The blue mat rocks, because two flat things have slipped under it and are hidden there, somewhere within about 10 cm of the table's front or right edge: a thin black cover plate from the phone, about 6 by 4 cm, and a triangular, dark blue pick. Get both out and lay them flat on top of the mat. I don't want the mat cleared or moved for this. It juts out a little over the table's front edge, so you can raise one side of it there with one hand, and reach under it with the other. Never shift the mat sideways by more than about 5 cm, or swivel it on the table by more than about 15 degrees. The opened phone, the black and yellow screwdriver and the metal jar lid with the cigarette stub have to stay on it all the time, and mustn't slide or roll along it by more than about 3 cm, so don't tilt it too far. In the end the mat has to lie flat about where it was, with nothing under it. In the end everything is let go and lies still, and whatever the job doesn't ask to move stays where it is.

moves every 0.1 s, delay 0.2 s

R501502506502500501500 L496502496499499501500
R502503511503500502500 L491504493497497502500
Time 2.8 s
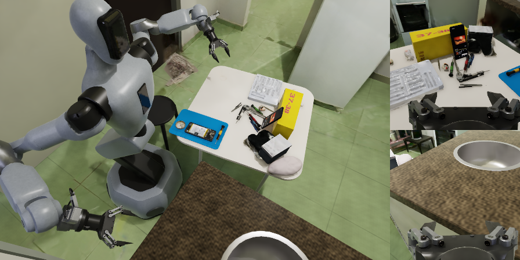C554 R452723298581559497496500400090e324692358 L551722532549558436422497437090e426694561

R502503512503499501500e495478499 L491504493497497502500e486488500
R502503512503499501500e494471498 L491504493498498503500e486482501
R500506513504499503500 L489507492498498504500
R502505515504499503500 L489506491497497503500
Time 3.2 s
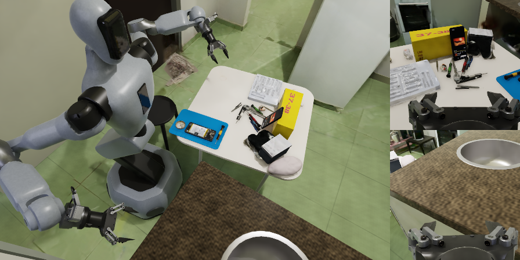C554 R453724301580560499496505400090e323688358 L548723529550558435424492435090e422692560

R503504515504499502500e498477497 L488507491497497503500e485490497
R503504516504499502500e497471496 L489505490497497503500e485485498
R501506515504499503500 L487508491497497504500
R502504512503499502500 L490506493498498503500
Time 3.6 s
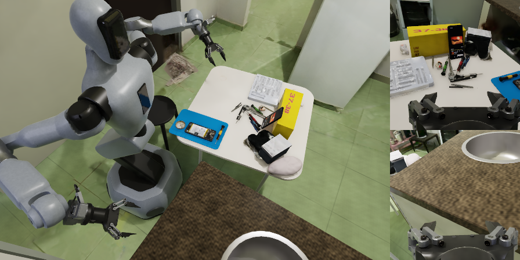C554 R454726307578562504496511401090e322680357 L544725526550557435428486432090e417690559

R502503512503500502500e500477496 L491505493498498503492
R502504515504500502500e500469495 L490505491497497503492e488487498
R501506516504499503500 L488506491497497503494e485483497
R502505515504499503500 L487508491497497504500
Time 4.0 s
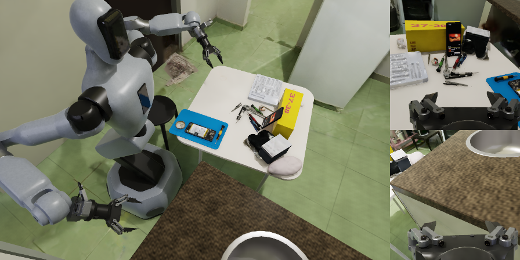C554 R455727312577564507496516401090e322673356 L541726523551556434431481430084e413687558

R503504515504499502500e503481494 L488506491497497503500
R503504516504499502500e503478494 L488506490497497503500e488486496
R501506516504499503500 L489505490497497503500e489480497
R502503513503499502500 L490507493498498503500
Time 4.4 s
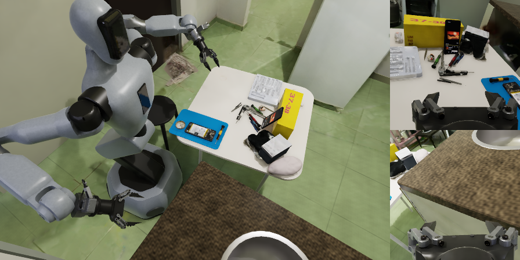C554 R456729318575565512496522403090e323667354 L536728519552555434435475428083e408683556

R502503512503499502500 L490506493498498503500
R502504514504499502500 L490505492497497503500e491484497
R503504516504499502500e503490494 L489505491497497503500e491479497
R502505516504499502500e503489494 L487508492498497504500
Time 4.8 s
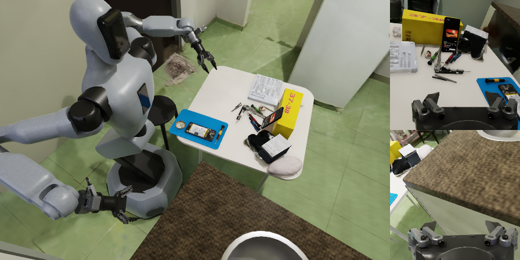C554 R456730323573567516496527404090e323664352 L533730516552554434439469427083e404679555

R502505516504499502500 L488507491497497503500
R503504515504499502500 L488506490496497503500
R502505516505499502500 L489505490497497503500e493480497
R501504513504499502500 L491504493498498503500e497475499
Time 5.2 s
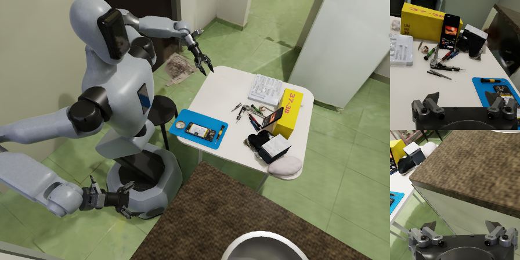C554 R457732329571567520496532405090e324661351 L528733513552554434444464426083e400673554

R501504513503499502500 L489507493498498504493
R502504514504499502500 L490506492497497503493
R502505516505499502500 L488505490497497503494
R502505516504500502500e504494493 L489505490497497503500e493489495
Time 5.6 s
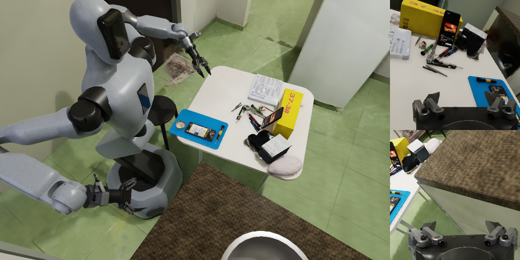C554 R458734334569568525496538408090e325661348 L524735509553553434448458425077e398668552

R502505517504500502500e504493493 L489505490497497503500e494488495
R502505517505499503500 L487507491497497504500
R502504515505499502500 L488506491496497503500
R502504512503499502500 L491505493497498503500
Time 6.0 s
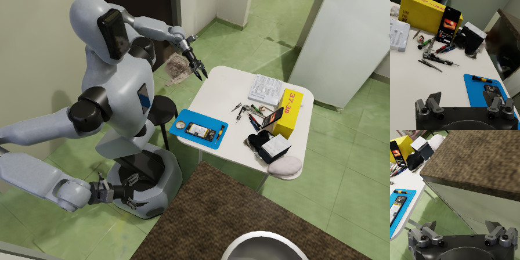C554 R459735340567568529495543410090e326660346 L520736506553553434453453425076e395666550

R502504513503499502500 L492504493498497503500
R502504515504499502500 L490504492498497503500
R501505516505499502500 L488505490497497503500
R501505516505499502500 L489506491496497503500
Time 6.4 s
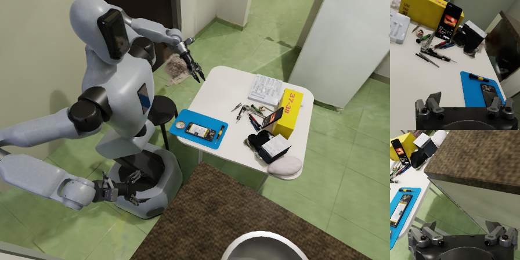C554 R460737344566568533495547412090e328660343 L517738503554552434458449425076e392666548

R502505516504499502500 L489506491496497503500e494493494
R502504517504499502500 L489506491497497503500e494492494
R501504517505499503500 L488505490497497503500
R501504513504499502500 L491503492497497503500
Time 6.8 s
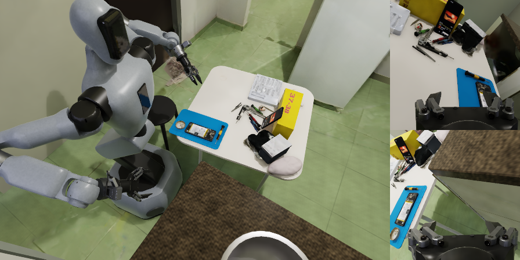C554 R461738350564568537494552415090e329660340 L512740500554551434463444426076e389665545

R501504513503499502495 L492504493498497503493
R501504515504500502495 L490505492497497503493
R501504517505499502500 L488505491496497503494
R502505516505499502500 L489506491497497503500
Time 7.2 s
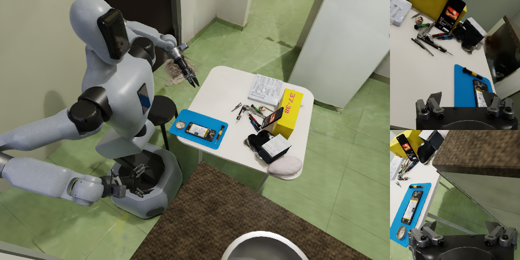C554 R462740355561567541493557418086e331660337 L509742496555551434468440427070e386663543

R502505515504499502500 L489505491497497503500
R501504516504499502500 L489505490497497503500
R502504517504499502500 L489505491497496503500
R501504513504500502500 L492503493497497502500
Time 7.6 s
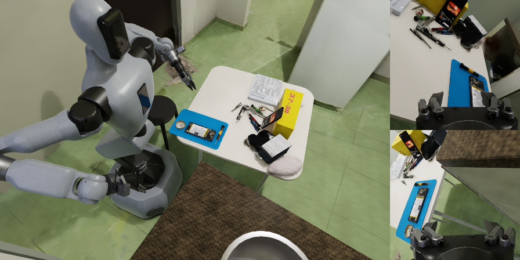C554 R463742362559566546492562422086e334661333 L504744493556550434475435429069e383662539

R501503513504500502500 L492504493497498502500e498493497
R501504514504499502500e505507493 L491505492497497503500e498491496
R502504516504499502500e506509491 L488506491497497504500
R503504516504499502500 L489504490497497503500
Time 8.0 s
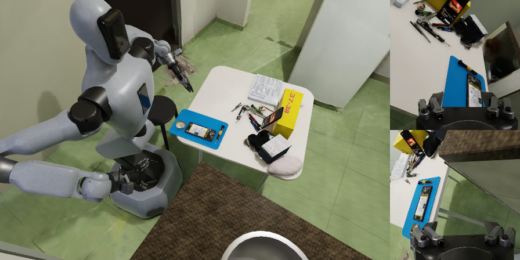C554 R463743367557565550490566425086e336662330 L500746490556550434480431431069e381661537

R502503516505499502500 L489505491497497503500
R502503516505499502500 L489505491497496503500
R502504515504499502500 L489505491497496503500
R501504512503499501500 L492504492497498502500e499493497
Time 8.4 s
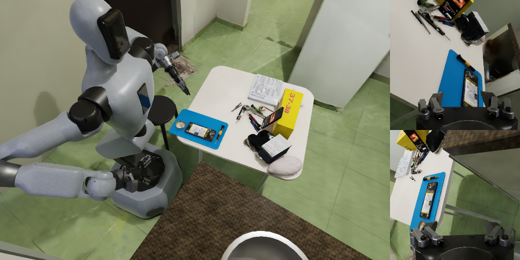C554 R465745373555563555489570430086e339664326 L496748486557549435486427433069e379659534

R500504512503500502500e505506494 L492504493497498503493e501492499
R501504514504500502500e506508493 L490505492497497503493
R502503517505499502500 L489505491497497503495
R502504516505499502500 L489506491497497503500
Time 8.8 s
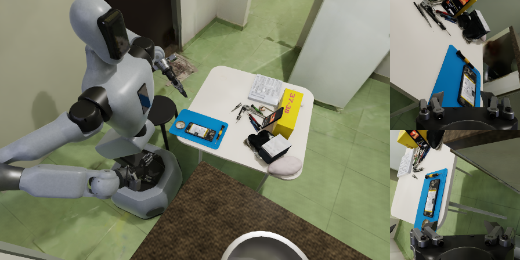C554 R465746377554562557488573433086e342665323 L493749483558549434490424435063e378657533

R502504515504499502500 L489506491497497503500
R501505514504499502500 L489505491497496503500e499491496
R501505514504499502500 L489505491497496503500e500490497
R501504511504500502500 L490504493497498503500
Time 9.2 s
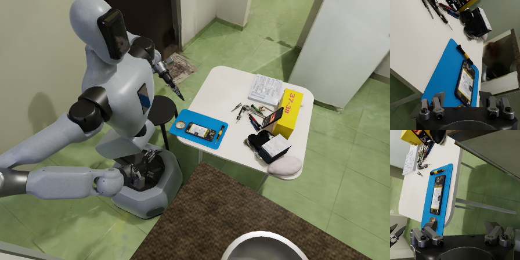C554 R466748384551559562487577438086e347666318 L489752479559548435497421439062e376656530

R501504511504500502500e508506493 L491504493498498503500
R501505513504500502500e510507492 L491505493497497503500
R502504514504500502500 L490505491497496503500
R502504514504499502500 L489505491497497503500
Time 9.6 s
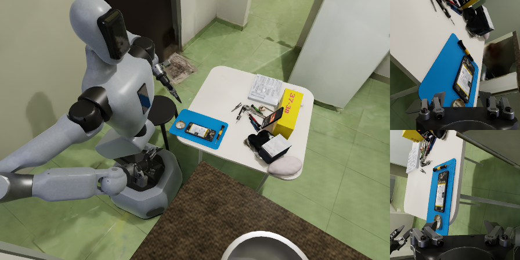C554 R467749388550557565485580442086e351667315 L485753477559548435501419441062e376653529

R502505514504499502500 L489505491497497503500e503491501
R501505514504499503500 L489505491497497503500e505491504
R500505515504499503500 L488506490496497504500
R501504510503500502500 L491504493497497503500
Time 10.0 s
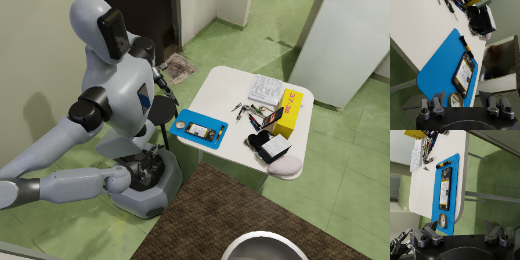C554 R468750394548554569483583446086e357668310 L481755473560548436507417445062e375652527

R500504510503500502500 L492504494498497503492
R501504511504500502500 L490505493498497503492e506493506
R501505513504499502500 L489505491497497503494e508492509
R501505513504499502500 L487506490496497504500
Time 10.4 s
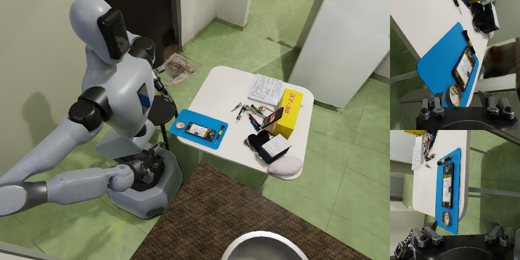C554 R469752399546552572481585451086e365669306 L477757470561547436513415449056e375650528

R501504513504499502500 L488507491497497504500
R501505513504500502500 L489507492497496503500e505497506
R501505513504500502500 L489506492497496503500e507497509
R499504509503499502500 L489505493497498503500
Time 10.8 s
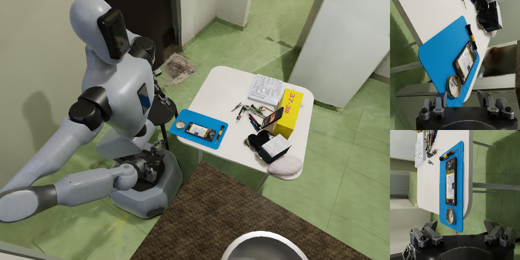C554 R470753404545549575480587455086e373670302 L473759466562547437519413454055e377649529

R499503506 L491504494498498503500
R500502504501500501500e513496496 L492504494498498503500
R500501505e514496496 L492505494498497502500e508500510
R501501503501500501500 L492505494498497502500e510500513
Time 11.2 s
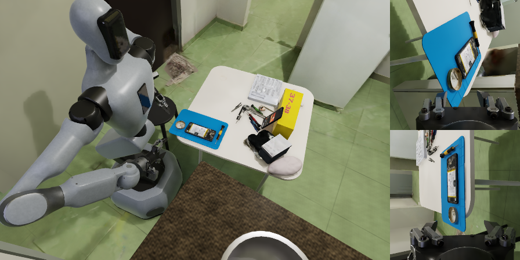C554 R469754407543548576478588458086e377670301 L470760464562547437523413457055e379648531

R500501503 L490505493497499503500
R501501503501500500500 L492504495498499503500
R500501503 L494503496498498502500
R499502503501500501500 L494503495e507501509
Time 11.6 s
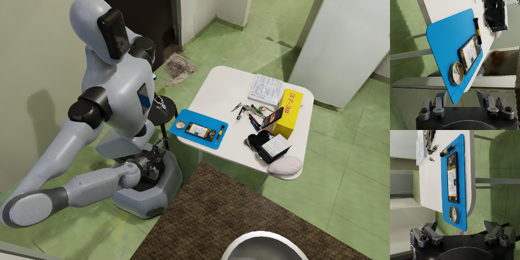C554 R470754408543547577478588458086e381669299 L467762462562547438527412460055e381648534

R500501502 L495503496499498501500e509501511
R500501502 L494503496
R500501502501500500500 L495503497499499502500
R500501502 L496503497
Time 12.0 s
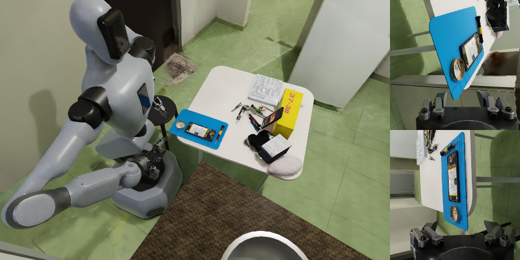C554 R470755409543547577477588459086e383669299 L465763460563547438529412463055e382649536

L497502498e506502507
L497502499499499501500e507502508
L496502497
L496502497499499501495
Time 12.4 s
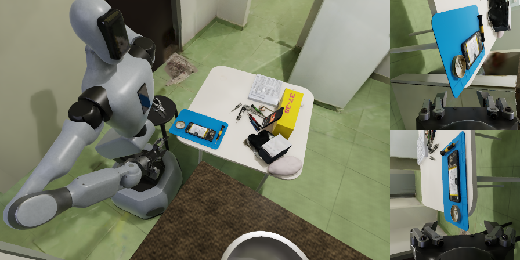C554 R470755409543546578478589460086e384669299 L464763459563547438531412464055e383649537

L496502497498499501495
L496503498e504503505
L496503497499499501500e505503506
L496502497499499502500
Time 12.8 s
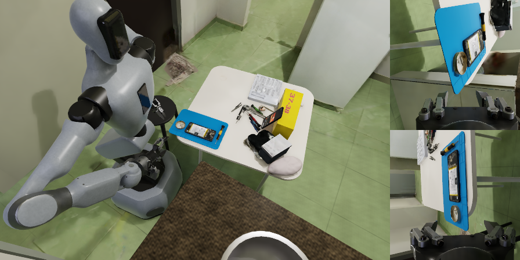C554 R470755409543546578477589460086e384669299 L463764458563547438532412466051e384650538

L497502498
L498501499
Re504497499
Re504497499
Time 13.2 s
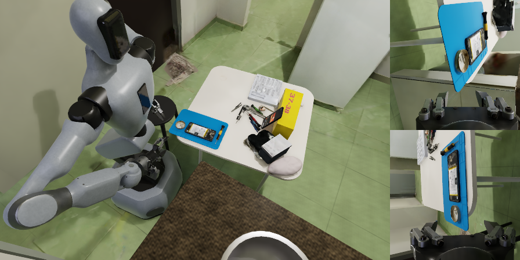C554 R470755409543546578477589460086e384669299 L461765457563547438534412467051e385651539

hold
hold
hold
L504505496498500497495
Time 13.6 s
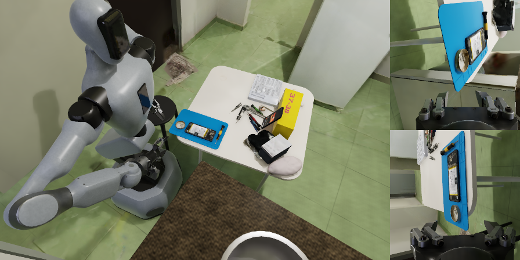C554 R470755409543546578477589460086e385669298 L461765457563547438534412467051e384653539

L507510492495500495495
L513517486492499491488
L516523481489499489490
L511517487493500493493e502548503
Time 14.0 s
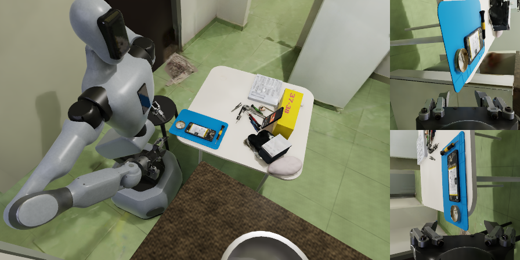C554 R470755409543546578477589460086e385669298 L465769453567536435526407475041e383664539

L510514488495500495493e506538503
L513512484493500493495
L517511483494500494500
L516508486496500496500
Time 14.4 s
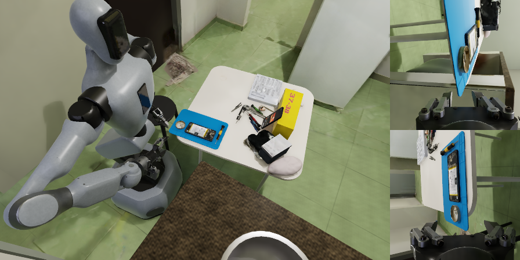C554 R470755409543546578477589460086e385669298 L469774447570524432517403483033e383680539

L513503488497500497500
L510502490497500498500
L505500495497500499490e508511505
L502498499496500499490e509507507
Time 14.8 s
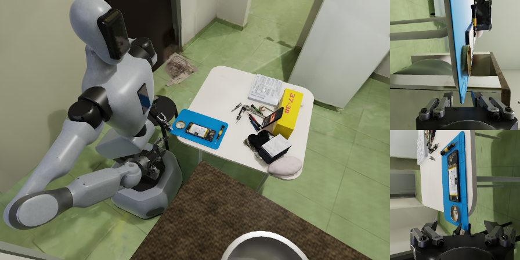C554 R470755409543546578477589460086e385669298 L475776442571518431513402488032e385691538

L499497499496500499482
L500497499496500500487
L500496500496500500486
L501496500496500499492
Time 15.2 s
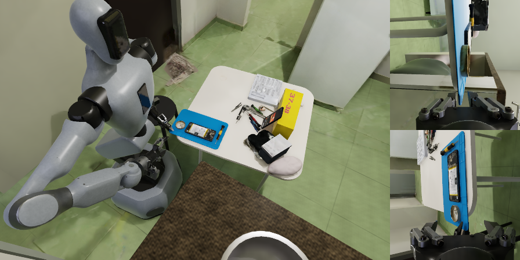C554 R470755409543546578477589460086e385669298 L475775442571514431512401493013e386693538

L500497500497500500490
L500498500498500500495
L500492501496500501500
L501487501493500503500e506496508
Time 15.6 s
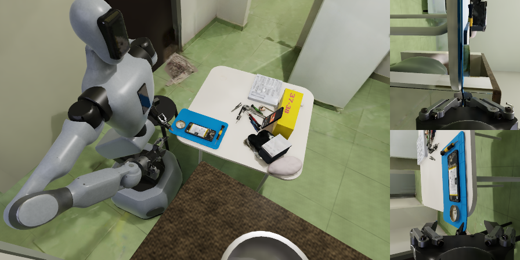C554 R470755409543546578477589460086e385669298 L475774442571511430513401497003e387693539

L501483502491500504500e507494510
L502480502490500504498
L502479504489500504498
L502479505489500504498
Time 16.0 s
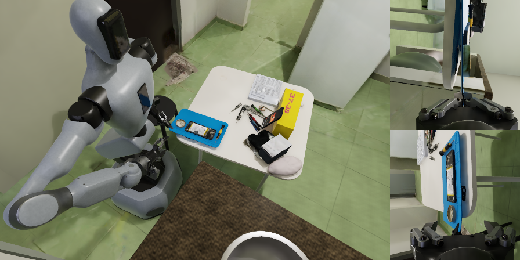C554 R470755409543546578477589460086e385669298 L475768443570507429519402510003e389691542

L503480505489500504498
L503480506490500504498
L503484505492500503498
L502488504494500502498
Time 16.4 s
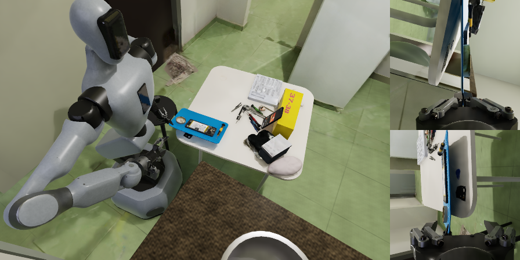C554 R470755409543546578477589460086e385669298 L476760445570501429525406523003e391689544

L502493502496500501498
L501496501
L501498500
L501498500
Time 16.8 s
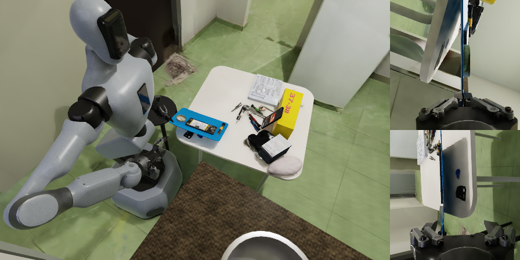C554 R470755409543546578477589460086e387669298 L476758445570499429526407527003e392687545

L501498500
L501498500
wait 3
R504504501
R508508503
R510511503500501501500
R510511503
R510510503
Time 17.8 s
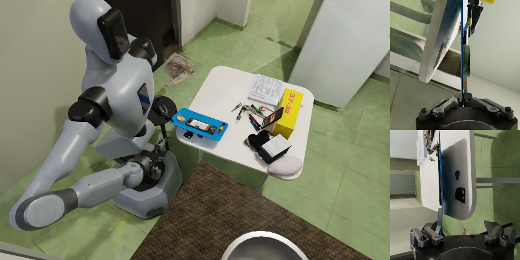C554 R473757410543546577477589460086e392669297 L476758445570499429526408528003e392687545

R510510503499501500500
R511510503
R510511503e528500500
R511511502499501501500e529500500
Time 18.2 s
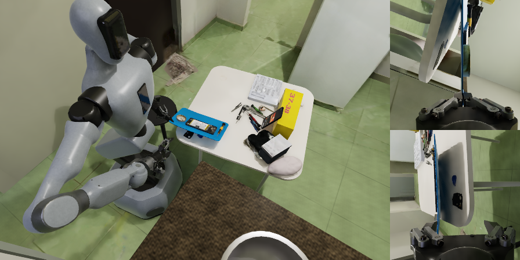C554 R478762412544546577476589460086e403670296 L476758445570499429526408528003e392687545

R508510502
R507509503
R509510502
R511510503500501500500
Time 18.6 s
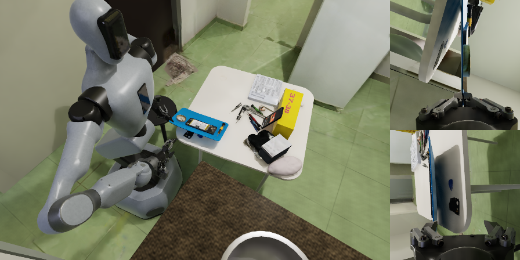C554 R481765412545548576475588460086e411671296 L476758445570499429526408528003e392687545

R511510503e526501504
R510510504499501500500e527500504
R510511502
R508509502
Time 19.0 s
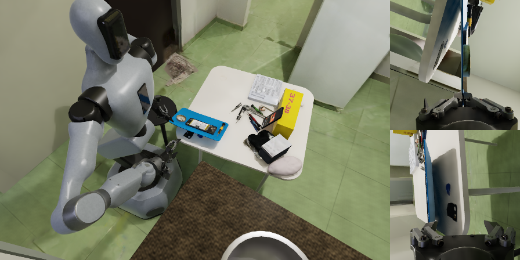C554 R486769414546548575474588459086e420673298 L476758445570499429526408528003e392687545

R509509502500501500500
R511509503e523501506
R511510503500501501500e526500507
R510511502
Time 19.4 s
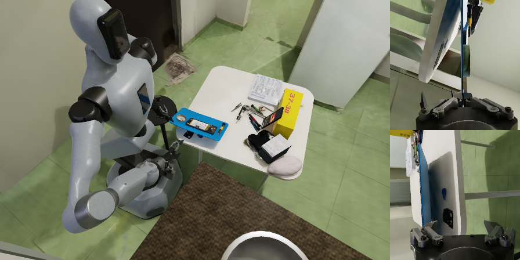C554 R489772415547548574474588460086e426674299 L476758445570499429526408528003e392687545

R510511502499501500500
R511511503
R509509503e517503506
R510508503499501500500e517502507
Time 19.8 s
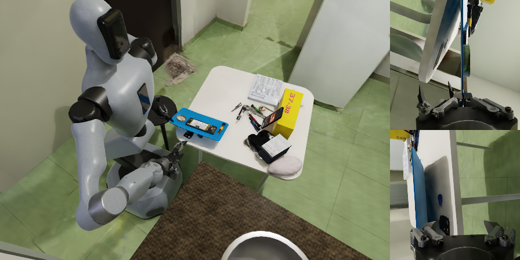C554 R494777416547549573473587459086e435676302 L476758445570499429526408528003e392687545

R509510503
R510510504500501501500
R511510504
R511509505500501500500
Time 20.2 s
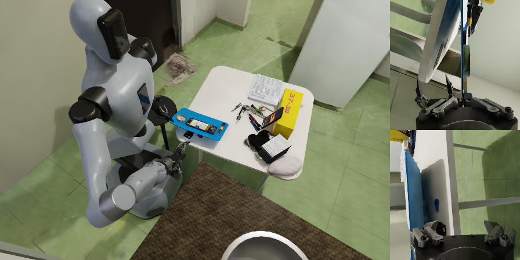C554 R498781417548550572471587459086e440678304 L476758445570499429526408528003e392687545

R511509505
R508506503e512503506
R507504505499501500504e512502507
R507504509
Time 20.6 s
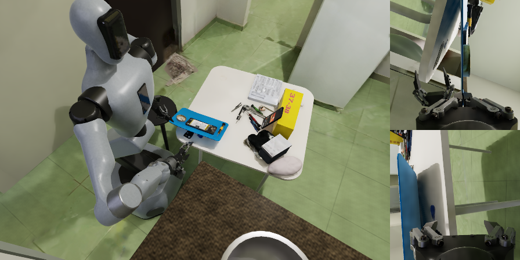C554 R502783419548550572471587460086e444680306 L476758445570499429526408528003e392687545

R508504512
R509504511
R508503510
R505502507
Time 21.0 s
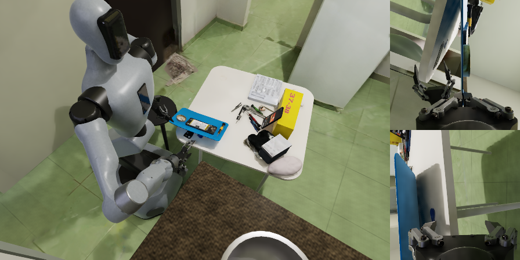C554 R505785423549551571471586459089e448682309 L476758445570499429526408528003e392687545

R504501507
R505501507
R505500508
R504501507
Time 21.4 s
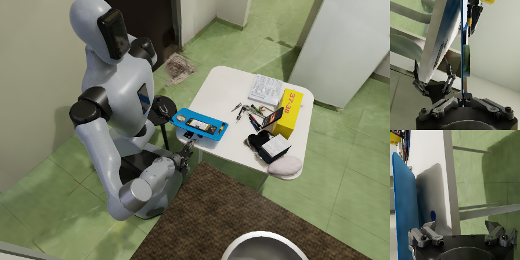C554 R507785425549550571471586459089e451683310 L476758445570499429526408528003e392687545

R504501507
R504501507
R504500506
R503501505
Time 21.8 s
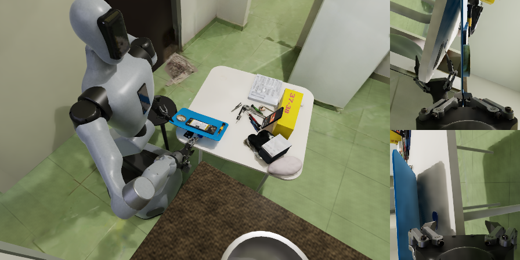C554 R509785428549550571471586459089e453684312 L476758445570499429526408528003e392687545

R502501504
R502501504
R502500504
R502500504
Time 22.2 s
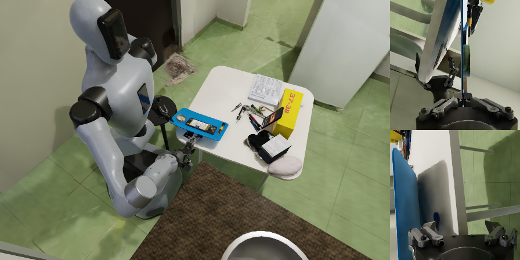C554 R510786429549550571471586459089e454685313 L476758445570499429526408528003e392688545

R502501504
R503501505
R503500505
R503500505
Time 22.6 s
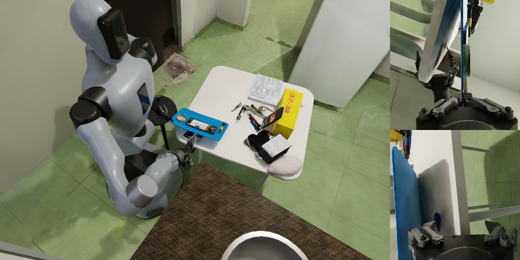C554 R511786431549550571471586459089e455686314 L476758445570499429526408528003e392688545

R503501505
R502501504e499506500
R501500502e497505499
hold
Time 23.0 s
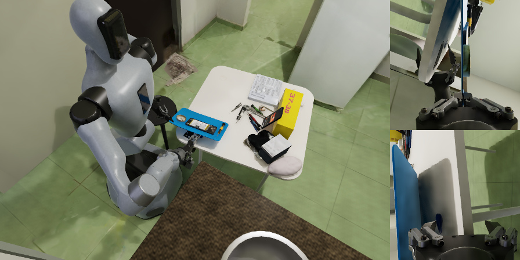C554 R511786433549551571471586459089e456687315 L476758445570499429526408528003e392688545

hold
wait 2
R499502500
R499504499
R500505498
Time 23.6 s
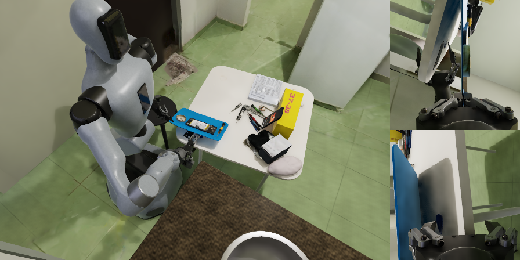C554 R511786433549550571471586459089e455688314 L476758445570499429526408528003e392688545

R500505498
R499506498
R498507497
R500500500
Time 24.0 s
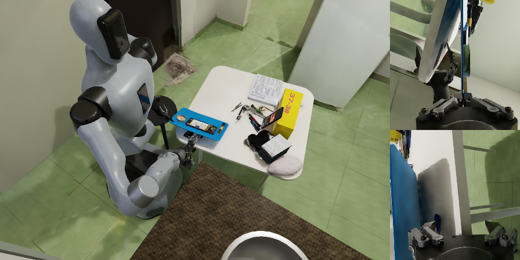C554 R512787432549550572472587459090e455688314 L476758445570499429526408528003e392688545

R500500500500500500500
hold
hold
hold
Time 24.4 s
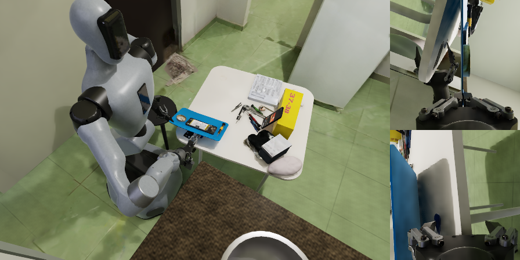C554 R512787432549549572472587459090e455689315 L476758445570499429526408528003e392688545

hold
R499503499
R499505499499500501500
R496505493
R494504487
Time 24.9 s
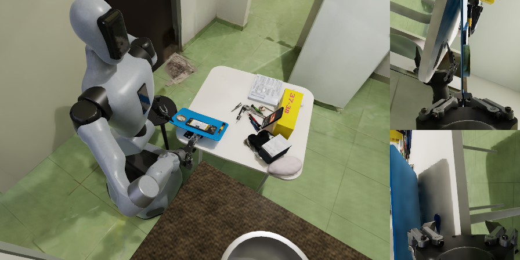C554 R512787432549549572472587460090e455688314 L476758445570499429526408528003e392688545

R493504484
R493504485
R493504486
R493504486
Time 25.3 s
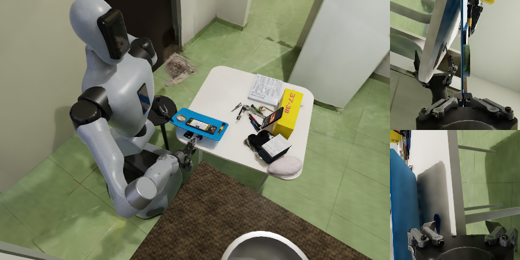C554 R510787428549549572472587459090e453687312 L476758445570499429526408528003e392688545

R494504489
R495504490
R495504490
R495504489
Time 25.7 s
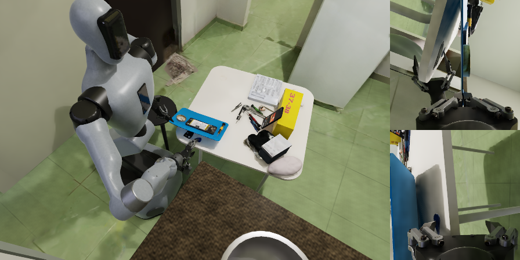C554 R508787425549549572472587459090e450686311 L476758445570499429526408528003e392688545

R495504490
R495504491
R496504492e501495500
R496504492e502495500
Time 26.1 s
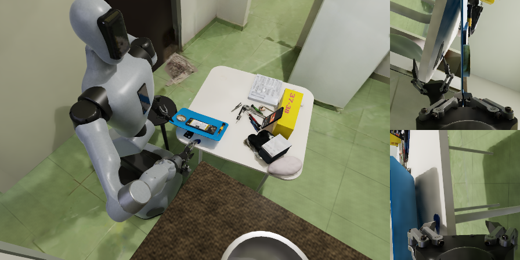C554 R507787422549549572472587459090e449685309 L476758445570499429526408528003e392688545

R496504493
R496504493
R496504492
R496504492
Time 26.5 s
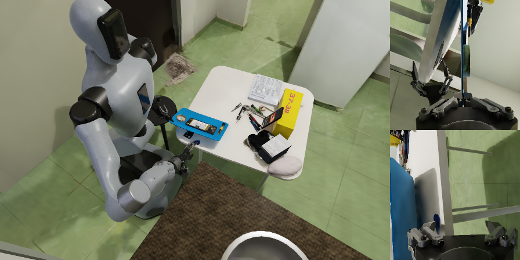C554 R506787421549549572472587459090e449683309 L476758445570499429526408528003e392688545

R496504492
R496504492
R496504492
R496504494
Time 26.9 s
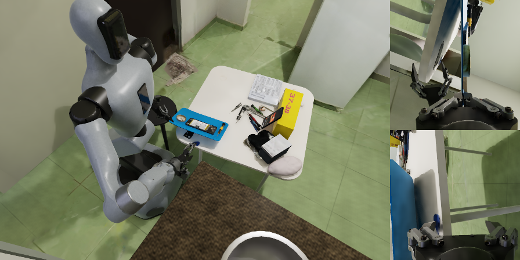C554 R506787419549549572472587459090e447683308 L476758445570499429526408528003e392688545

R496504494
R496504493
R497504494
R498504496
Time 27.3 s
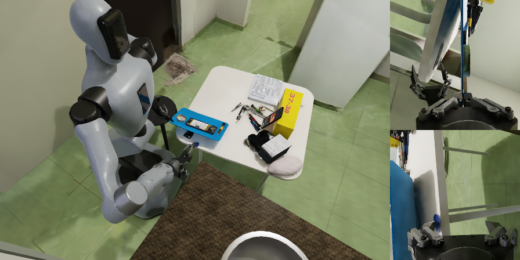C554 R505787417549549572472587459090e446682308 L476758445570499429526408528003e392688545

R498504497
R498504497
R498504497
R498504497
R498504497
R498504497
R497504495
R496504493
R496504493
R497504495
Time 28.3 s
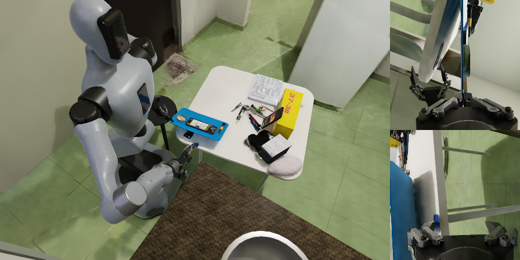C554 R504787416549549572472587459090e446682307 L476758445570499429526408528003e392688545

R498498497
R498492497
R496493504500499501500
R495495513502498499500
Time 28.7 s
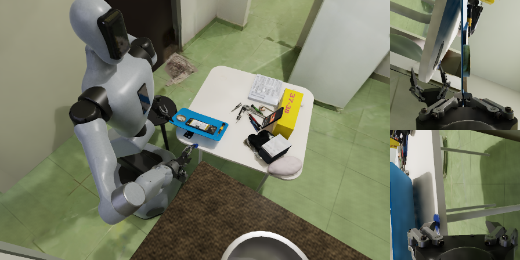C554 R504787415549551571471586458090e445681307 L476758445570499429526408528003e392688545

R494497517502497499500
R494497517502497499500
R497496513
R496497514502498499500
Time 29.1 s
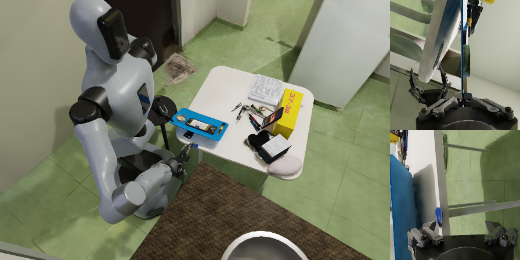C554 R501786419547550573472587459090e447681308 L476758445570499429526408528003e392688545

R496496516502497499500e511502507
R496497516502497499500e512502508
R497498513
R497499511501498499500
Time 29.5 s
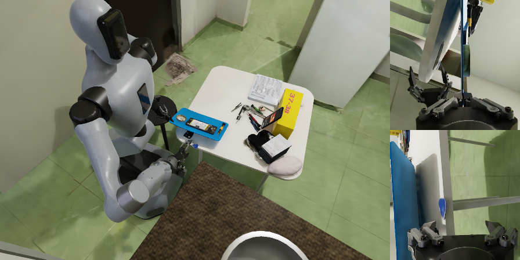C554 R499786424545548575474588459090e449682309 L476758445570499429526408528003e392688545

R496498512
R497498511502498499500
R498497510
R498498509501498499500e509500506
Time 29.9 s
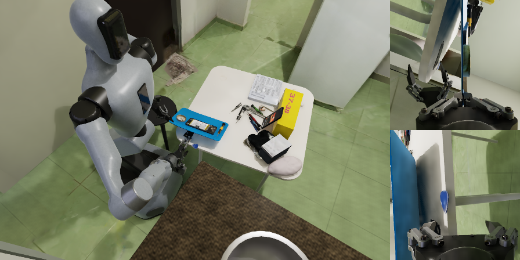C554 R498786428543547577476588460090e452683311 L476758445570499429526408528003e392688545

R499497508e509498506
R499498507
R500498506501499499500
R498498507
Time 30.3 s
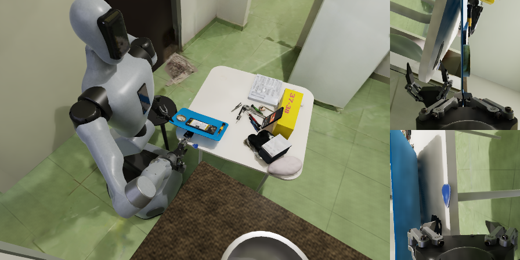C554 R497786430542547578477588460090e454684313 L476758445570499429526408528003e392688545

R498498506
R499498507501499500500
R498498508
R499498508502499499500
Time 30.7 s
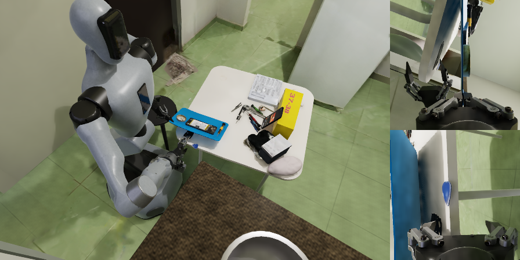C554 R496786432541546578477589460090e455685313 L476758445570499429526408528003e392688545

R499498507e507500505
R500498506501499499500e508498506
R499498506
R500498506501498499500
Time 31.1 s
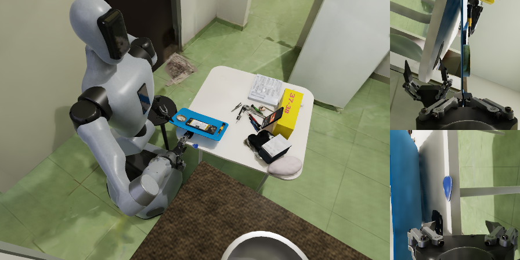C554 R495787434541545579478589461090e457686315 L476758445570499429526408528003e392688545

R500498504
R500498502
R500498502
R500497502
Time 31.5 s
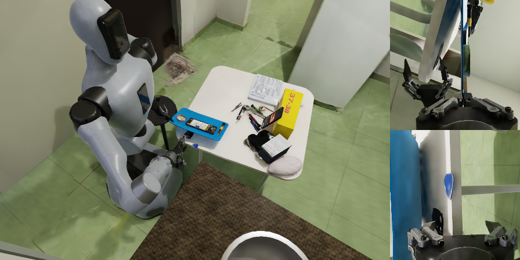C554 R495787435540545580479590461090e458685316 L476758445570499429526408528003e392688545

R500497502
R500498502
R500498502
R500498502
R500499501
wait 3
R502502501
R503504501
R502506500
R501506499
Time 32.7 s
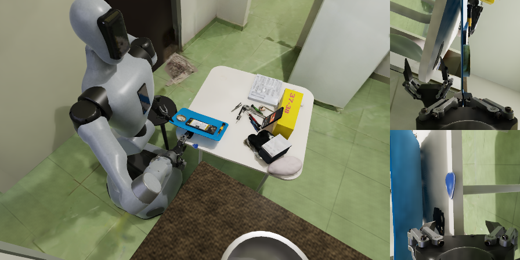C554 R495787436540544581480590461090e458686316 L476758445570499429526408528003e392688545

R498504494
R495504487
R493504483
R493504482
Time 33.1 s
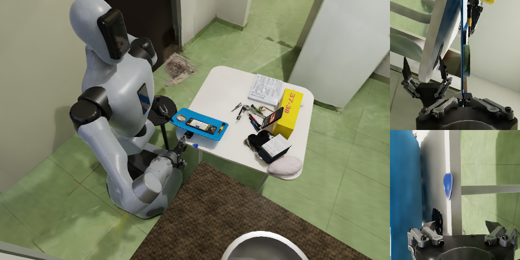C554 R495787435540543581480590462090e457686316 L476758445570499429526408528003e392688545

R493504483
R493504483
R493504483
R493504482e497491496
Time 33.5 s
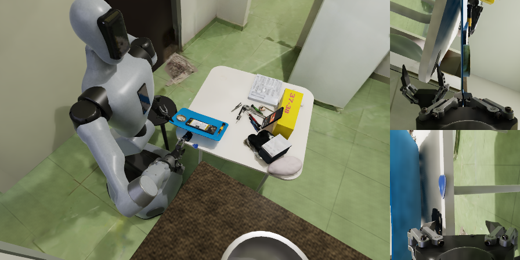C554 R492787429540543581480590462090e454684313 L476758445570499429526408528003e392688545

R493504482e497491497
R495504486
R496504490
R498498494
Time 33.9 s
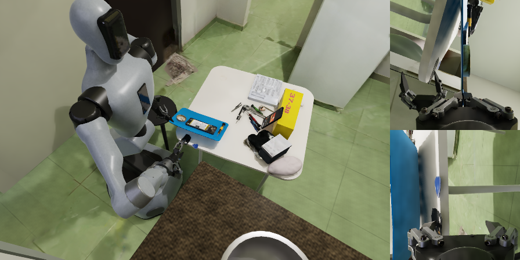C554 R490787424540543581480590462090e453681311 L476758445570499429526408528003e392688545

R498493496
R499487497504501499500
R499484498508501497500
R499486495512501495483
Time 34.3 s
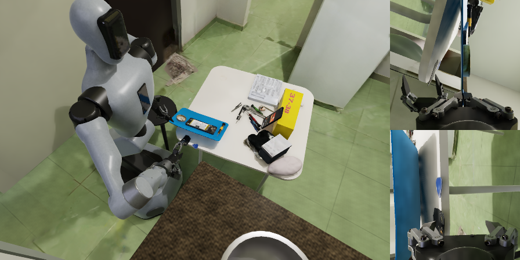C554 R490784424540541582481591464090e451681310 L476758445570499429526408528003e392688545

R499486494514500493483
R499492492513501493468e501517504
R500495493512501494477e507517508
R498500496509500496466
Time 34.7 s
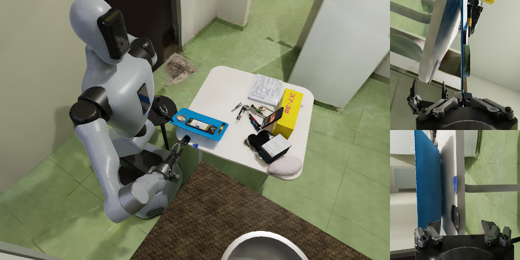C554 R490776422544520588490598483069e448686309 L476758445570499429526408528003e392688545

R499502497506500497476
R501500501504500498468e511506509
R503500503502500499479e515502511
R501502501500499500487
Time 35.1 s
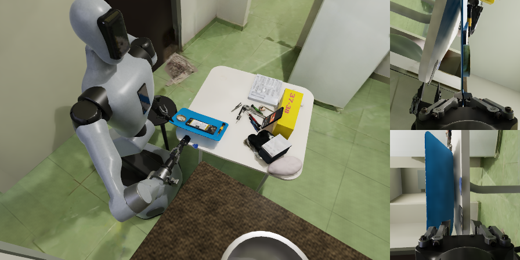C554 R490775422545507589495600494025e451691312 L476758445570499429526408528003e392688545

R501503498
R501502498
hold
hold
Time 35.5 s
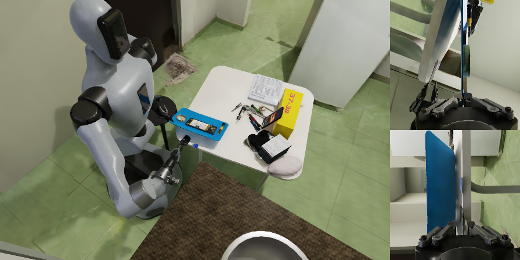C554 R490775423544507590496600494017e453691314 L476758445570499429526408528003e392688545

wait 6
R500500501500500500492
R500501502500500500492e508499506
R501500502500500500491e509499506
hold
R500499500500501500493
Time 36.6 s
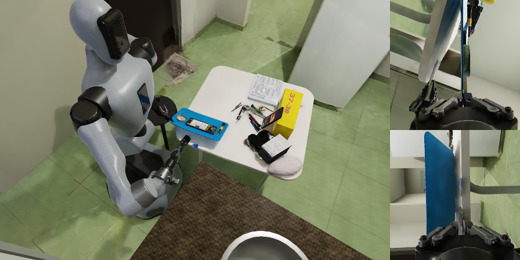C554 R490776423544508589495600494005e455691315 L476758445570498429526408528003e392688545

R500499501
L500503500502500499498
L499505499503500499498
R498497497498500501500 L499510497506500498498
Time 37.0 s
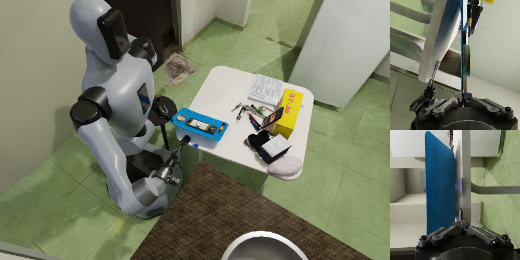C554 R490775423545508589495600494001e455690315 L476758445570499429526407527003e392688545

R496494493497500501500e501484496 L498514496508499497498
R497493493497500501500 L499512497506499497498
R496494492496500502500 L499511498505500498498
R495493490495500503500 L499511498506500498498
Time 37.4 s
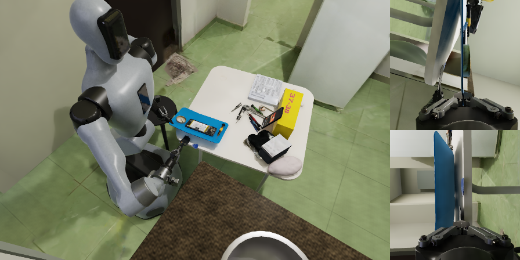C554 R489774421544512589494599490001e455684313 L476762444570502429521404518003e390689544

R495491488495500503500 L499511497506499497498
R496492491496500502500 L499509498504499498498
R496491493494500502500 L499511498505500498498
R496489494492500503500e486471490 L498514498506500497498
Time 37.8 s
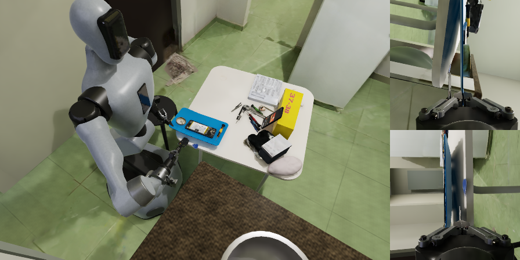C554 R488771417544519588490598484001e453677311 L476766443570504429518402512003e389691542

R498487496494500503500e484475489 L499512499505499498498
R500486500494500503500 L499512499505499498498
R501485503492499504500 L499513499506500497498
R501485504493499504500 L499513499505500498498
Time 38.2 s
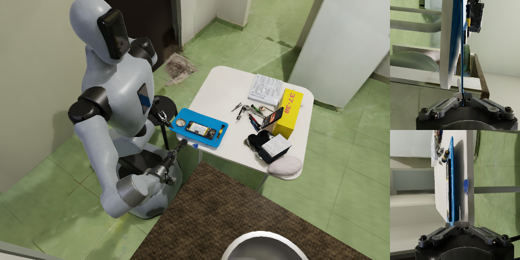C554 R487768415543531585485595473001e449667309 L475770443571507430514401504003e388693540

R500485506493500503500e486477495 L499511499504500499514
R500487507492500504500e483479493 L499509499505500499506
R502484508494500503500 L499507499504500499500
R505488511497499501500 L500504499502499499509
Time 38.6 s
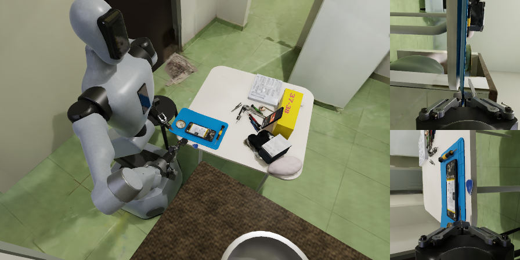C554 R487764416540544580479590461001e447657308 L475774442571510430511401497009e388695539

R505494514498499500500e496504497 L500503500502499500511
R506497515e495511495 L499503500502500501509
R506496516500500501499 L499502500
R506497515 L499502500502500500500
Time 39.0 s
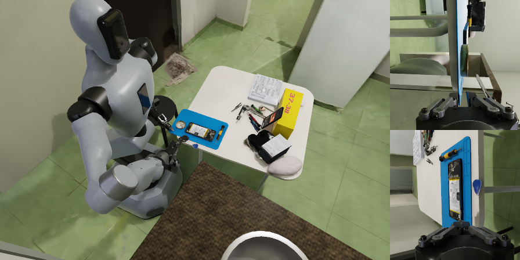C554 R489762420539547579478588458001e445655308 L475775442571511431511401495018e387695539

R505497516499500500499e499512497 L499503500
R503499510e491515493
R504497511 L499501500501500501512e503499504
R505499512500500500499 L499502500502500501512e503498504
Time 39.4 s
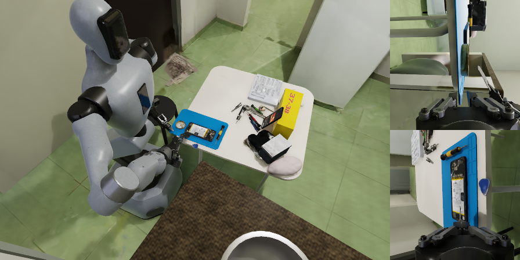C554 R492761426539549578477587457001e446659307 L475775442571512431511401493019e387694539

R506499515499499501499e501514499 L499501500502501500508
R507499515e498518497
R508498514 L500501501502500501500
R507499514 L499501501
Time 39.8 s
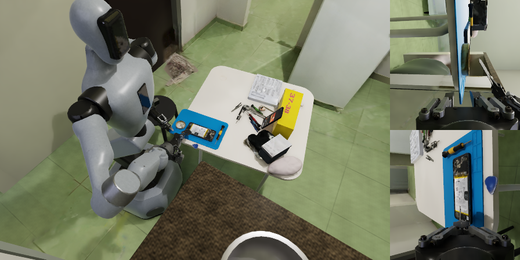C554 R494761431538550578476587456001e447664307 L475776442571514431511401491029e388694540

R507500514499500500499
R506500511e498517498 L499501501
R505499511e495521497 L498501502502500500500
R507499512 L496500504
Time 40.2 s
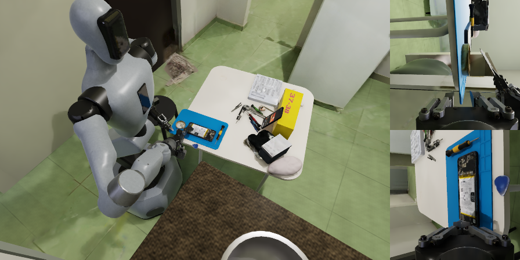C554 R496761435538551577477586454001e449667308 L475776442571515431512401491029e388693540

R508499514499500500499 L495499504502500501500
R507500514 L496499504
R507499515e505515504 L496499505501500502500
R507500514e503518503 L496499505
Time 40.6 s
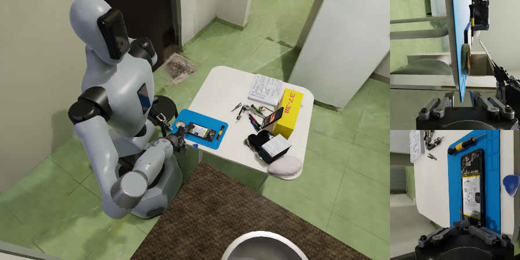C554 R498761441538552577476585454001e451673309 L473776444571517431512401488029e388691541

R507499514 L495499504502500501500
R506499511499500500499 L496499503
R506500511 L496499504502500502500
R507499513e507511506 L495498506
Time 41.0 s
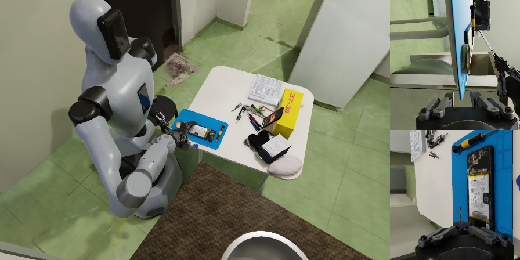C554 R500762446537553576476585453001e454678312 L471775445570519432514402487029e387687541

R508500514e507514506 L495497506502500502500
R507500514500501500499 L495497506
R508500514 L495497506502500502500
R507499515499500501499 L494497506502500502500
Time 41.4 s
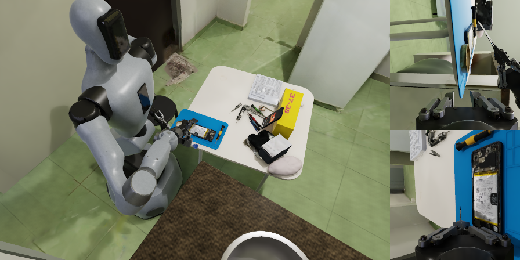C554 R503762450538553576475585453001e457680314 L469774447570521432515402485029e387684542

R507500514 L494497506502499502500
R506499510e504510505 L496498505
R504502507e501512503 L496496505503500503500
R504503507 L495494506504500504500
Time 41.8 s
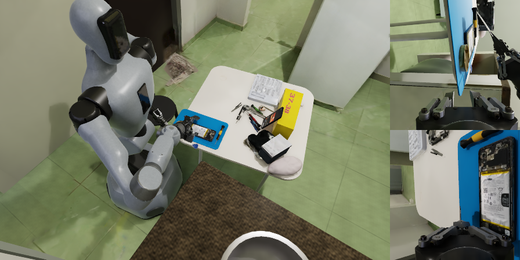C554 R505762455537555575474584452001e461683318 L467773450569525433518403483029e387678544

R505503507 L494492506504500504500
R504503507 L495493505503500503500
R504503506 L496493505503500503500
R503503506 L496495505503500503500
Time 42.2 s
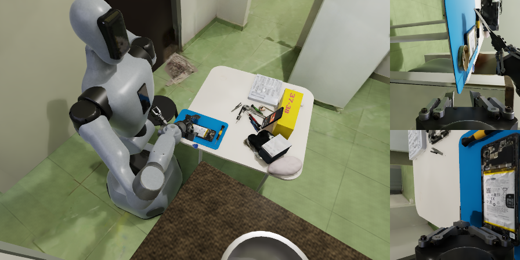C554 R506763458537554575475584452001e463685320 L465771452568531434523405478029e388671545

R503503505 L496495504502500503500
R503502505 L496496504502500502500
R503502504 L497496504502500502500
R503502504 L497497503503500502500
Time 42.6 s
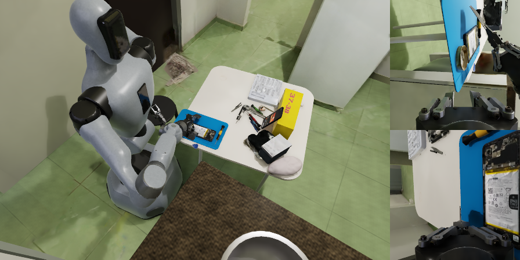C554 R507764460537554575475584452001e464686321 L463769453567535434525406476029e389666545

R502501503 L498497502
R502501503 L498497502501500502500
R502502502 L498497503502500502500
R502502502 L498497503
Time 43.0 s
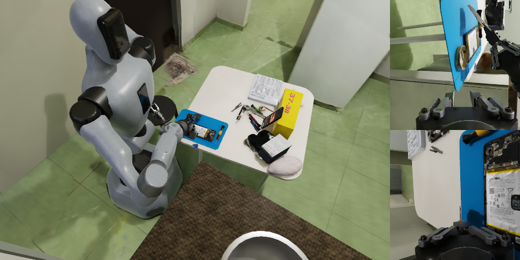C554 R508765461537554575475584452001e465687322 L462768454566538435528408474029e389662546

R502502502 L498496503502500502500
R502502503 L497497503
R501502503 L497496502502499502500
R501502503 L498497503
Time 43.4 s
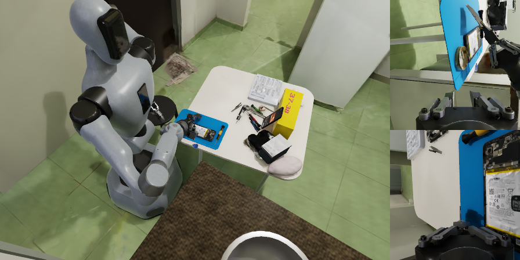C554 R508766461537555575474584452001e465688323 L461766455565541436530409472029e391658546

R502502503 L498496503502500502500e508490505
R502502502 L498497503e509492506
L499498500
hold
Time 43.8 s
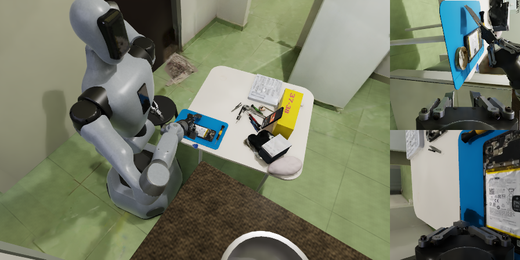C554 R508767462537555575474584452001e466689324 L460765456565543437531410470029e392656547

hold
hold
hold
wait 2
R501502502499500500514
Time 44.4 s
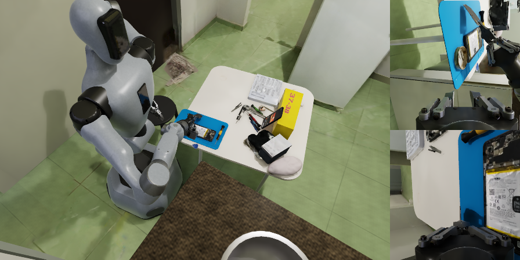C554 R509767462537555575475584452002e466689324 L460765456564543437531410470029e393655547

R501505503499500500505
R500505501499500501510
R500504498498500501506
R499505497497500502510
R499506497496500502506
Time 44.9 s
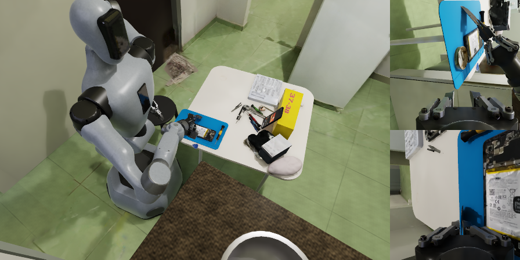C554 R508769463537556574474583450012e467689325 L460765456564544437531410470029e393655547

R499508497495500502500
R500508497495500502500e500504501
R499505495497500501500e496506497
R499500494
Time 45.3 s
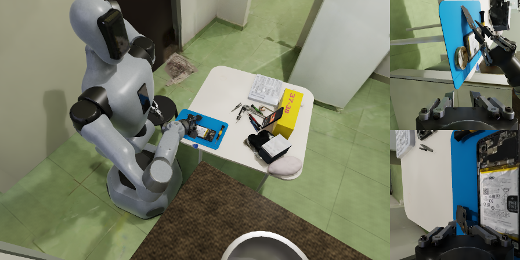C554 R508772462535562570472579445016e468689326 L460765456564544437531410470029e393655547

R497498493
R496497494
R496497494
R497498494
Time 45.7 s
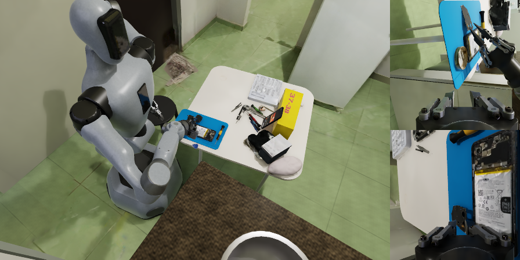C554 R507772460535562570471579445016e466689324 L460765456564544437531410470029e393655547

R495492488
R492487482
R494490487
R496497496
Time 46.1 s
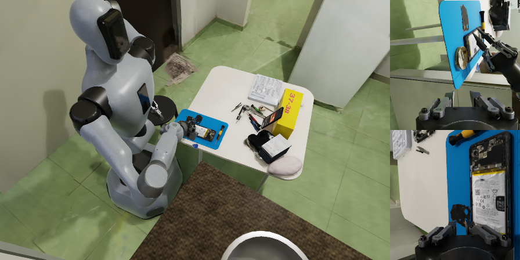C554 R506769455535562570471579445016e464687321 L460765456564544437531410470029e393655547

R498500499
hold
hold
R498499493501500499500
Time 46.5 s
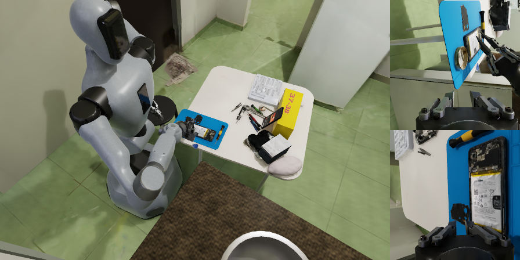C554 R505768454535562570472579445016e461685318 L460765456564544437531410470029e393655547

R497498488503501499500
R497498485504502499500
R496498486504501499500
R495499486503501499500
R496499485503502498500
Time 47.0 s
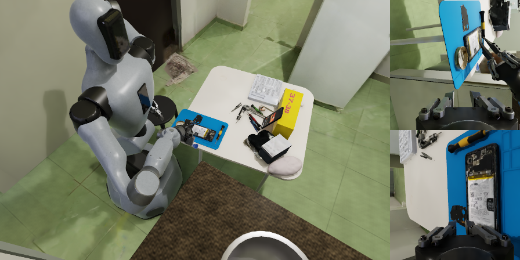C554 R504767449538558573473582449016e456685314 L460765456564544437531410470029e393655547

R496498486504502498500
R496499491e496491495
R498500491502501500500e498489497
R500499488503501498500
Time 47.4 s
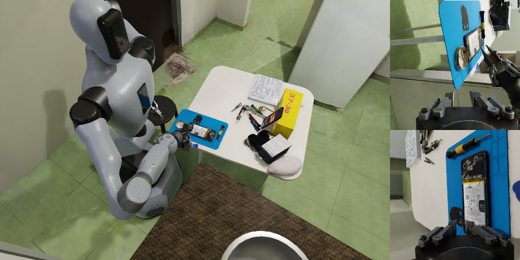C554 R503766444541553574473585454016e450684310 L460765456564544437531410470029e393655547

R500501484504502498500
R500503483504502499500
R500503484503502499500e492494494
R501502484503502498500e494492496
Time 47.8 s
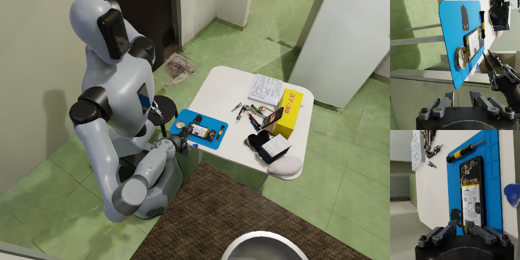C554 R503765438544547576475588460016e446682307 L460765456564544437531410470029e393655547

R502501484503502498500
R502502484503502498500
R501502485503502498500
R500504484503502498500e496495497
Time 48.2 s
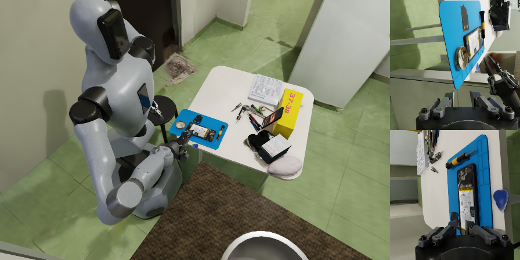C554 R503765433547542578477591465016e443681305 L460765456564544437531410470029e393655547

R501504484503503498500e498494498
R502504483503502498500
R501503483503502498500
R502505482503503498500
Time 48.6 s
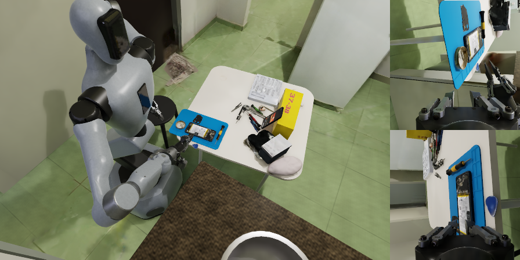C554 R504765427550536578480593470016e440680304 L460765456564544437531410470029e393655547

R500504485503502499500e498497499
R501504485503502499500e502495500
R501505485503502497500
R500507485504502497500
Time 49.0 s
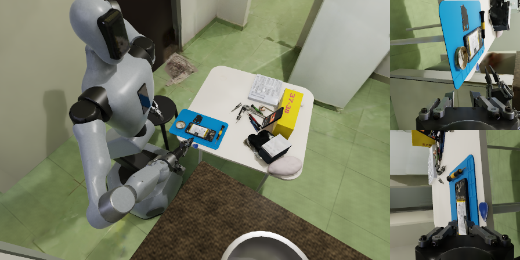C554 R504766422553532578481595475016e437680303 L460765456564544437531410470029e393655547

R499510484504502498500
R500509485504502498500e505503503
R500509486504502498500e509502504
R499508488503501497500
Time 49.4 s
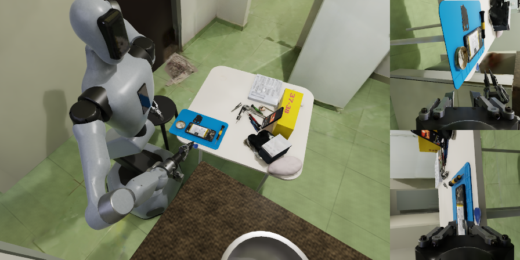C554 R504768416557524579485597482016e436682303 L460765456564544437531410470029e393655547

R500507489502501498500
R499509492502501498500
R500509494503501498500e512508507
R500510496504501498500e516509509
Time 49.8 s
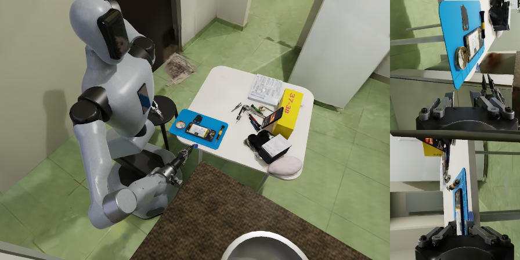C554 R503770412558518579488598486016e439684304 L460765456564544437531410470029e393655547

R500509497503501498500
R500510496502501498500
R500508498502501498500
R502505500502501498500e512507508
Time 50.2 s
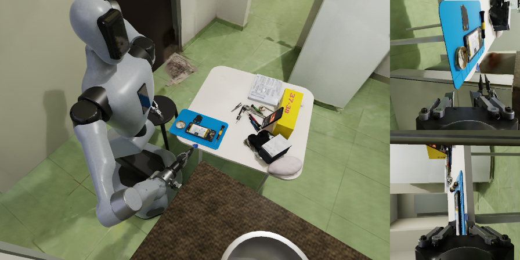C554 R503773411560512579491599491016e443688307 L460765456564544437531410470029e393655547

R502504502502500498500e515505509
R501505504
R503506502501500499500
R502503502
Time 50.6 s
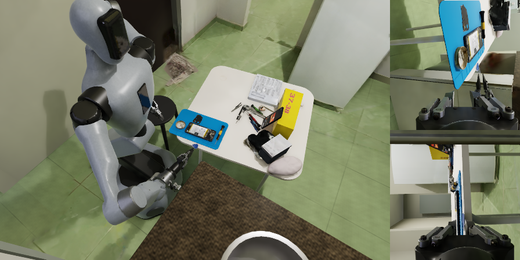C554 R504775412560509579494600494016e445691309 L460765456564544437531410470029e393655547

R503502502
R504500504e509500505
R503500505e510501506
R503500505
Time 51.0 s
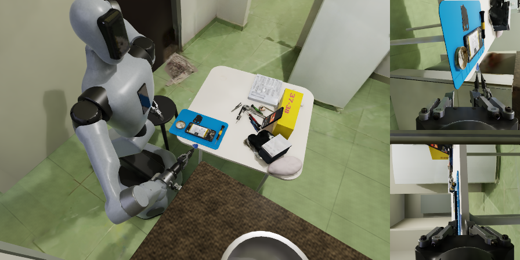C554 R505775412561508579494600495016e446692310 L460765456564544437531410470029e393655547

R503500503
R504500504
R503500503
R502500502
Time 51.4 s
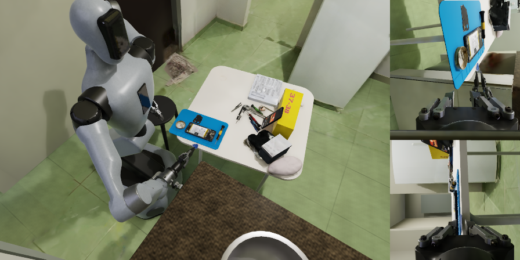C554 R505775414560508579494600495016e449692311 L460765456564544437531410470029e393655547

hold
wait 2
R503501502500500500496
R505501504
R504500504500500500492
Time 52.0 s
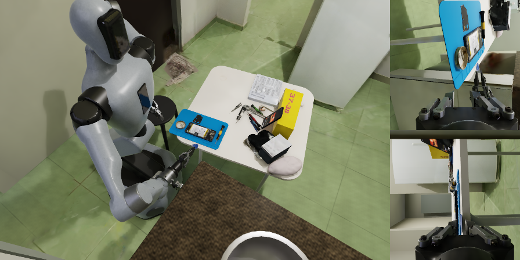C554 R506776415560508579494600494014e449692312 L460765456564544437531410470029e393655547

R502500502500500500494
R501500501500500500489
R501500501500500500493
R501499501
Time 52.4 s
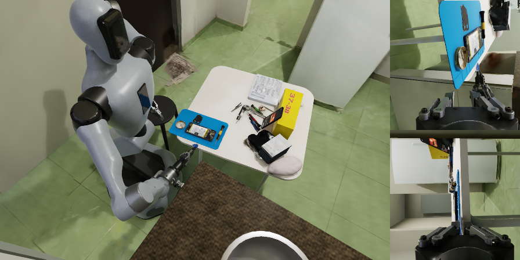C554 R507776416560508579494600494002e450692312 L460765456564544437531410470029e393655547

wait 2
R500498500
R500489501495500504499
R501481501489500508499
R506472512487499510499
R508472524486498510499e499456494
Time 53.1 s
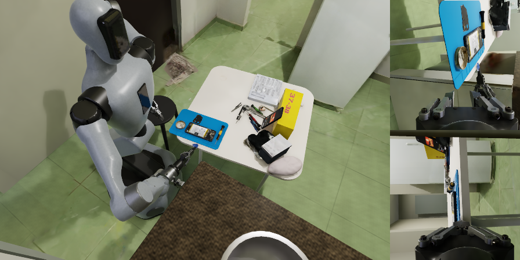C554 R508773416560518578488598486001e450686311 L460765456564544437531410470029e393655547

R506478526491497507499e495479495
R506484519496499503499
R506496514496499503499
R506496515496499502499e498505499
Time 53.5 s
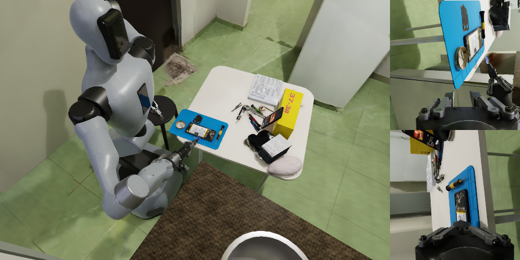C554 R511767423555536575477593472001e450674309 L460765456564544437531410470029e393655547

R506495515496499502499e494510497
R505495514497500503499
R506495515497499503499
R504496512498499502499e499508500
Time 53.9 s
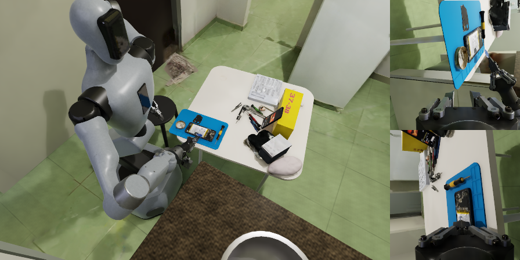C554 R513766429553544573473590465001e450675309 L460765456564544437531410470029e393655547

R505497512498499501499e496513499
R505500512498500502499
R506499515498499502499
R507500514497499502499
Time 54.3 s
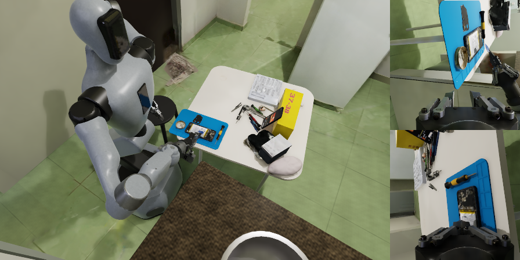C554 R515766433551548571471588462001e452677310 L460765456564544437531410470029e393655547

R508500513497499501499e504512504
R508499513497499501499e501516503
R507500513498500502499
R507499514498500502499
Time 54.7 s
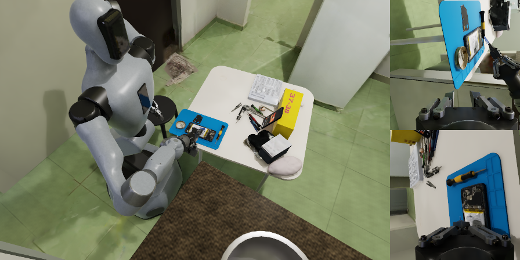C554 R517766439548553570469585457001e456679313 L460765456564544437531410470029e393655547

R506502513498499501499
R507503512498499501499e505514507
R508504511e504517506
R507503513499500501499
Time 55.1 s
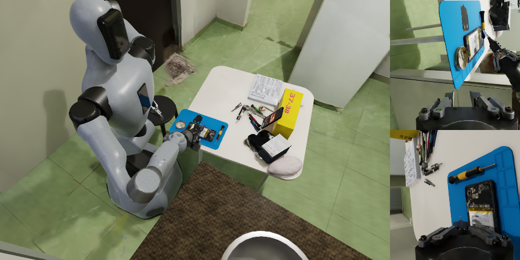C554 R520767445546556569467583454001e460683317 L460765456564544437531410470029e393655547

R506503512
R505502510499499500499
R504504508498499501499e503511505
R504504507e502512505
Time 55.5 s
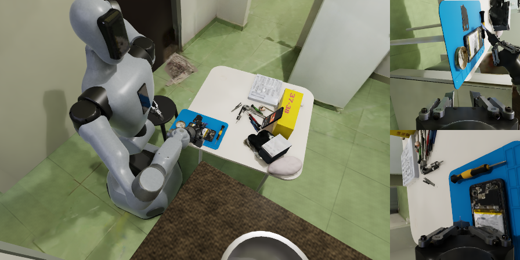C554 R522768449545557568467582453001e462686319 L460765456564544437531410470029e393655547

R504501508
R503502506
R503503505
R503504504
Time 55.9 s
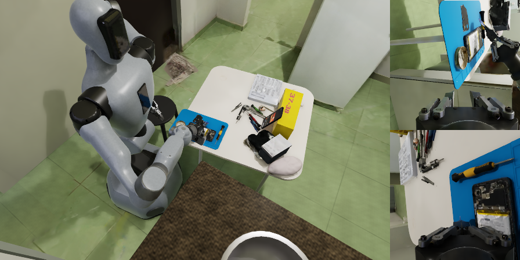C554 R523769452545559568467581452001e463689321 L460765456564544437531410470029e393655547

R503503504
R503503504
R502503504
R502504503e500508502
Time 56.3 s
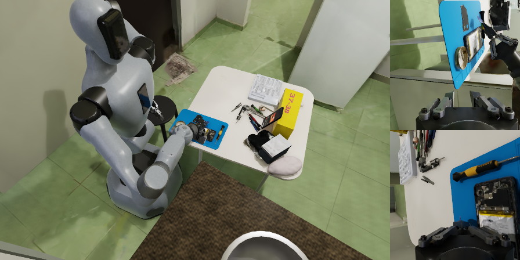C554 R525770453545559568467581452001e464690323 L460765456564544437531410470029e393655547

R502503503e499509502
R502503504
R503503504
R502503504
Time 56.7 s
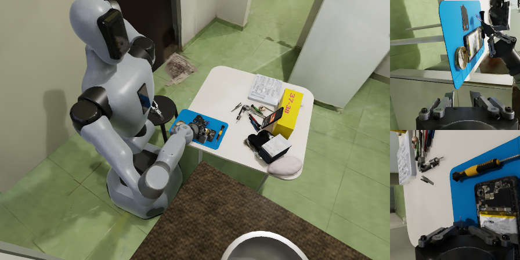C554 R525771455545559567467581452001e465692324 L460765456564544437531410470029e393655547

R503503504
R502503504
R502502502
R501501501
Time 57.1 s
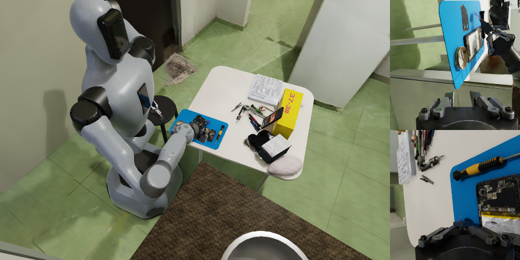C554 R526772456544559568467581452001e466693325 L460765456564544437531410470029e393655547

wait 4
R500502500500500500514
R500503500500500500506
R500502499499500501512
R499501499498500501507
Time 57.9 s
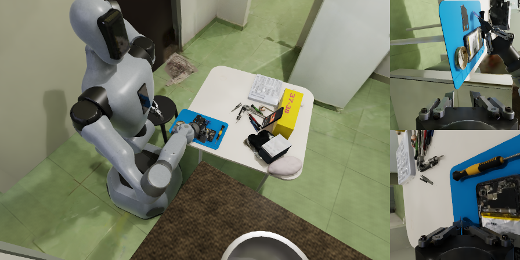C554 R526773456545559567466581451008e466693326 L460765456564544437531410470029e393655547

R499499498497500501508
R497498498
R496497495
R495498492
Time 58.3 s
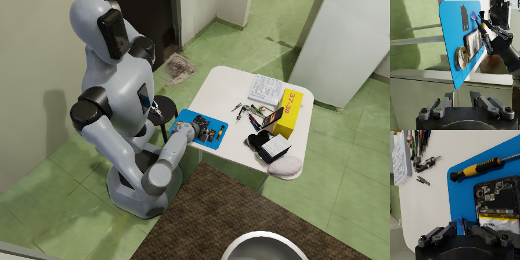C554 R526773456544561566465579449015e466693325 L460765456564544437531410470029e393655547

R492495487
R488490485
R483481478500499501506
R480474473500499501506
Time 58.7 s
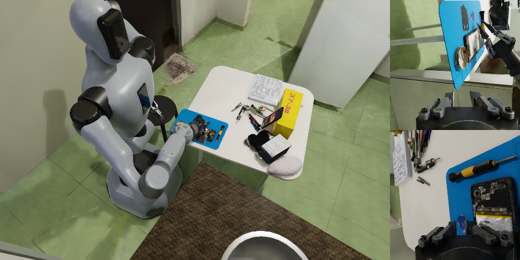C554 R523770450544561566465579449016e461689320 L460765456564544437531410470029e393655547

R477467468500500500515e464480467
R473463468501500499512e456481466
R472462470503499498516
R472463471503499498510
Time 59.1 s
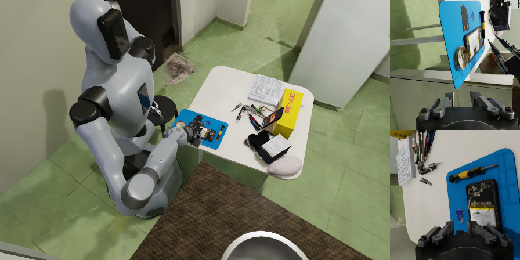C554 R515759439544561566465579450030e450682310 L460765456564544437531410470029e393655547

R476471474502500499506
R478477479502500499500
R487488489
R495496497
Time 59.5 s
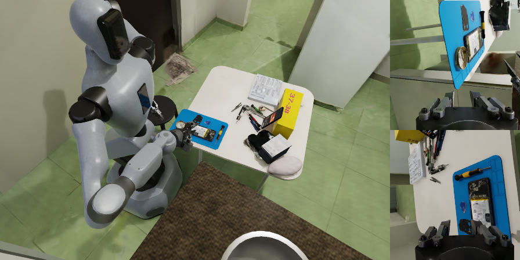C554 R505747428545558568467582453039e433675301 L460765456564544437531410470029e393655547

R498500501
R498500501
hold
hold
hold
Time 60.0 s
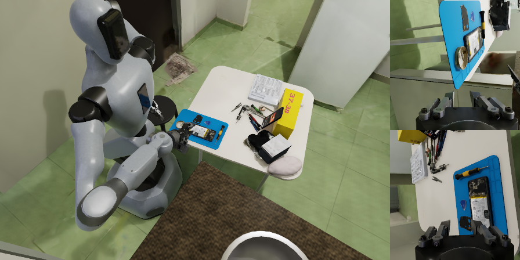C554 R505746427545558568467582453039e429674300 L460765456564544437531410470029e393655547

hold
hold
hold
hold
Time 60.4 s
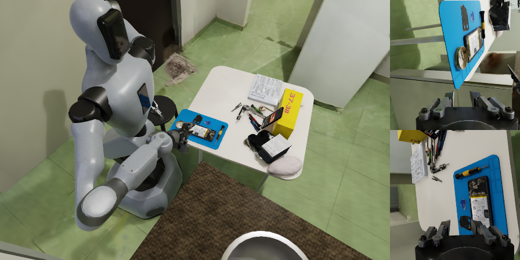C554 R504746427545558568467582453039e429674300 L460765456564544437531410470029e393655547

hold
hold
hold
hold
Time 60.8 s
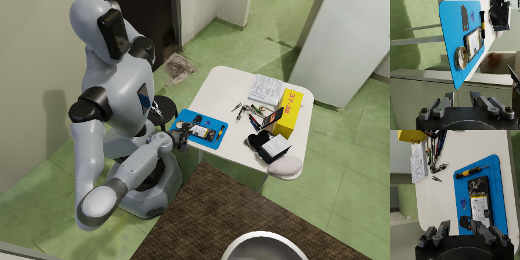C554 R504746427545558568467582453039e429674300 L460765456564544437531410470029e393655547

hold
hold
hold
hold
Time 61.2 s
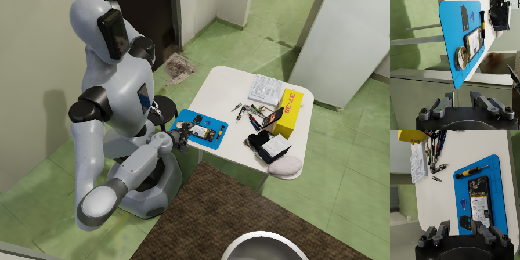C554 R504746427545558568467582453039e429674300 L460765456564544437531410470029e393655547

done
